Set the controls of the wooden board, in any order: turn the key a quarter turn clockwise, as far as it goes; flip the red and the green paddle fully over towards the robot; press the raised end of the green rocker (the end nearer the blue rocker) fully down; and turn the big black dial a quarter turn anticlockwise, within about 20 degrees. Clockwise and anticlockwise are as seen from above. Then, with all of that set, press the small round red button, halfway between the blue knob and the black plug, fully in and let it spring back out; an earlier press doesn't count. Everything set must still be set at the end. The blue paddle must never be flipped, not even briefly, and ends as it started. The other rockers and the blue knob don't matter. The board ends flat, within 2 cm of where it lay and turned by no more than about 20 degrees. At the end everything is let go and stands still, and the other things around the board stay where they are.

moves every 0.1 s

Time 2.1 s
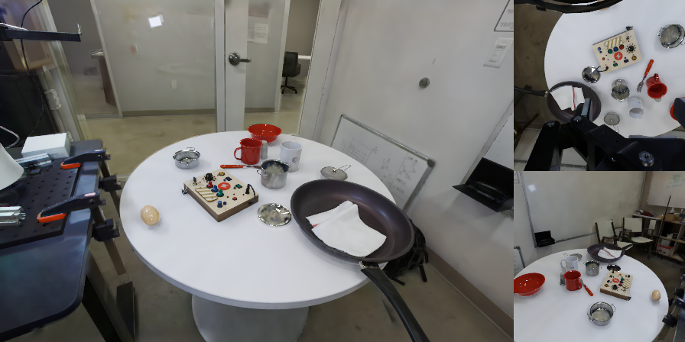C531 R451474384520598500465507593088e331418330

R503514504500498501492
R506528508500497502492
R509541512500495502494
R511548515500494502492
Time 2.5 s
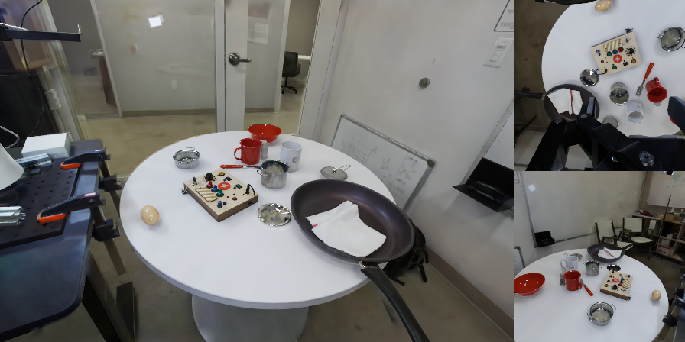C531 R452481386518598500463507593078e333417330

R512550515500493502491
R512549515500492502494
R512548515500492502492
R511547515500492502492
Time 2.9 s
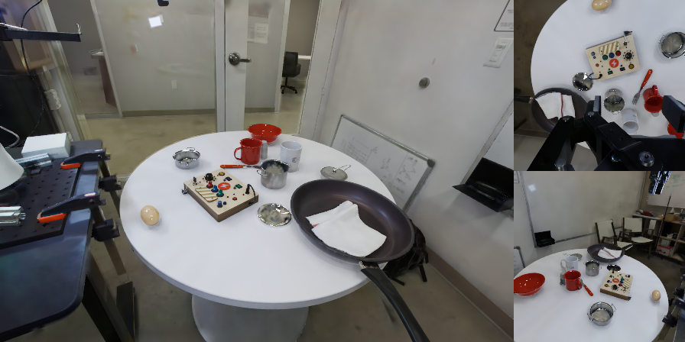C531 R454496389515599500458507591066e340414333

R511547515501492503493
R511547515501492503492
R511548514501493503492
R511548515501493503494
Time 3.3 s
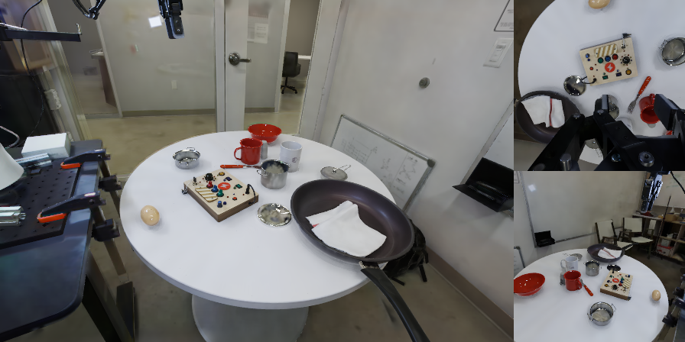C531 R457510393512599499453506588054e349411337

R509534511501494502500
R509534511501494502492
R509535511501494501492
R510541512501493502493
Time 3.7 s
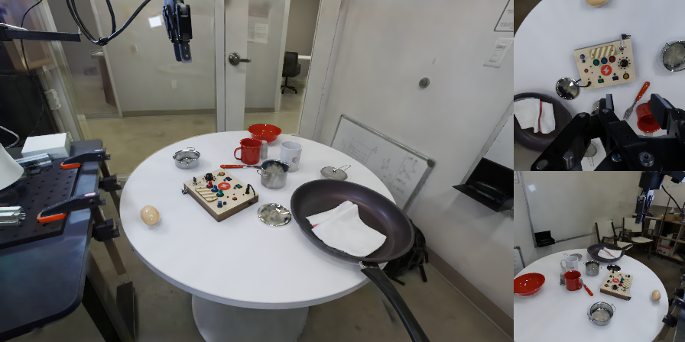C531 R459521396510600499449506586046e358410341

R509547513501493502496
R510550513501493503495
R511551513501493503500
R509536509501494502500
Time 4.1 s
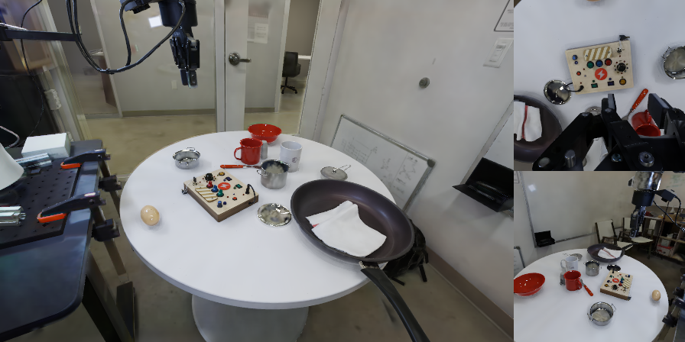C531 R460535399507600500444504583041e368409346

R509535509501494502500
R511535510501494501500
R512540512501493501500
R513546512501493502500
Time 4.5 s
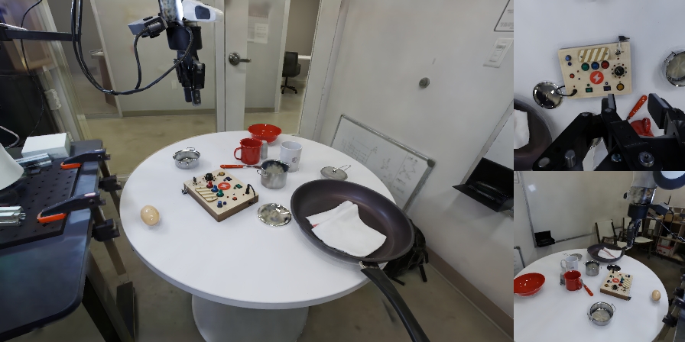C531 R461546400505600500440503580041e378411351

R513549512500493503500
R514551511500493503500
R514536509500494502500
R514537509500494501500
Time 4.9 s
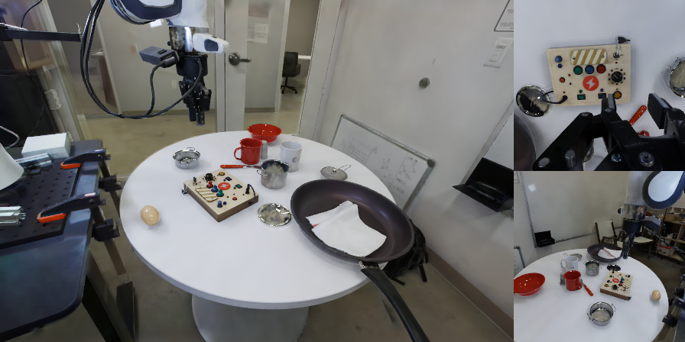C531 R462559403501600500436501577041e390414357

R514538509500494501500
R513543508500493501500
R512548507500494501500
R513552507500495500500
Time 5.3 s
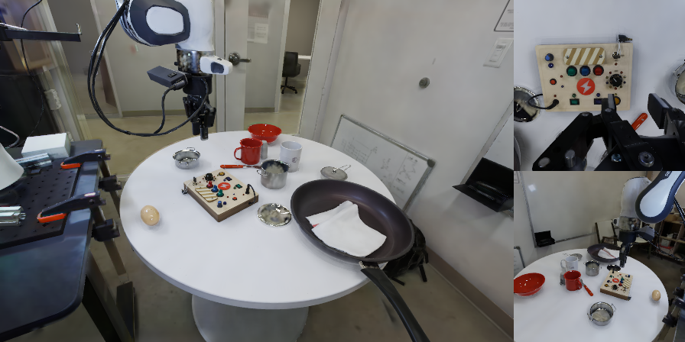C531 R463571404499600500433499574041e400420363

R513550506500497499500
R512539505500497499500
R511533504
R511526504
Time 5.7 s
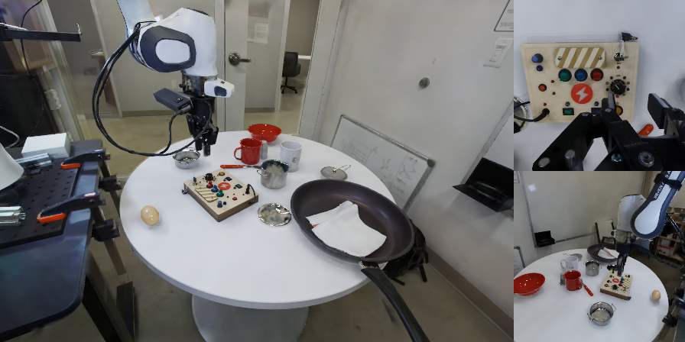C531 R464583405498600500432499573041e410426367

R510522503
R509520503
R508517502
R508514502
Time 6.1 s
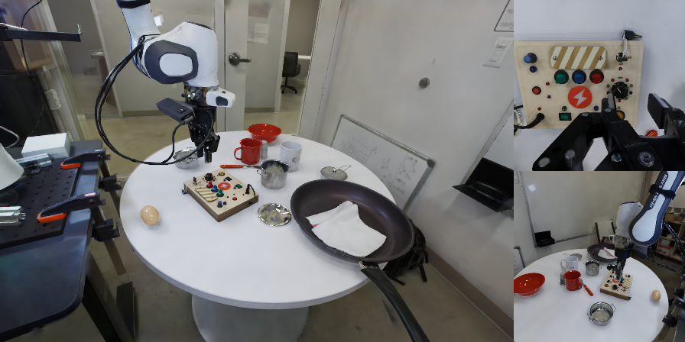C531 R464589406498600500432499573041e413430370

R508512502
R508511502
R508510501
R507510501
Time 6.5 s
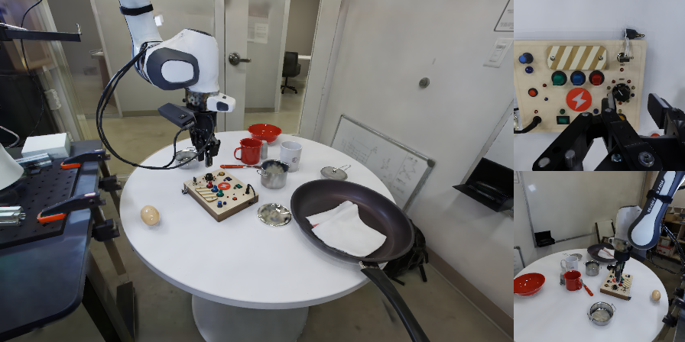C531 R464592406498600500432499573041e416433371

R507507501
R507505501
R507502501
R507500501
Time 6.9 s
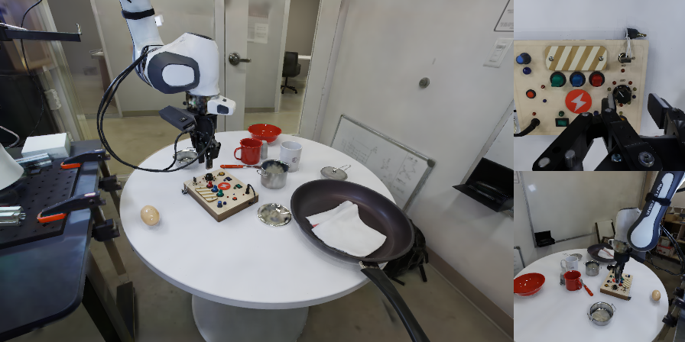C531 R465594406498600500432499573041e417434372

R506500501
R506500501
R505500501
R503500501
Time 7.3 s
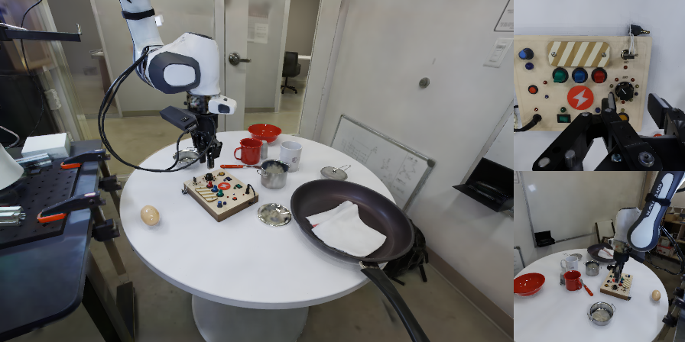C531 R466594406499600500431500572041e417434372

hold
hold
hold
hold
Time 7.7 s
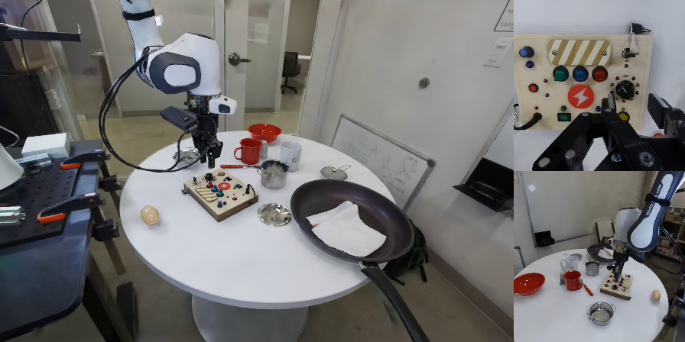C531 R466594406500600500431500572041e417434372

R500508501
R501515502
R501520503500501500500
R502521504
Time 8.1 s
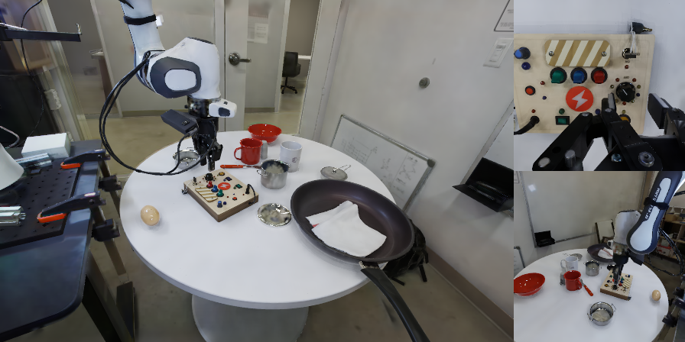C531 R466597407500600500431500572041e418436373

R502519504
R502513503
R502510502
R502509501
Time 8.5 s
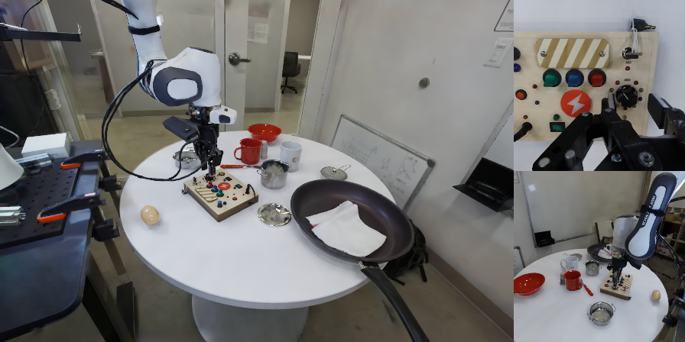C531 R466601408500600500431500573041e421440375

R502509501
R501510500
R501508500
R500505500
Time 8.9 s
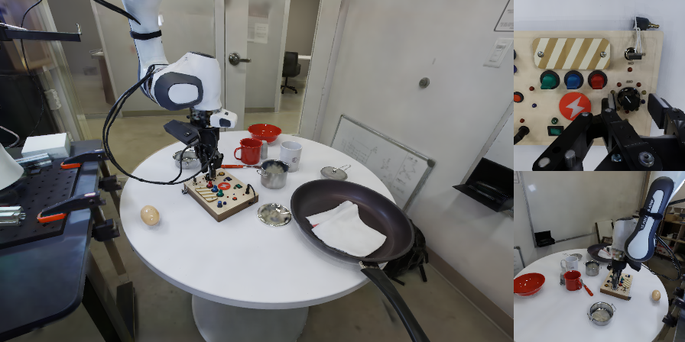C531 R467604407500600500431500573041e422442376

R501503501
R501501501
hold
hold
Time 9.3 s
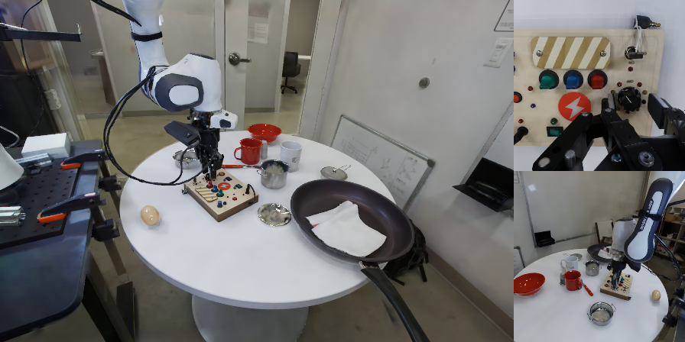C531 R467604408500600500431500573041e422442377

hold
hold
R499500500500501500489
R499500500500501500489
R499500500500501500462
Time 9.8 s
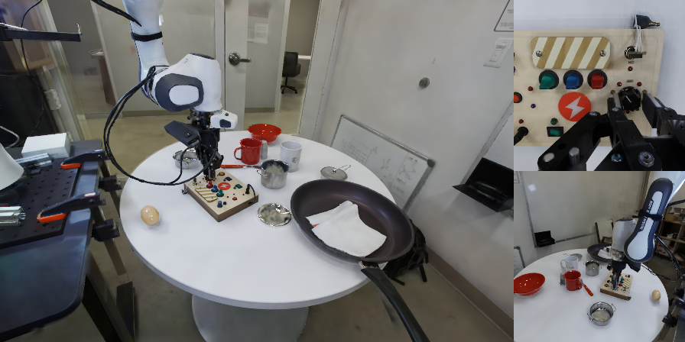C531 R467604408500600500432500573029e422442377

R499500499500500500470
R500500499500500500472
R499500499500500500476
R499500499500500500476
R499500499500500500476
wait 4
R499501499
R499502499
R499502499
R499502499
R499502499
R499502499
R499502499
R499502499
R499502499
R499502499
R499502499e501502501
R499502499500497500490e501502501
R499502499500492500490e501502501
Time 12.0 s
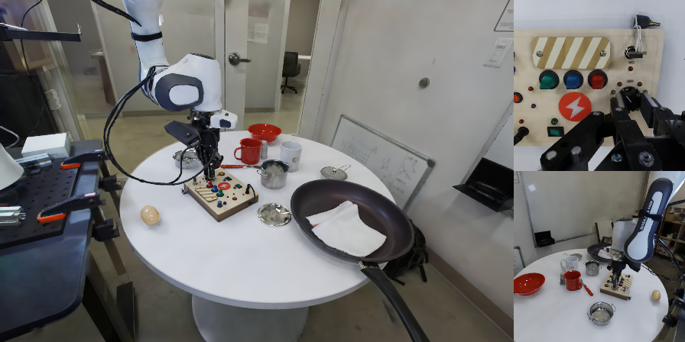C531 R467604408500600500432500573024e422442377

R499502499500487500490e501502501
R499502499500481500490e501502501
R499502499500476500490e501502501
R499502499500472500490e501502500
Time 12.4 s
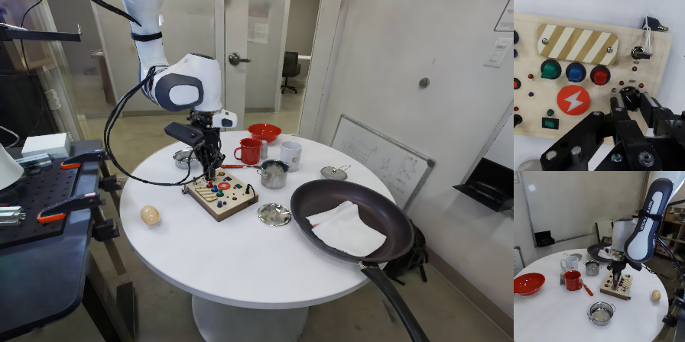C531 R467604408500600500421500561024e422442377

R499502499500469500490e501502500
R499502499500466500490e501502500
R499502499500463500490e501502500
R499503499500461500490e502502500
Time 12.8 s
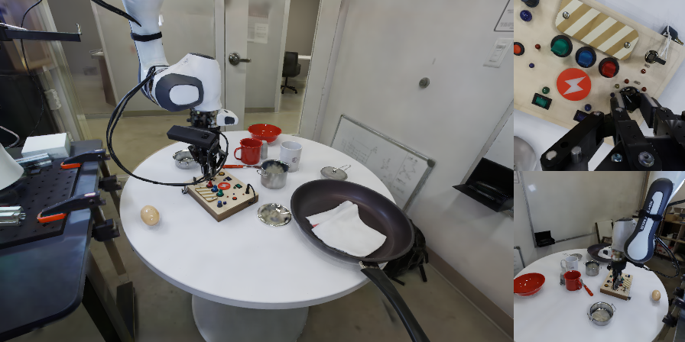C531 R467604408500600500406500533024e422442377

R499503499500460501490e502502500
R499503499500460501490e502502500
R499503499500460501490e502502500
R499503499500460501490e502502499
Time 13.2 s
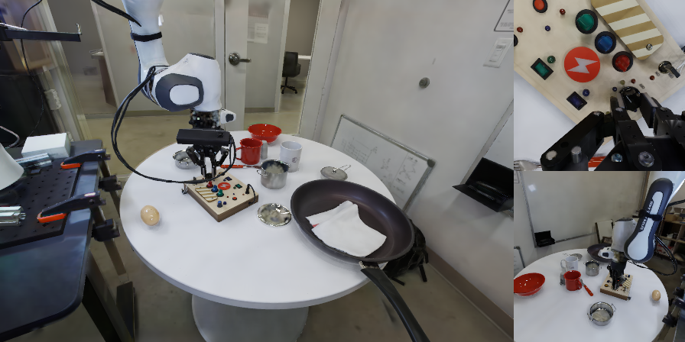C531 R467604408501600500400501495024e422442377

R499503499500461501490e502502499
R500503499500462501490e502502499
R500503499500464501490e502502499
R500503499500466501490e502502499
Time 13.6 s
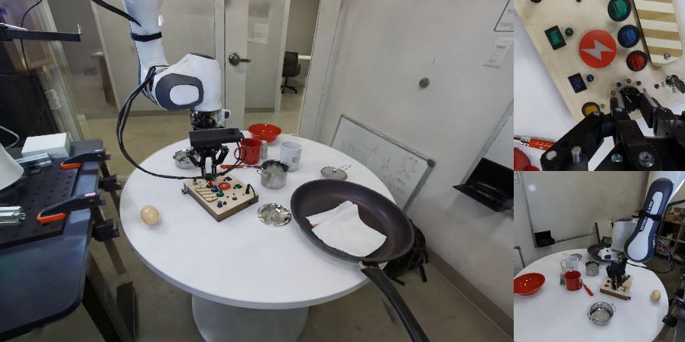C531 R467604408501600500408500461024e422442377

R500503499500469501490e502502499
R500503499500473501490e502502499
R500503499500477501490e502502499
R500503499500481501490e502502499
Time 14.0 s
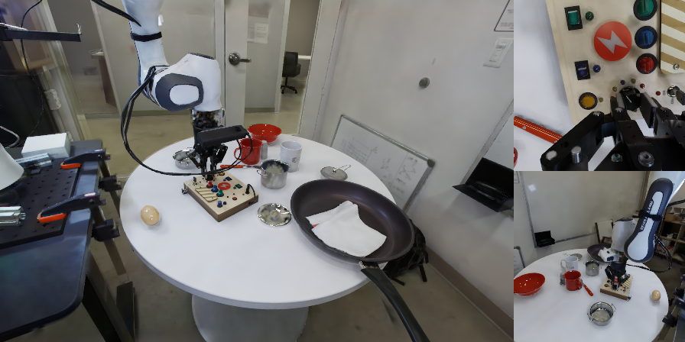C531 R467604408501600500420500440024e422442377

R500503499500486501490e503502499
R500503499500491501490e503502499
R500503499500494501490
R500503499500495501490
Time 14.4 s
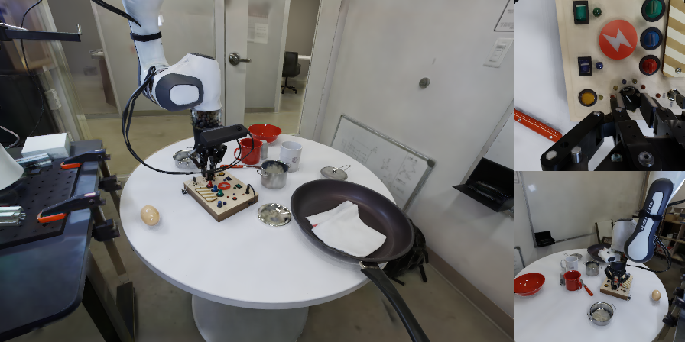C531 R467604408501600500425500434024e422442377

R500503499500496501490
R500503499500496501490
R500503499
R500503499
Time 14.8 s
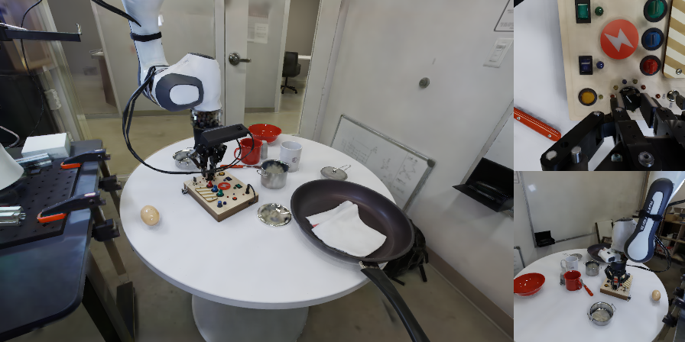C531 R467604408501600500426500433024e422442377

R500503499
R500503499
R500502499500499501514
R500501499500499501514
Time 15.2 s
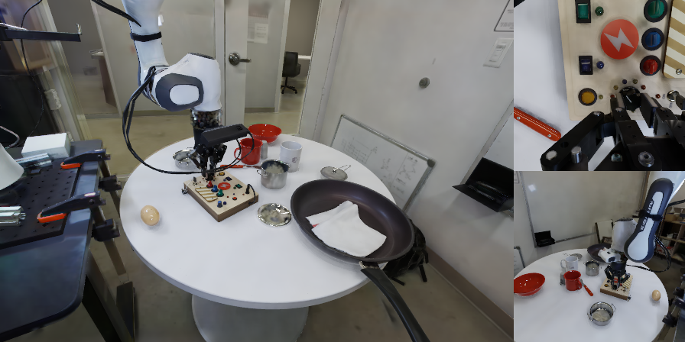C531 R467604408501600500426500433027e422442377

R500493499500499501514
R500484499500499501507
R500476499
R499468498
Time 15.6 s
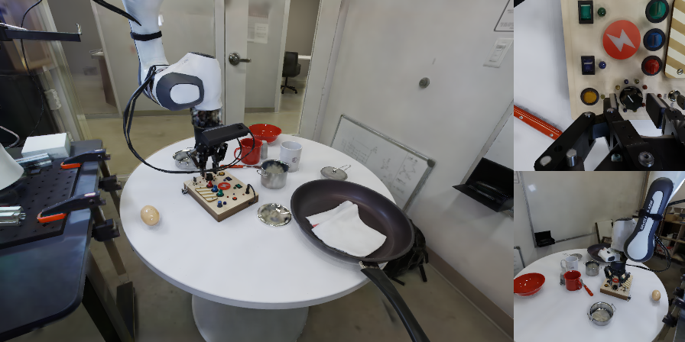C531 R468603408501600500426501433038e421442377

R492466492500499501490
R484467486500499502490
R471475476500499502493
R465482470
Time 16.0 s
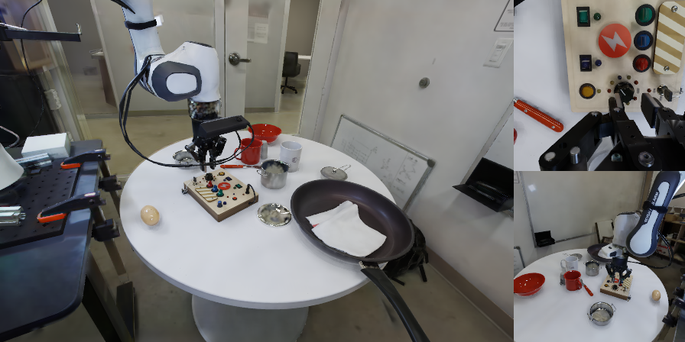C531 R466598406501600500426500433027e418437375

R465486469
R474488477
R483495484
R490500489
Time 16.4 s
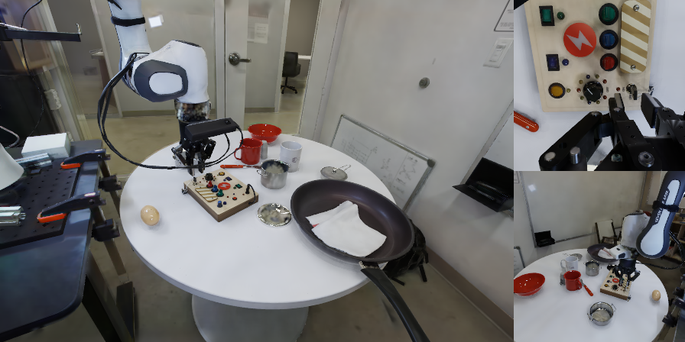C531 R459598400499600499426499433027e417435373

R494501492
R496504494
R498506496
R499508497
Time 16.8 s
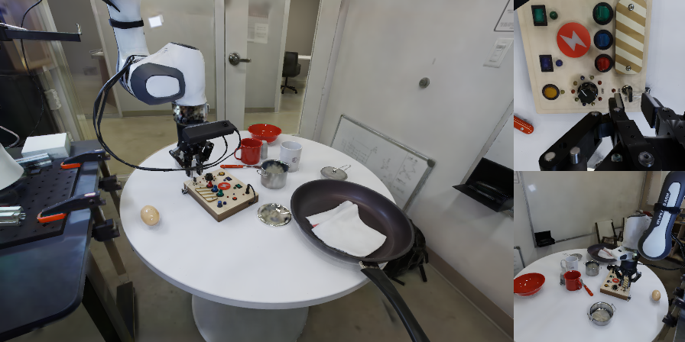C531 R458599399499600499426499433027e418435373

R499508497
R501509498
R502509498
R503507499
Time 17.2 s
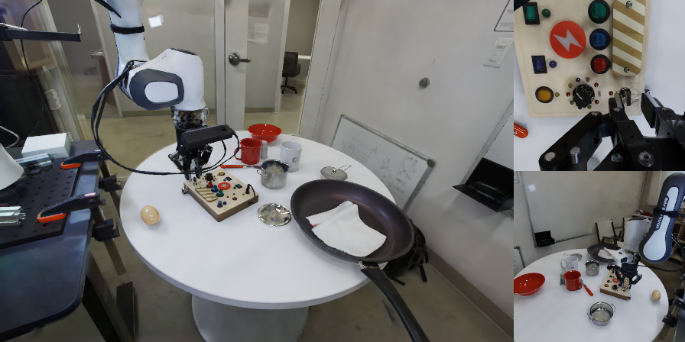C531 R457602399499600499426499433027e419437374

R504504499
R504501500
R503499500
R503499500
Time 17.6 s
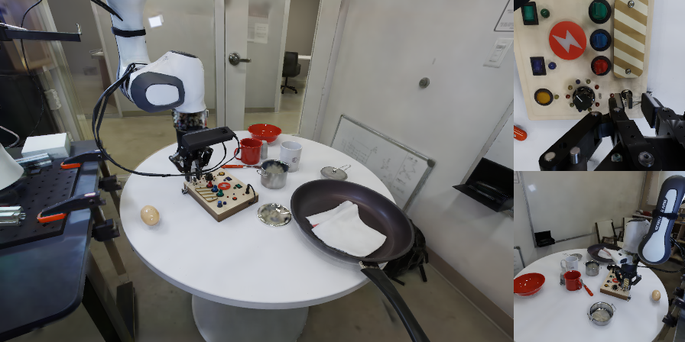C531 R457603399499600499426499433027e420438374

R503499499
R502499499
R501499499
hold
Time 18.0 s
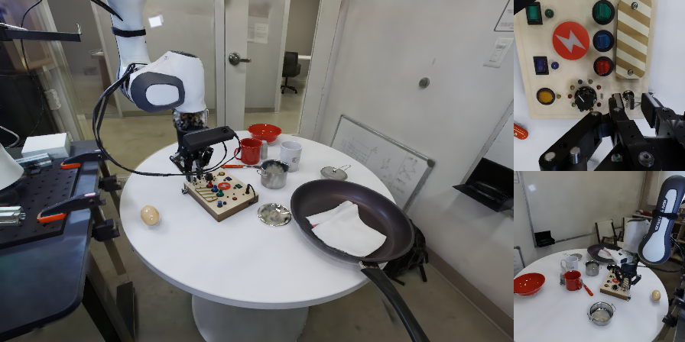C531 R458603399500600500427500432027e420438374

hold
hold
R499499500500500500488
R499499500500500500488
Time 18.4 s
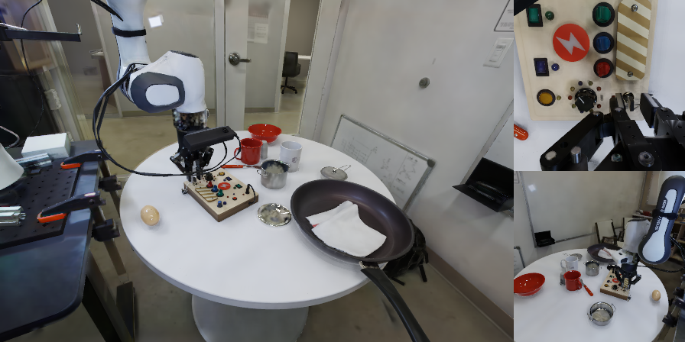C531 R458603398500600500427500432020e420438374

R499499501500500500475
R499499501500500500484
R499499501500500500485
R499499501500500500495
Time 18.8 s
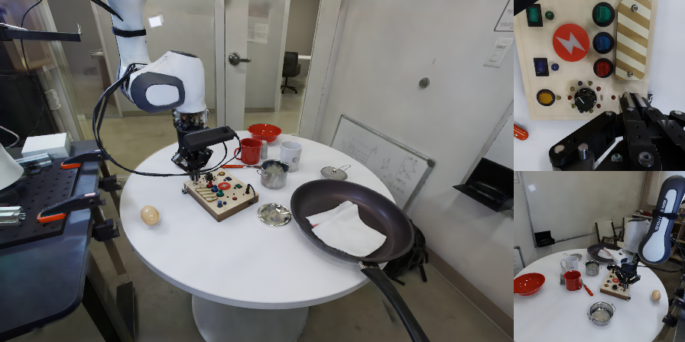C531 R458603398500600500427500432004e420438374

R499499501500500500495
R499499501500500500495
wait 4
R499501501
R499502501
R499502501
R499502501
R499502501
R499502501
R499502501
R499502501
R499502501
R499502501
R499502501
R499502501
R499502501e502501499
R499502501500503501495e502501499
R499502500500507501495e502501499
R499502500500513501495e502501499
R499502500500519501495e502501499
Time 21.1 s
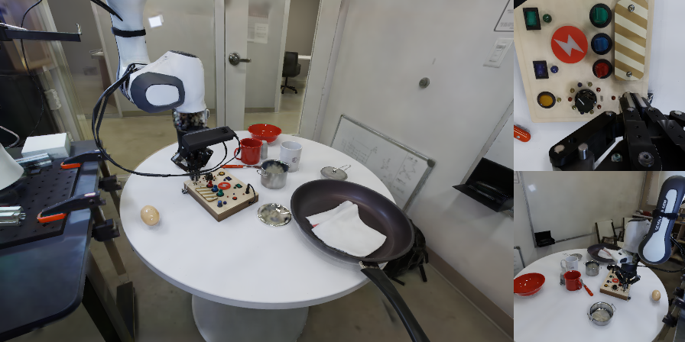C531 R458603399500600500423500436004e420438374

R499502500500523501495e501501499
R499502500500527501495e501501500
R499502500500530501495e501501500
R499502500500533500495e501501500
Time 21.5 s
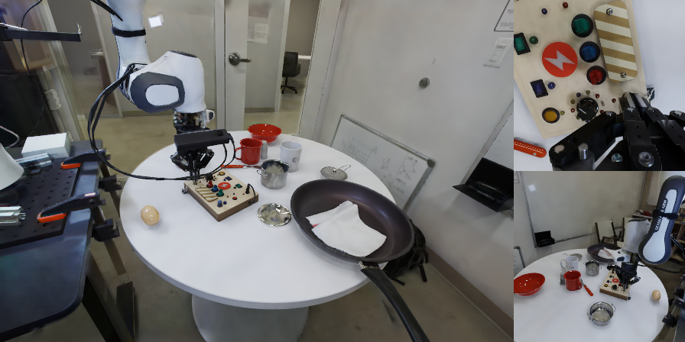C531 R458603399500600500410500456004e420438374

R499502500500536500495e501501500
R499502500500538500495e501501500
R499502500500538500495e501501500
R499502500500539501495e501501500
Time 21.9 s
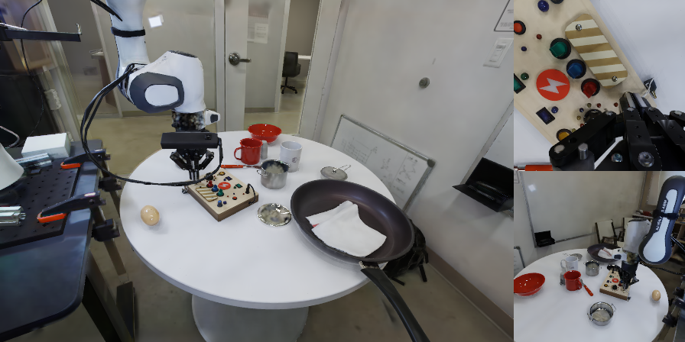C531 R458603399500600500400500490004e420438374

R499502499500539501495e501501500
R500502499500539501495e501502500
R500502499500539500495e501502500
R500502499500539500495e501502500
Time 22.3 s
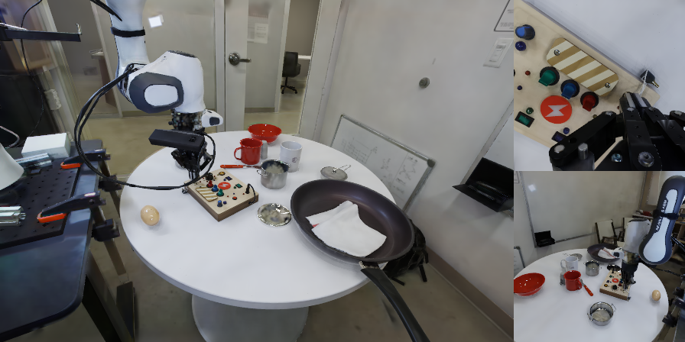C531 R457603399500600500404500527004e420438374

R500502499500537500495e501502501
R501502499500535501495e501502501
R501502499500532501495e501502501
R501502499500530501495e501502501
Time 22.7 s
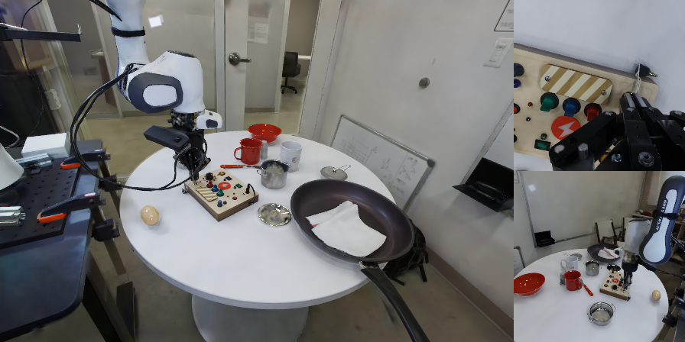C531 R457603399500600501417500556004e420438374

R501502499499527501495e501502501
R501502498499523500495e501502501
R501502498499518500495e501502501
R501502498499513500495e501502501
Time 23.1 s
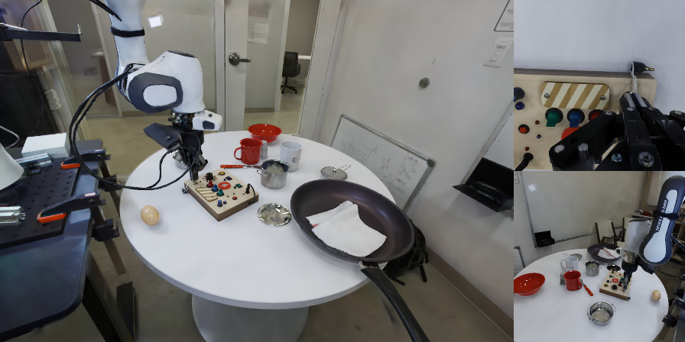C531 R457603399500600501430500572004e420438374

R501502498499508500495e501502501
R501502497499505500495
R501502497499504501495
R501502497499503501495
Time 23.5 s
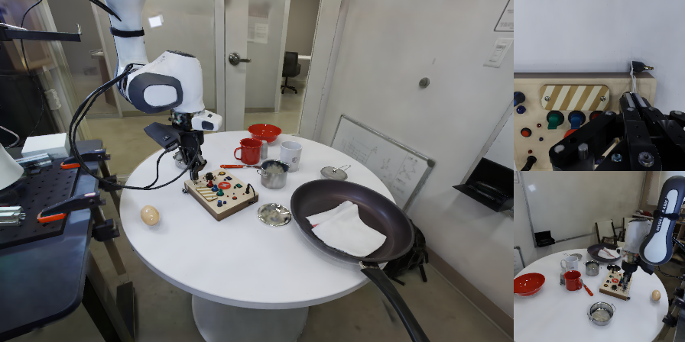C531 R457603400501600501433500574004e420438374

R501502497499503501495
R501502497499503501495
R501502497
R501502496
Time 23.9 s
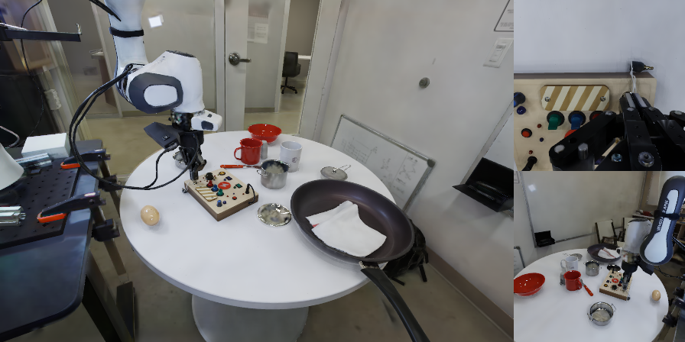C531 R457603400501600501433500575004e420438374

R501502496
R501502496499502501515
R501501496499502501515
R502493496499500501515
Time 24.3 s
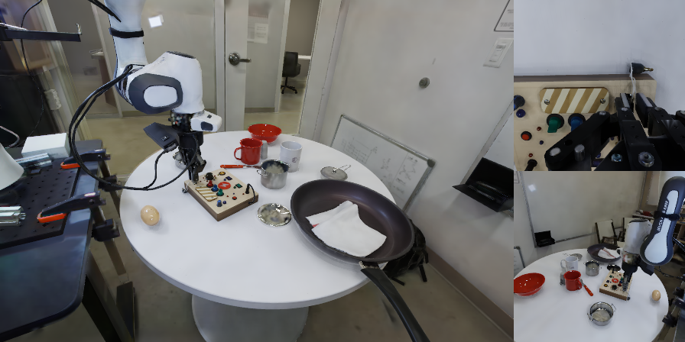C531 R456604399500600500434500575017e420439374

R503483497499498500505
R505476499499498501500
R506471499498499502500
R512471501495499505494
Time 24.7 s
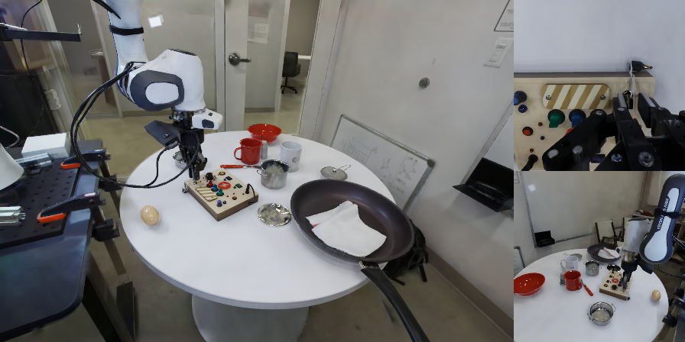C531 R457601400499600499433500575019e419437374

R519474504494499507494
R525482502494500507482
R528490499496500506486
R525496496497500505489
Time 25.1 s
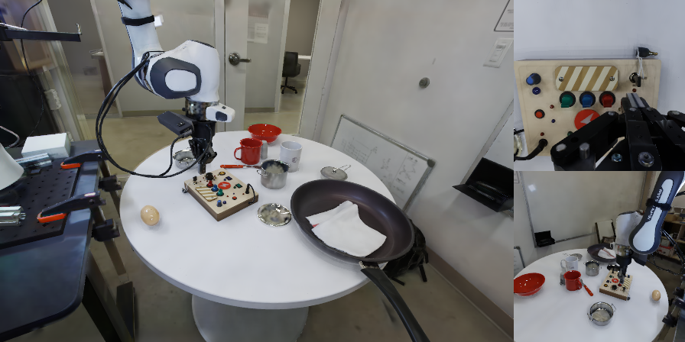C531 R464597401495600494434501575000e418436373

R521500495498499504500
R517503496499498504500
R513502498499498504500
R510503498499497503500
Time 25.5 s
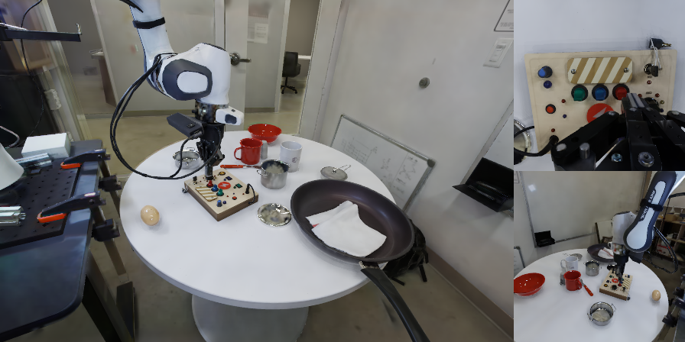C531 R468599400493599492435502576000e421438372

R507503499500497503500
R506504499500497502500
R504504498500497502500
R504504498500497502500
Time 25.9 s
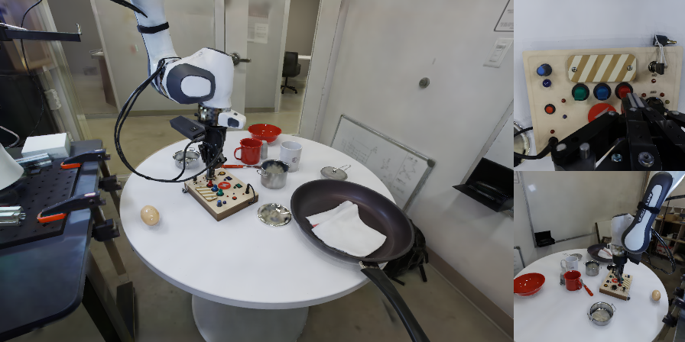C531 R469601400492599492435501576000e422440373

R504501499500497502500
R504499499501497502500
R504497499501497501500
R503496498
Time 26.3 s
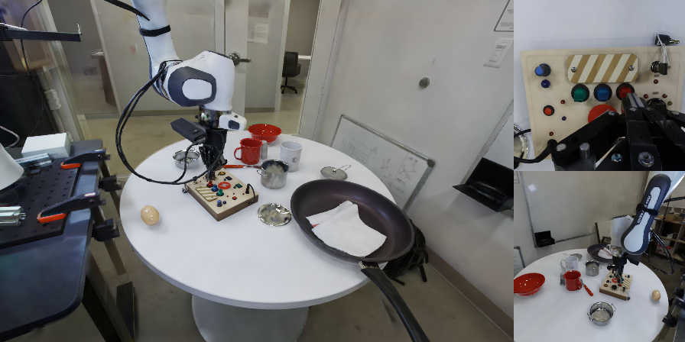C531 R470602400492599491435501576000e423441373

R503495499
R503495499
R502495499
R501496499
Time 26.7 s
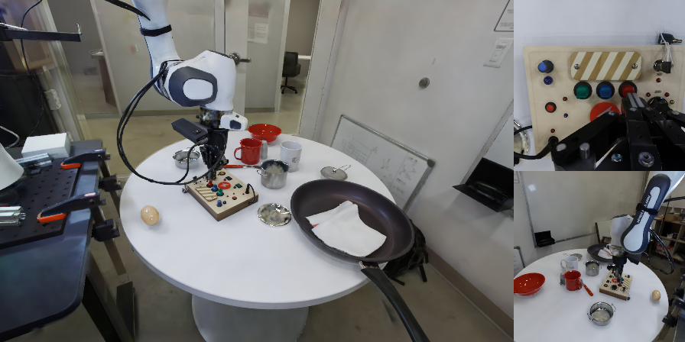C531 R471602399492599492433501574000e423441373

R499496500
R498497500
R498497501
R498497501
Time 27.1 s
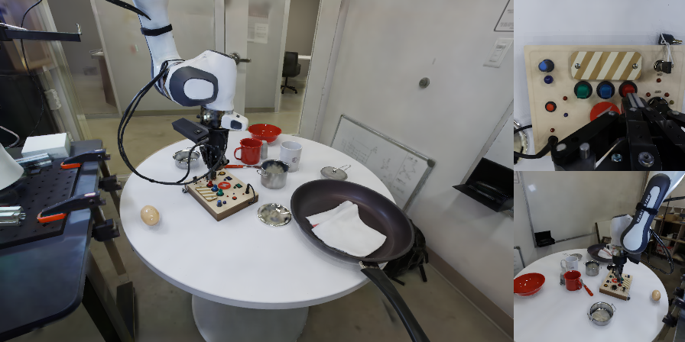C531 R470602399491599492432500574000e424441372

R499497500
R499497500
R499498500
hold
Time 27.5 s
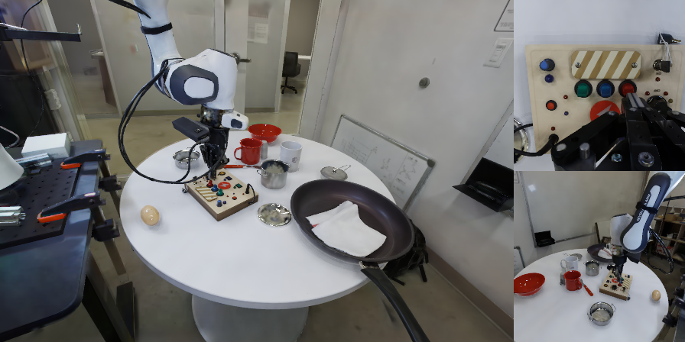C531 R471601400491599492433500574000e423441372

hold
R498500499
R498500499
R498500499
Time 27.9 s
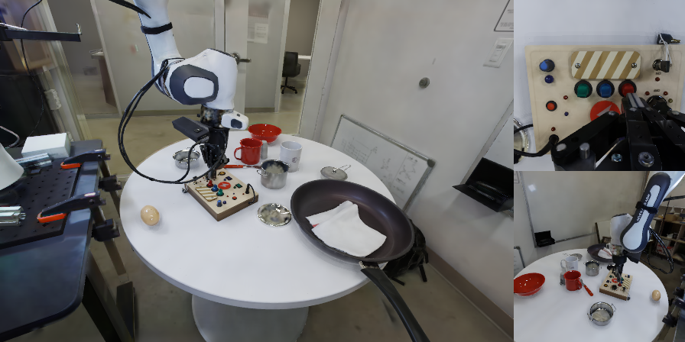C531 R471601399491599492433500574000e423441372

hold
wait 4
R501501501
R500504500
R500508500
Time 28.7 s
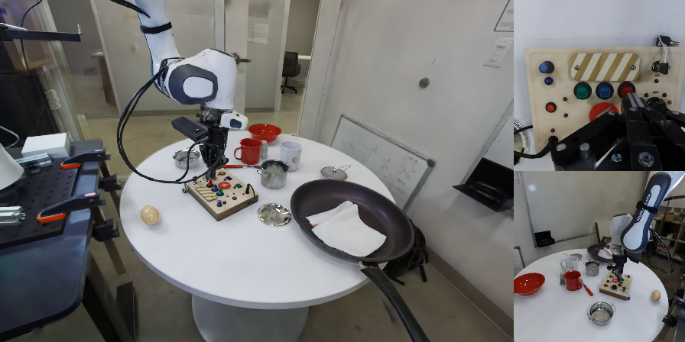C531 R470601399491599492433500574000e423441372

R500511500
R501515500
R501518500
R501521499
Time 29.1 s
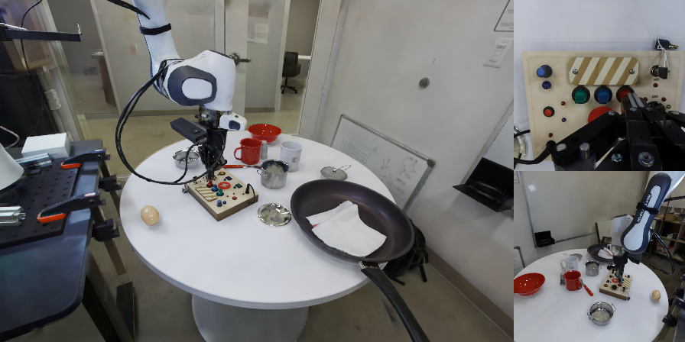C531 R469602399490599492433500574000e423441372

R501522498
R499523496
R497523494
R494522492
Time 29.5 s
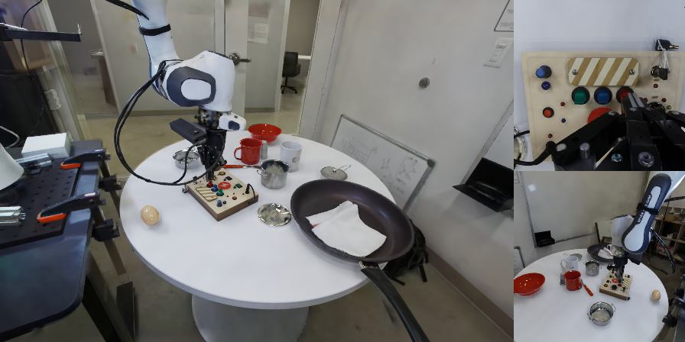C531 R469602399491599492433500574000e423441372

R492521490
R491521489
R489520487
R486520485
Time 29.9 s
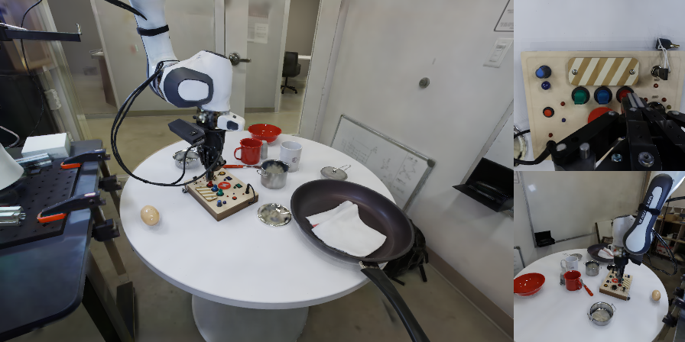C531 R469602399493600493433500574000e423441372

R485520484
R485520485
R487520486498500502500
R490520489
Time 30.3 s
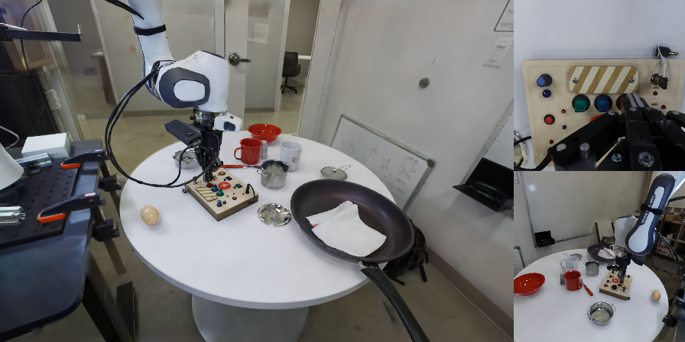C531 R467602397492599493433500574000e423440372

R493520491
R500500500500500500500
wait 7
R500495500
R500489500
R502486499499500501500
R503483498
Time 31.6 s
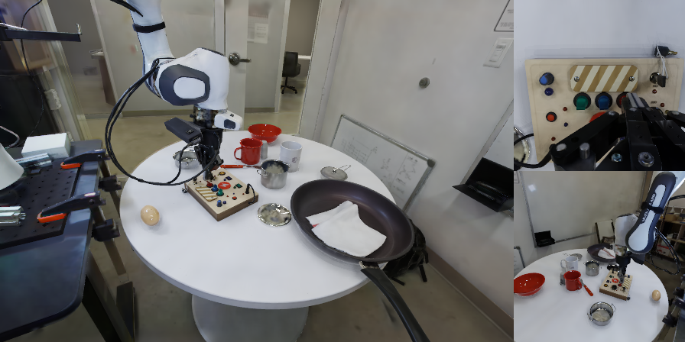C531 R467600397492599493433500574000e422439371

R514488491
R521493485
R521498484
R524501483
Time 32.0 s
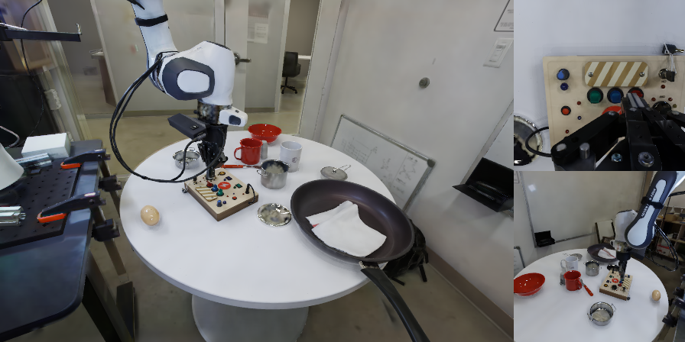C531 R471597394492599493433500574000e421437369

R523503486
R522504488
R521506491
R518507493
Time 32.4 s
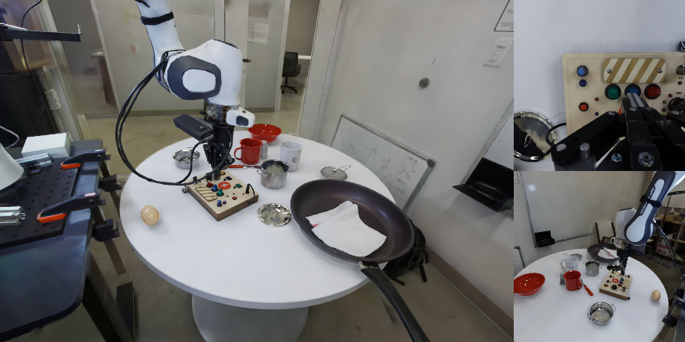C531 R476596390492599493433500574000e422437366

R515511495
R512515496
R511518497
R510516498
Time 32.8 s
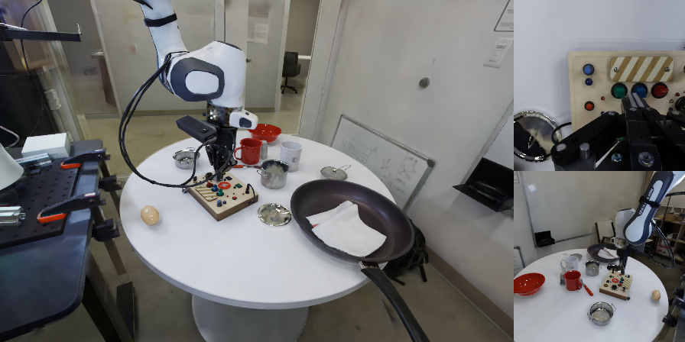C531 R477597389492599492433500574000e423438366

R509517498
R509516499
R509515499
R509513499
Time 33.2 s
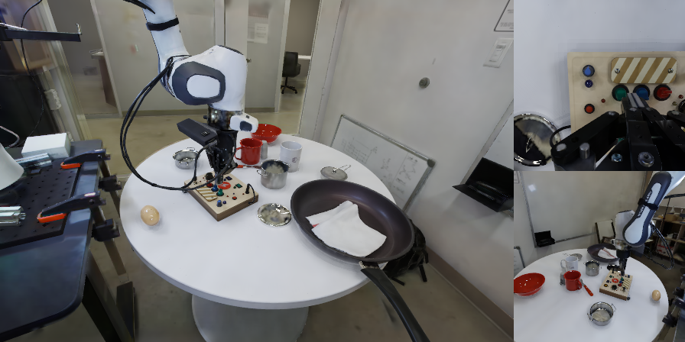C531 R477599389491599492433500574000e424439366

R509511499
R509510499
R509509499
R509509499
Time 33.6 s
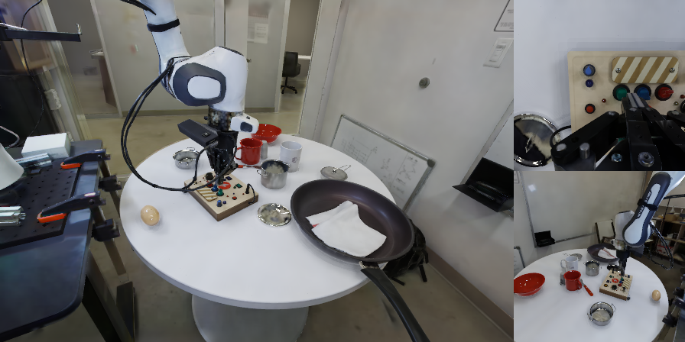C531 R478599389491599492433500574000e425440366

R508509499
R506508500
R503505501
R502502501
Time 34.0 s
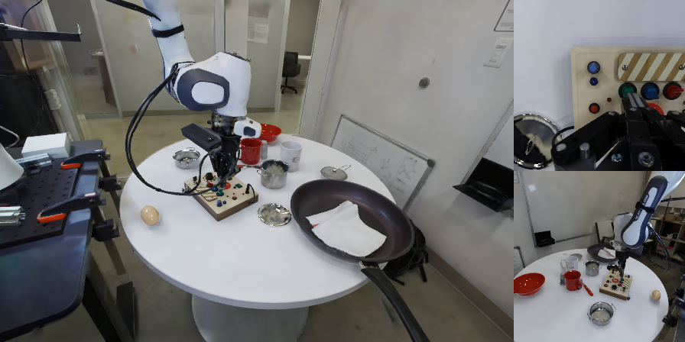C531 R479602389491599492433500574000e427442367

hold
R500497501
R499497501
R499498501
R498498501
R498498501
R498498500
R498498500
R498498500
R498498500
R498498500
R498498499
R498498499
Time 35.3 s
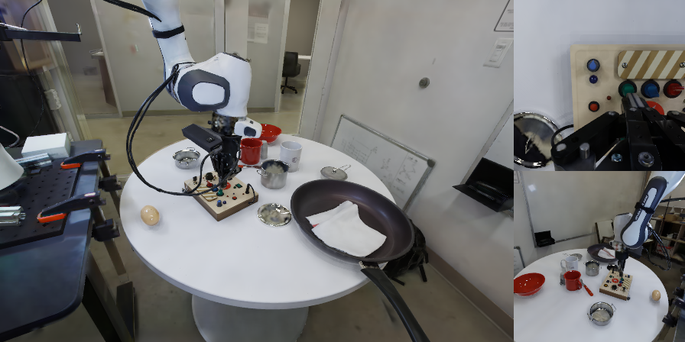C531 R480602389491599492433500574000e427443367

R499498499
R499498499
hold
hold
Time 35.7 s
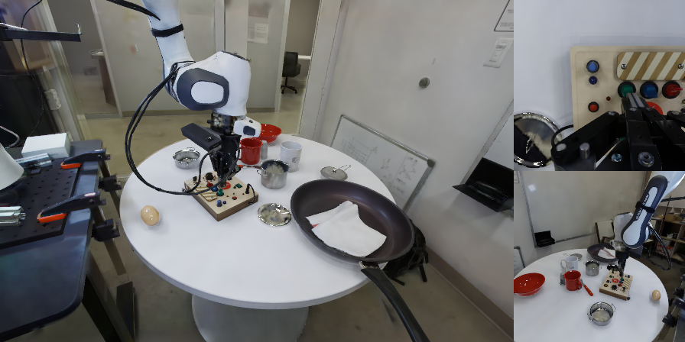C531 R479601389491599492433500574000e427442367

hold
R500503499
R500506499
R500509499
R500513499
R500516499
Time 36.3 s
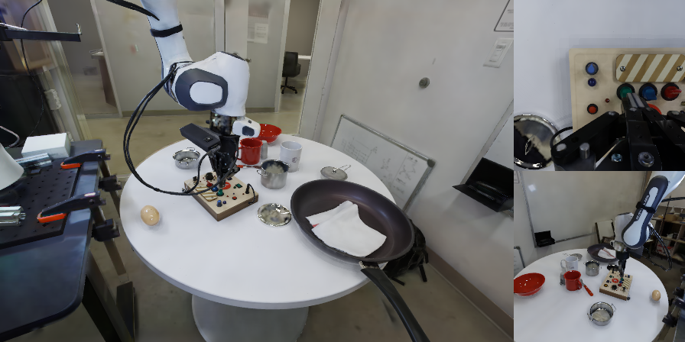C531 R479602389491599493433500574000e427442367

R500518498
R500520497
R497520494e509514504
R495522492
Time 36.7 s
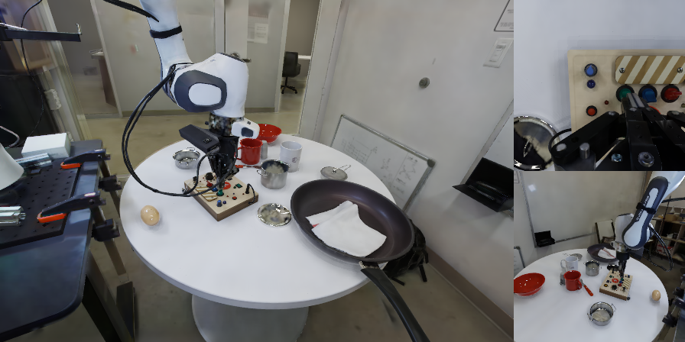C531 R478602389492599493433500574000e427442367

R493521490
R491521489
R489520487
R487520486498500503500
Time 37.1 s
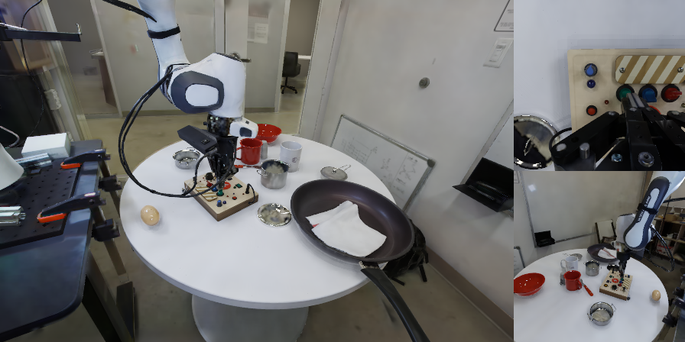C531 R478602389494600494433500574000e426442366

R485520484497500503500
R484519483497500503500
R484519483497500503500
R485519484497500503500
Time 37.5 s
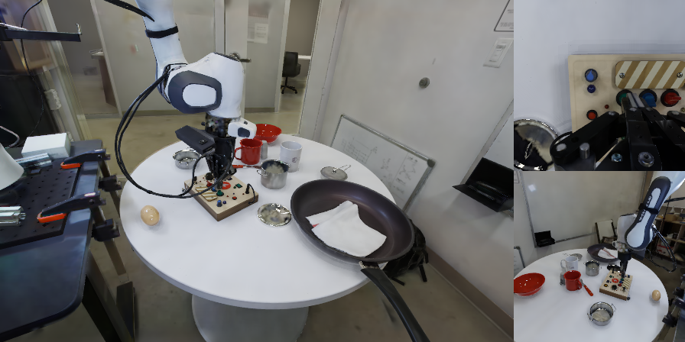C531 R477602387493600494433500575000e426441366

R488519487498500503500
R491519489498499503500
R500500500500500500500
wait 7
R500495500
R500490500
R503488502503500496500
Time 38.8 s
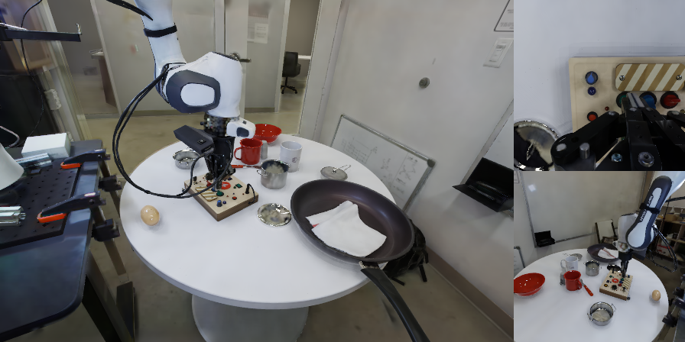C531 R477601387494600494433500575000e426441366

R505486505507499493500
R514490514506499494500
R520495520504500496500
R526498525
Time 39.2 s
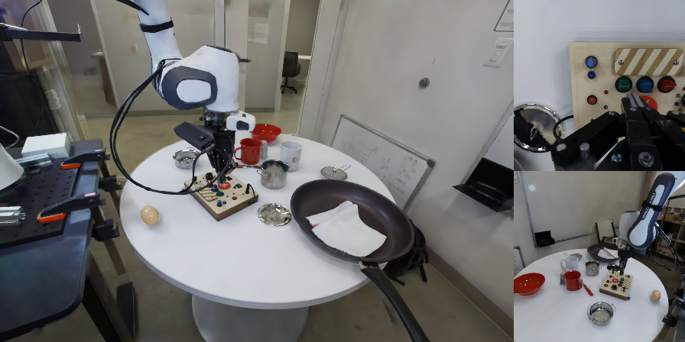C531 R480598391500600499433501574000e425439365

R527501525
R525508523
R521514519
R517518517500502503500
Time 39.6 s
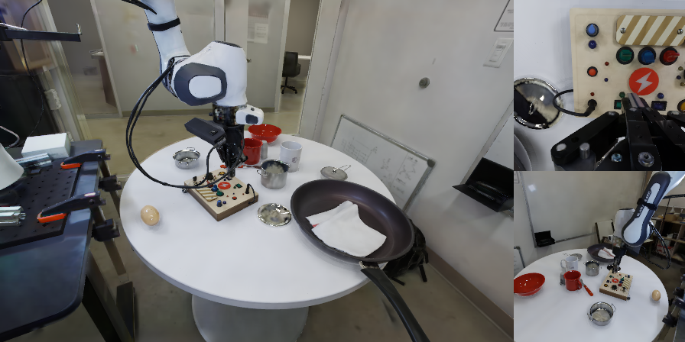C531 R486597396503600500431502573000e425440366

R515519515500503503500
R512518514500503503500
R511517512499503503500
R510515511499503503500
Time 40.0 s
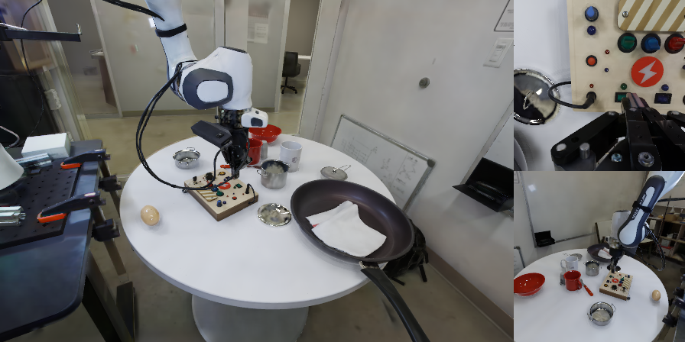C531 R489599399502600500431501573000e427444367

R507516509499503503500
R505517507499503503500
R503517506499503503500
R503515505499503503500
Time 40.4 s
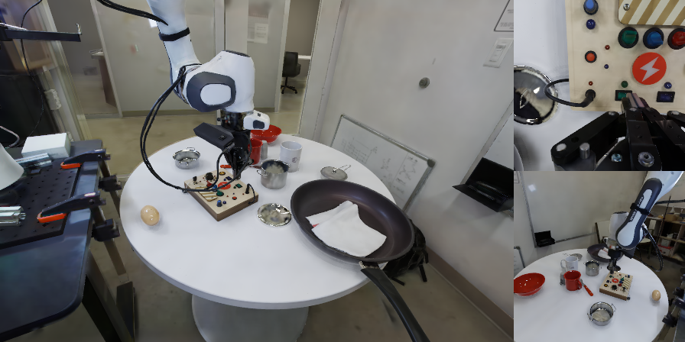C531 R490601400502600500431501572000e429445368

R503512505499503502500
R503510505499503502500
R503509504500503502500
R503509504499503502500
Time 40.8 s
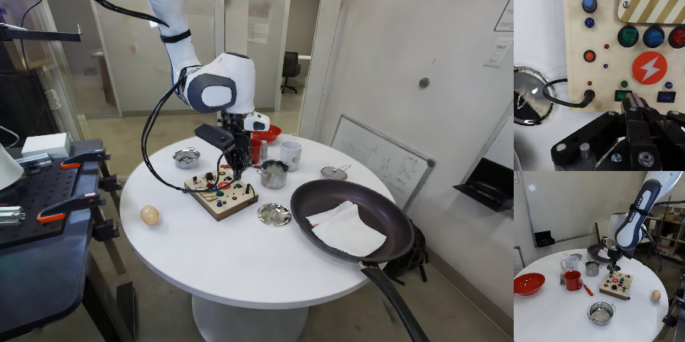C531 R490602400501600500431501573000e429446368

R502508503499503502500
R502506503
R501504502
hold
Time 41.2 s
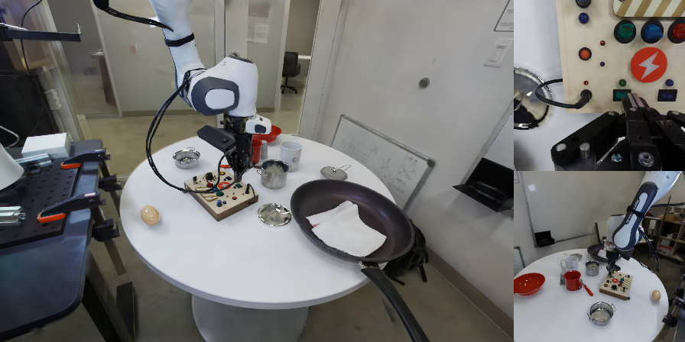C531 R491604402500600500433500574000e430448369

R500499498
R500498497
R500498498
R499498499
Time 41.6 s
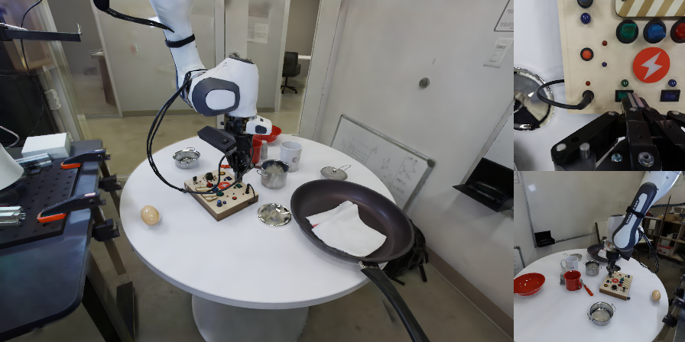C531 R491604401500600499433500574000e430449370

R499498499
R499498500
R499498500
R499498500
R499498499
R499498499
R499498499
R499498499
R499498499
R499498499
R498498499
R498499499
R498500499
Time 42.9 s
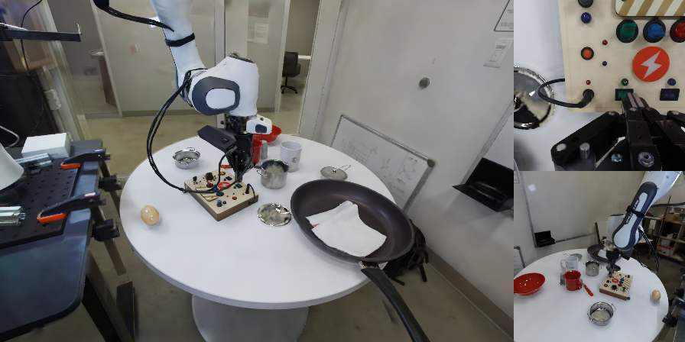C531 R491604401500600499433501574000e430448370

R498500499
R498500499
R497500499
R498501499
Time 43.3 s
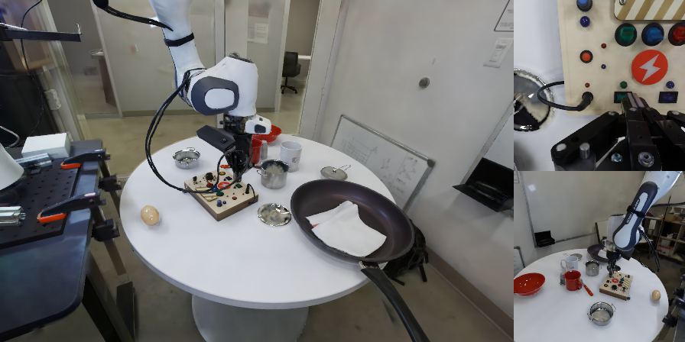C531 R490604401500600499433500574000e430448370

R499503499
R500504500
R501505500
R502506501
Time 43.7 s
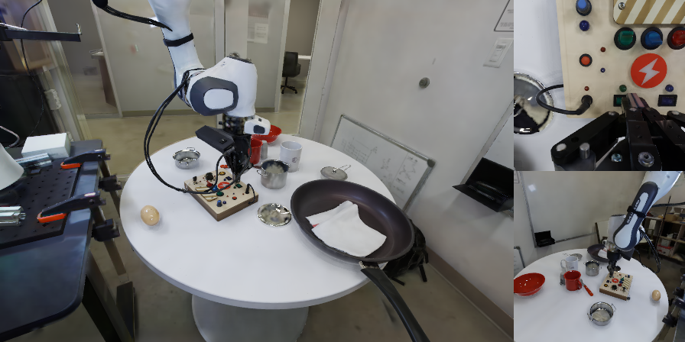C531 R489604400499600499433500574000e430448370

R502507501
R503509501
R503510502
R503513502
R504515502
R504515502
R505513503
R506511504
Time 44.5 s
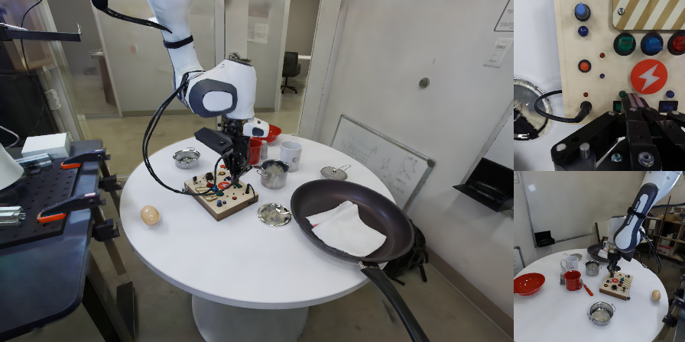C531 R488605400498600498433500574000e430449370

R507510504
R507510504
R507510504
R507510504
R506510503
R506509503
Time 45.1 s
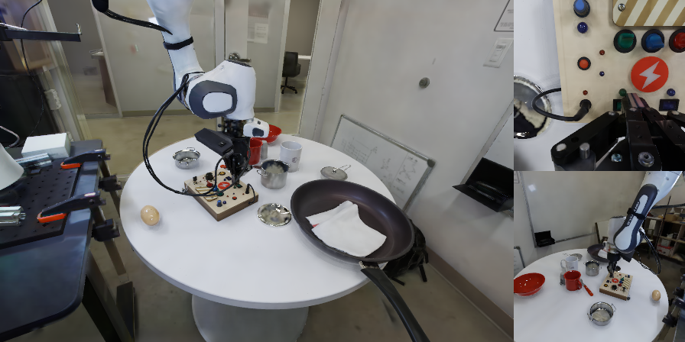C531 R489606400499600499433500574000e430449370

R505508502
R504508501
R502508500
R502508500
R502499500
R502490500
R502483499
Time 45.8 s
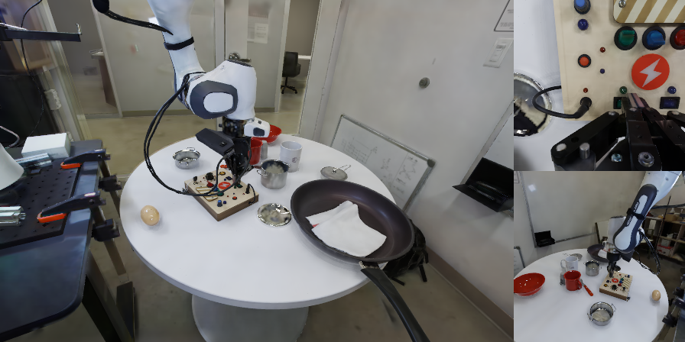C531 R490606401500600499433500574000e430449370

R501476499
R498477483
R495480468
R490484455
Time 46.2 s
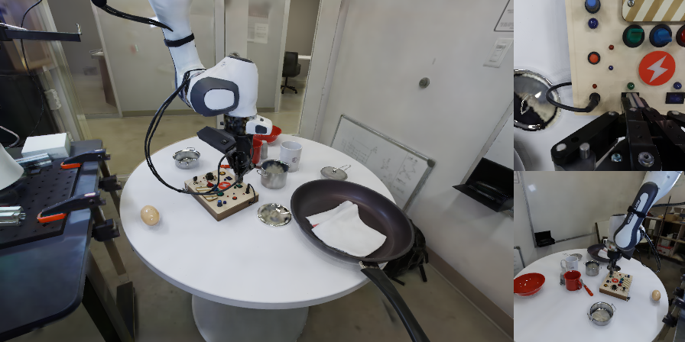C531 R492604397501600499434501575000e430448369

R489486461
R489489464
R489490471
R489492474
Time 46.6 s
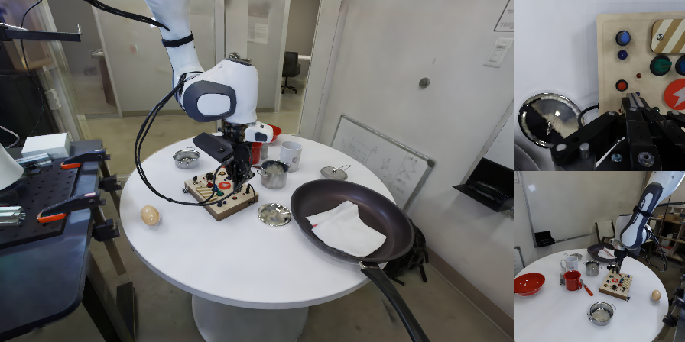C531 R491604387500600499435501576000e431447364

R490490482
R492492488
R493494494
R493497497
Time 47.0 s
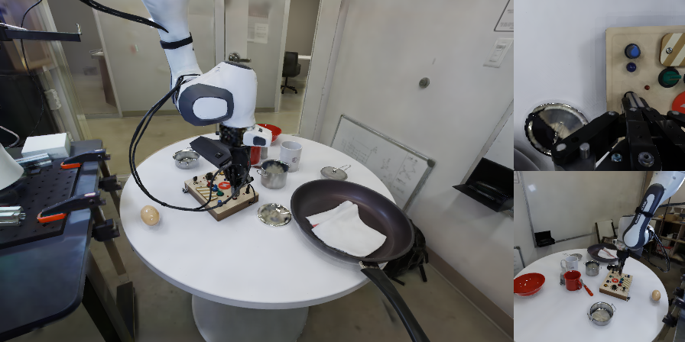C531 R490605384500600499435501576000e431447362

R494499497
R495500497
R496501497
R496501497
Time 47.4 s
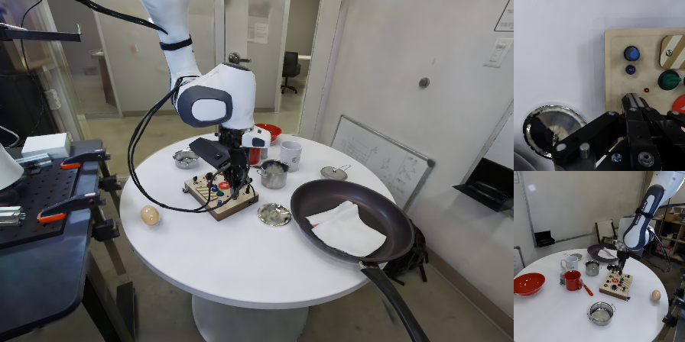C531 R490606384500600499435501576000e432447362

R496502497
R496503497
R496504497
R496505497
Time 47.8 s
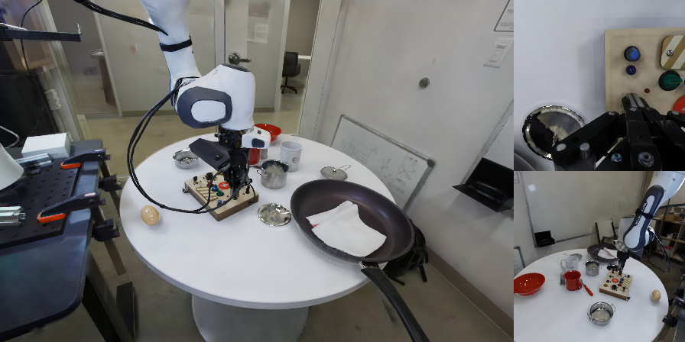C531 R490606384500600499435501576000e432447362

R496507497
R496507497
R496507497
R496506497
R496507497
R496506497
R496507497
R496507497
R496507497
R496499497
R496491497
R496479497
R496467497
R493447500501498501540
R488429503500498501540
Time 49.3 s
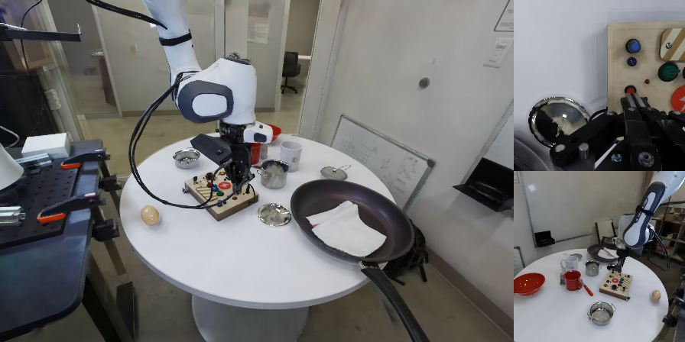C531 R491601385502600500434502576007e429444362

R479418508500498502540
R477432506500498502540
R471432508500499503540
R473453503500500503540
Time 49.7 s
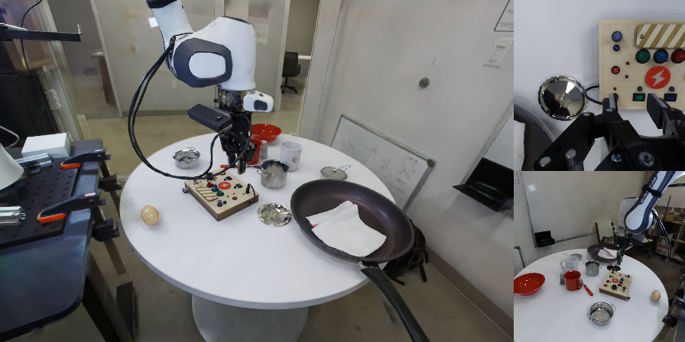C531 R490584388502600500433502574044e420433360

R476469500500500503540
R481481498500501503539
R483489496500501503530
R486491497500501503521
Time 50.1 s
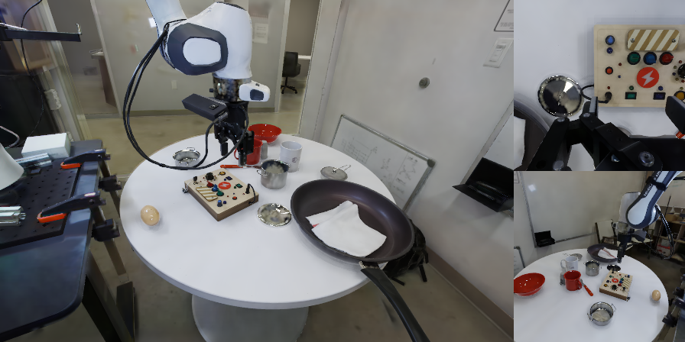C531 R487580388502600500432501574080e416429359

R487490497500501502512
R490490498
R493490498
R496493498
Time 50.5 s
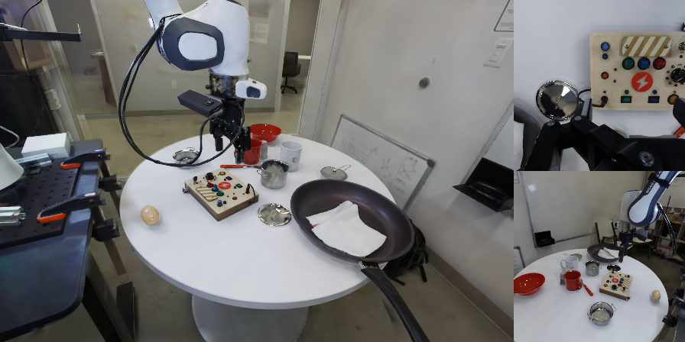C531 R485578388500600500433500574088e414427358

R499497499
hold
R501503501
R501503501
R502503501
R502503501
R502503501
R502503501
R502503501
R502503501
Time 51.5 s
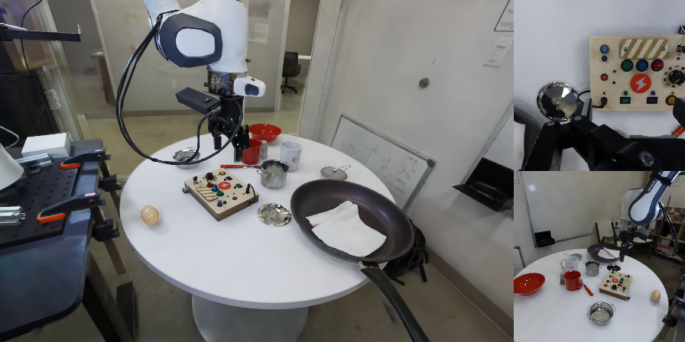C531 R484577388500600500433500574088e413426357

R503502501
R503502501
R504501501
R504500501
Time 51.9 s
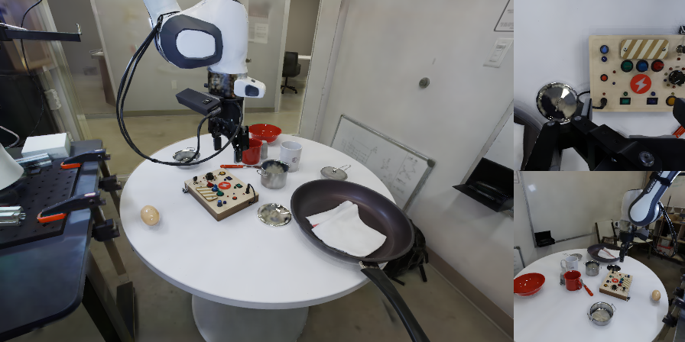C531 R484577388500600500433500574088e414427358

R503500501
hold
hold
hold
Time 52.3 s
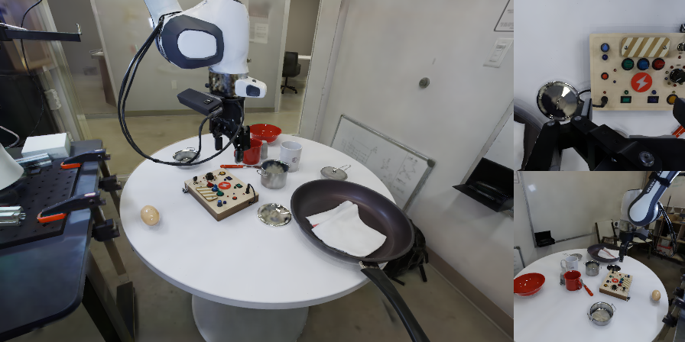C531 R485577388500600500433500574088e414427358

hold
hold
hold
hold
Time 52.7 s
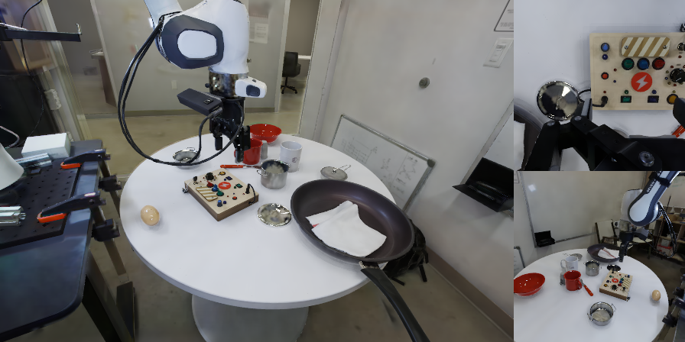C531 R485577388500600500433500574088e414427358

hold
hold
hold
hold
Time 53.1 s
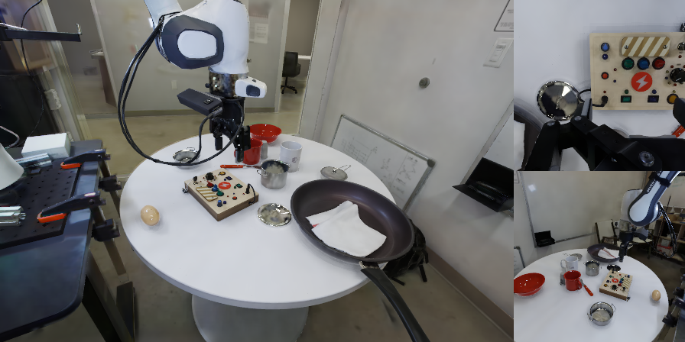C531 R485577388500600500433500574088e414427358

hold
hold
hold
hold
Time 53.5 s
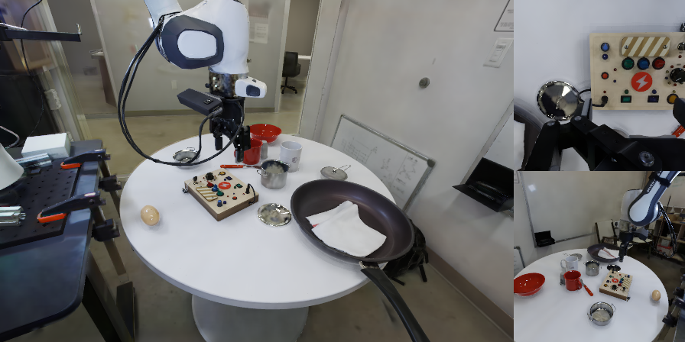C531 R485577388500600500433500574088e414427358

done
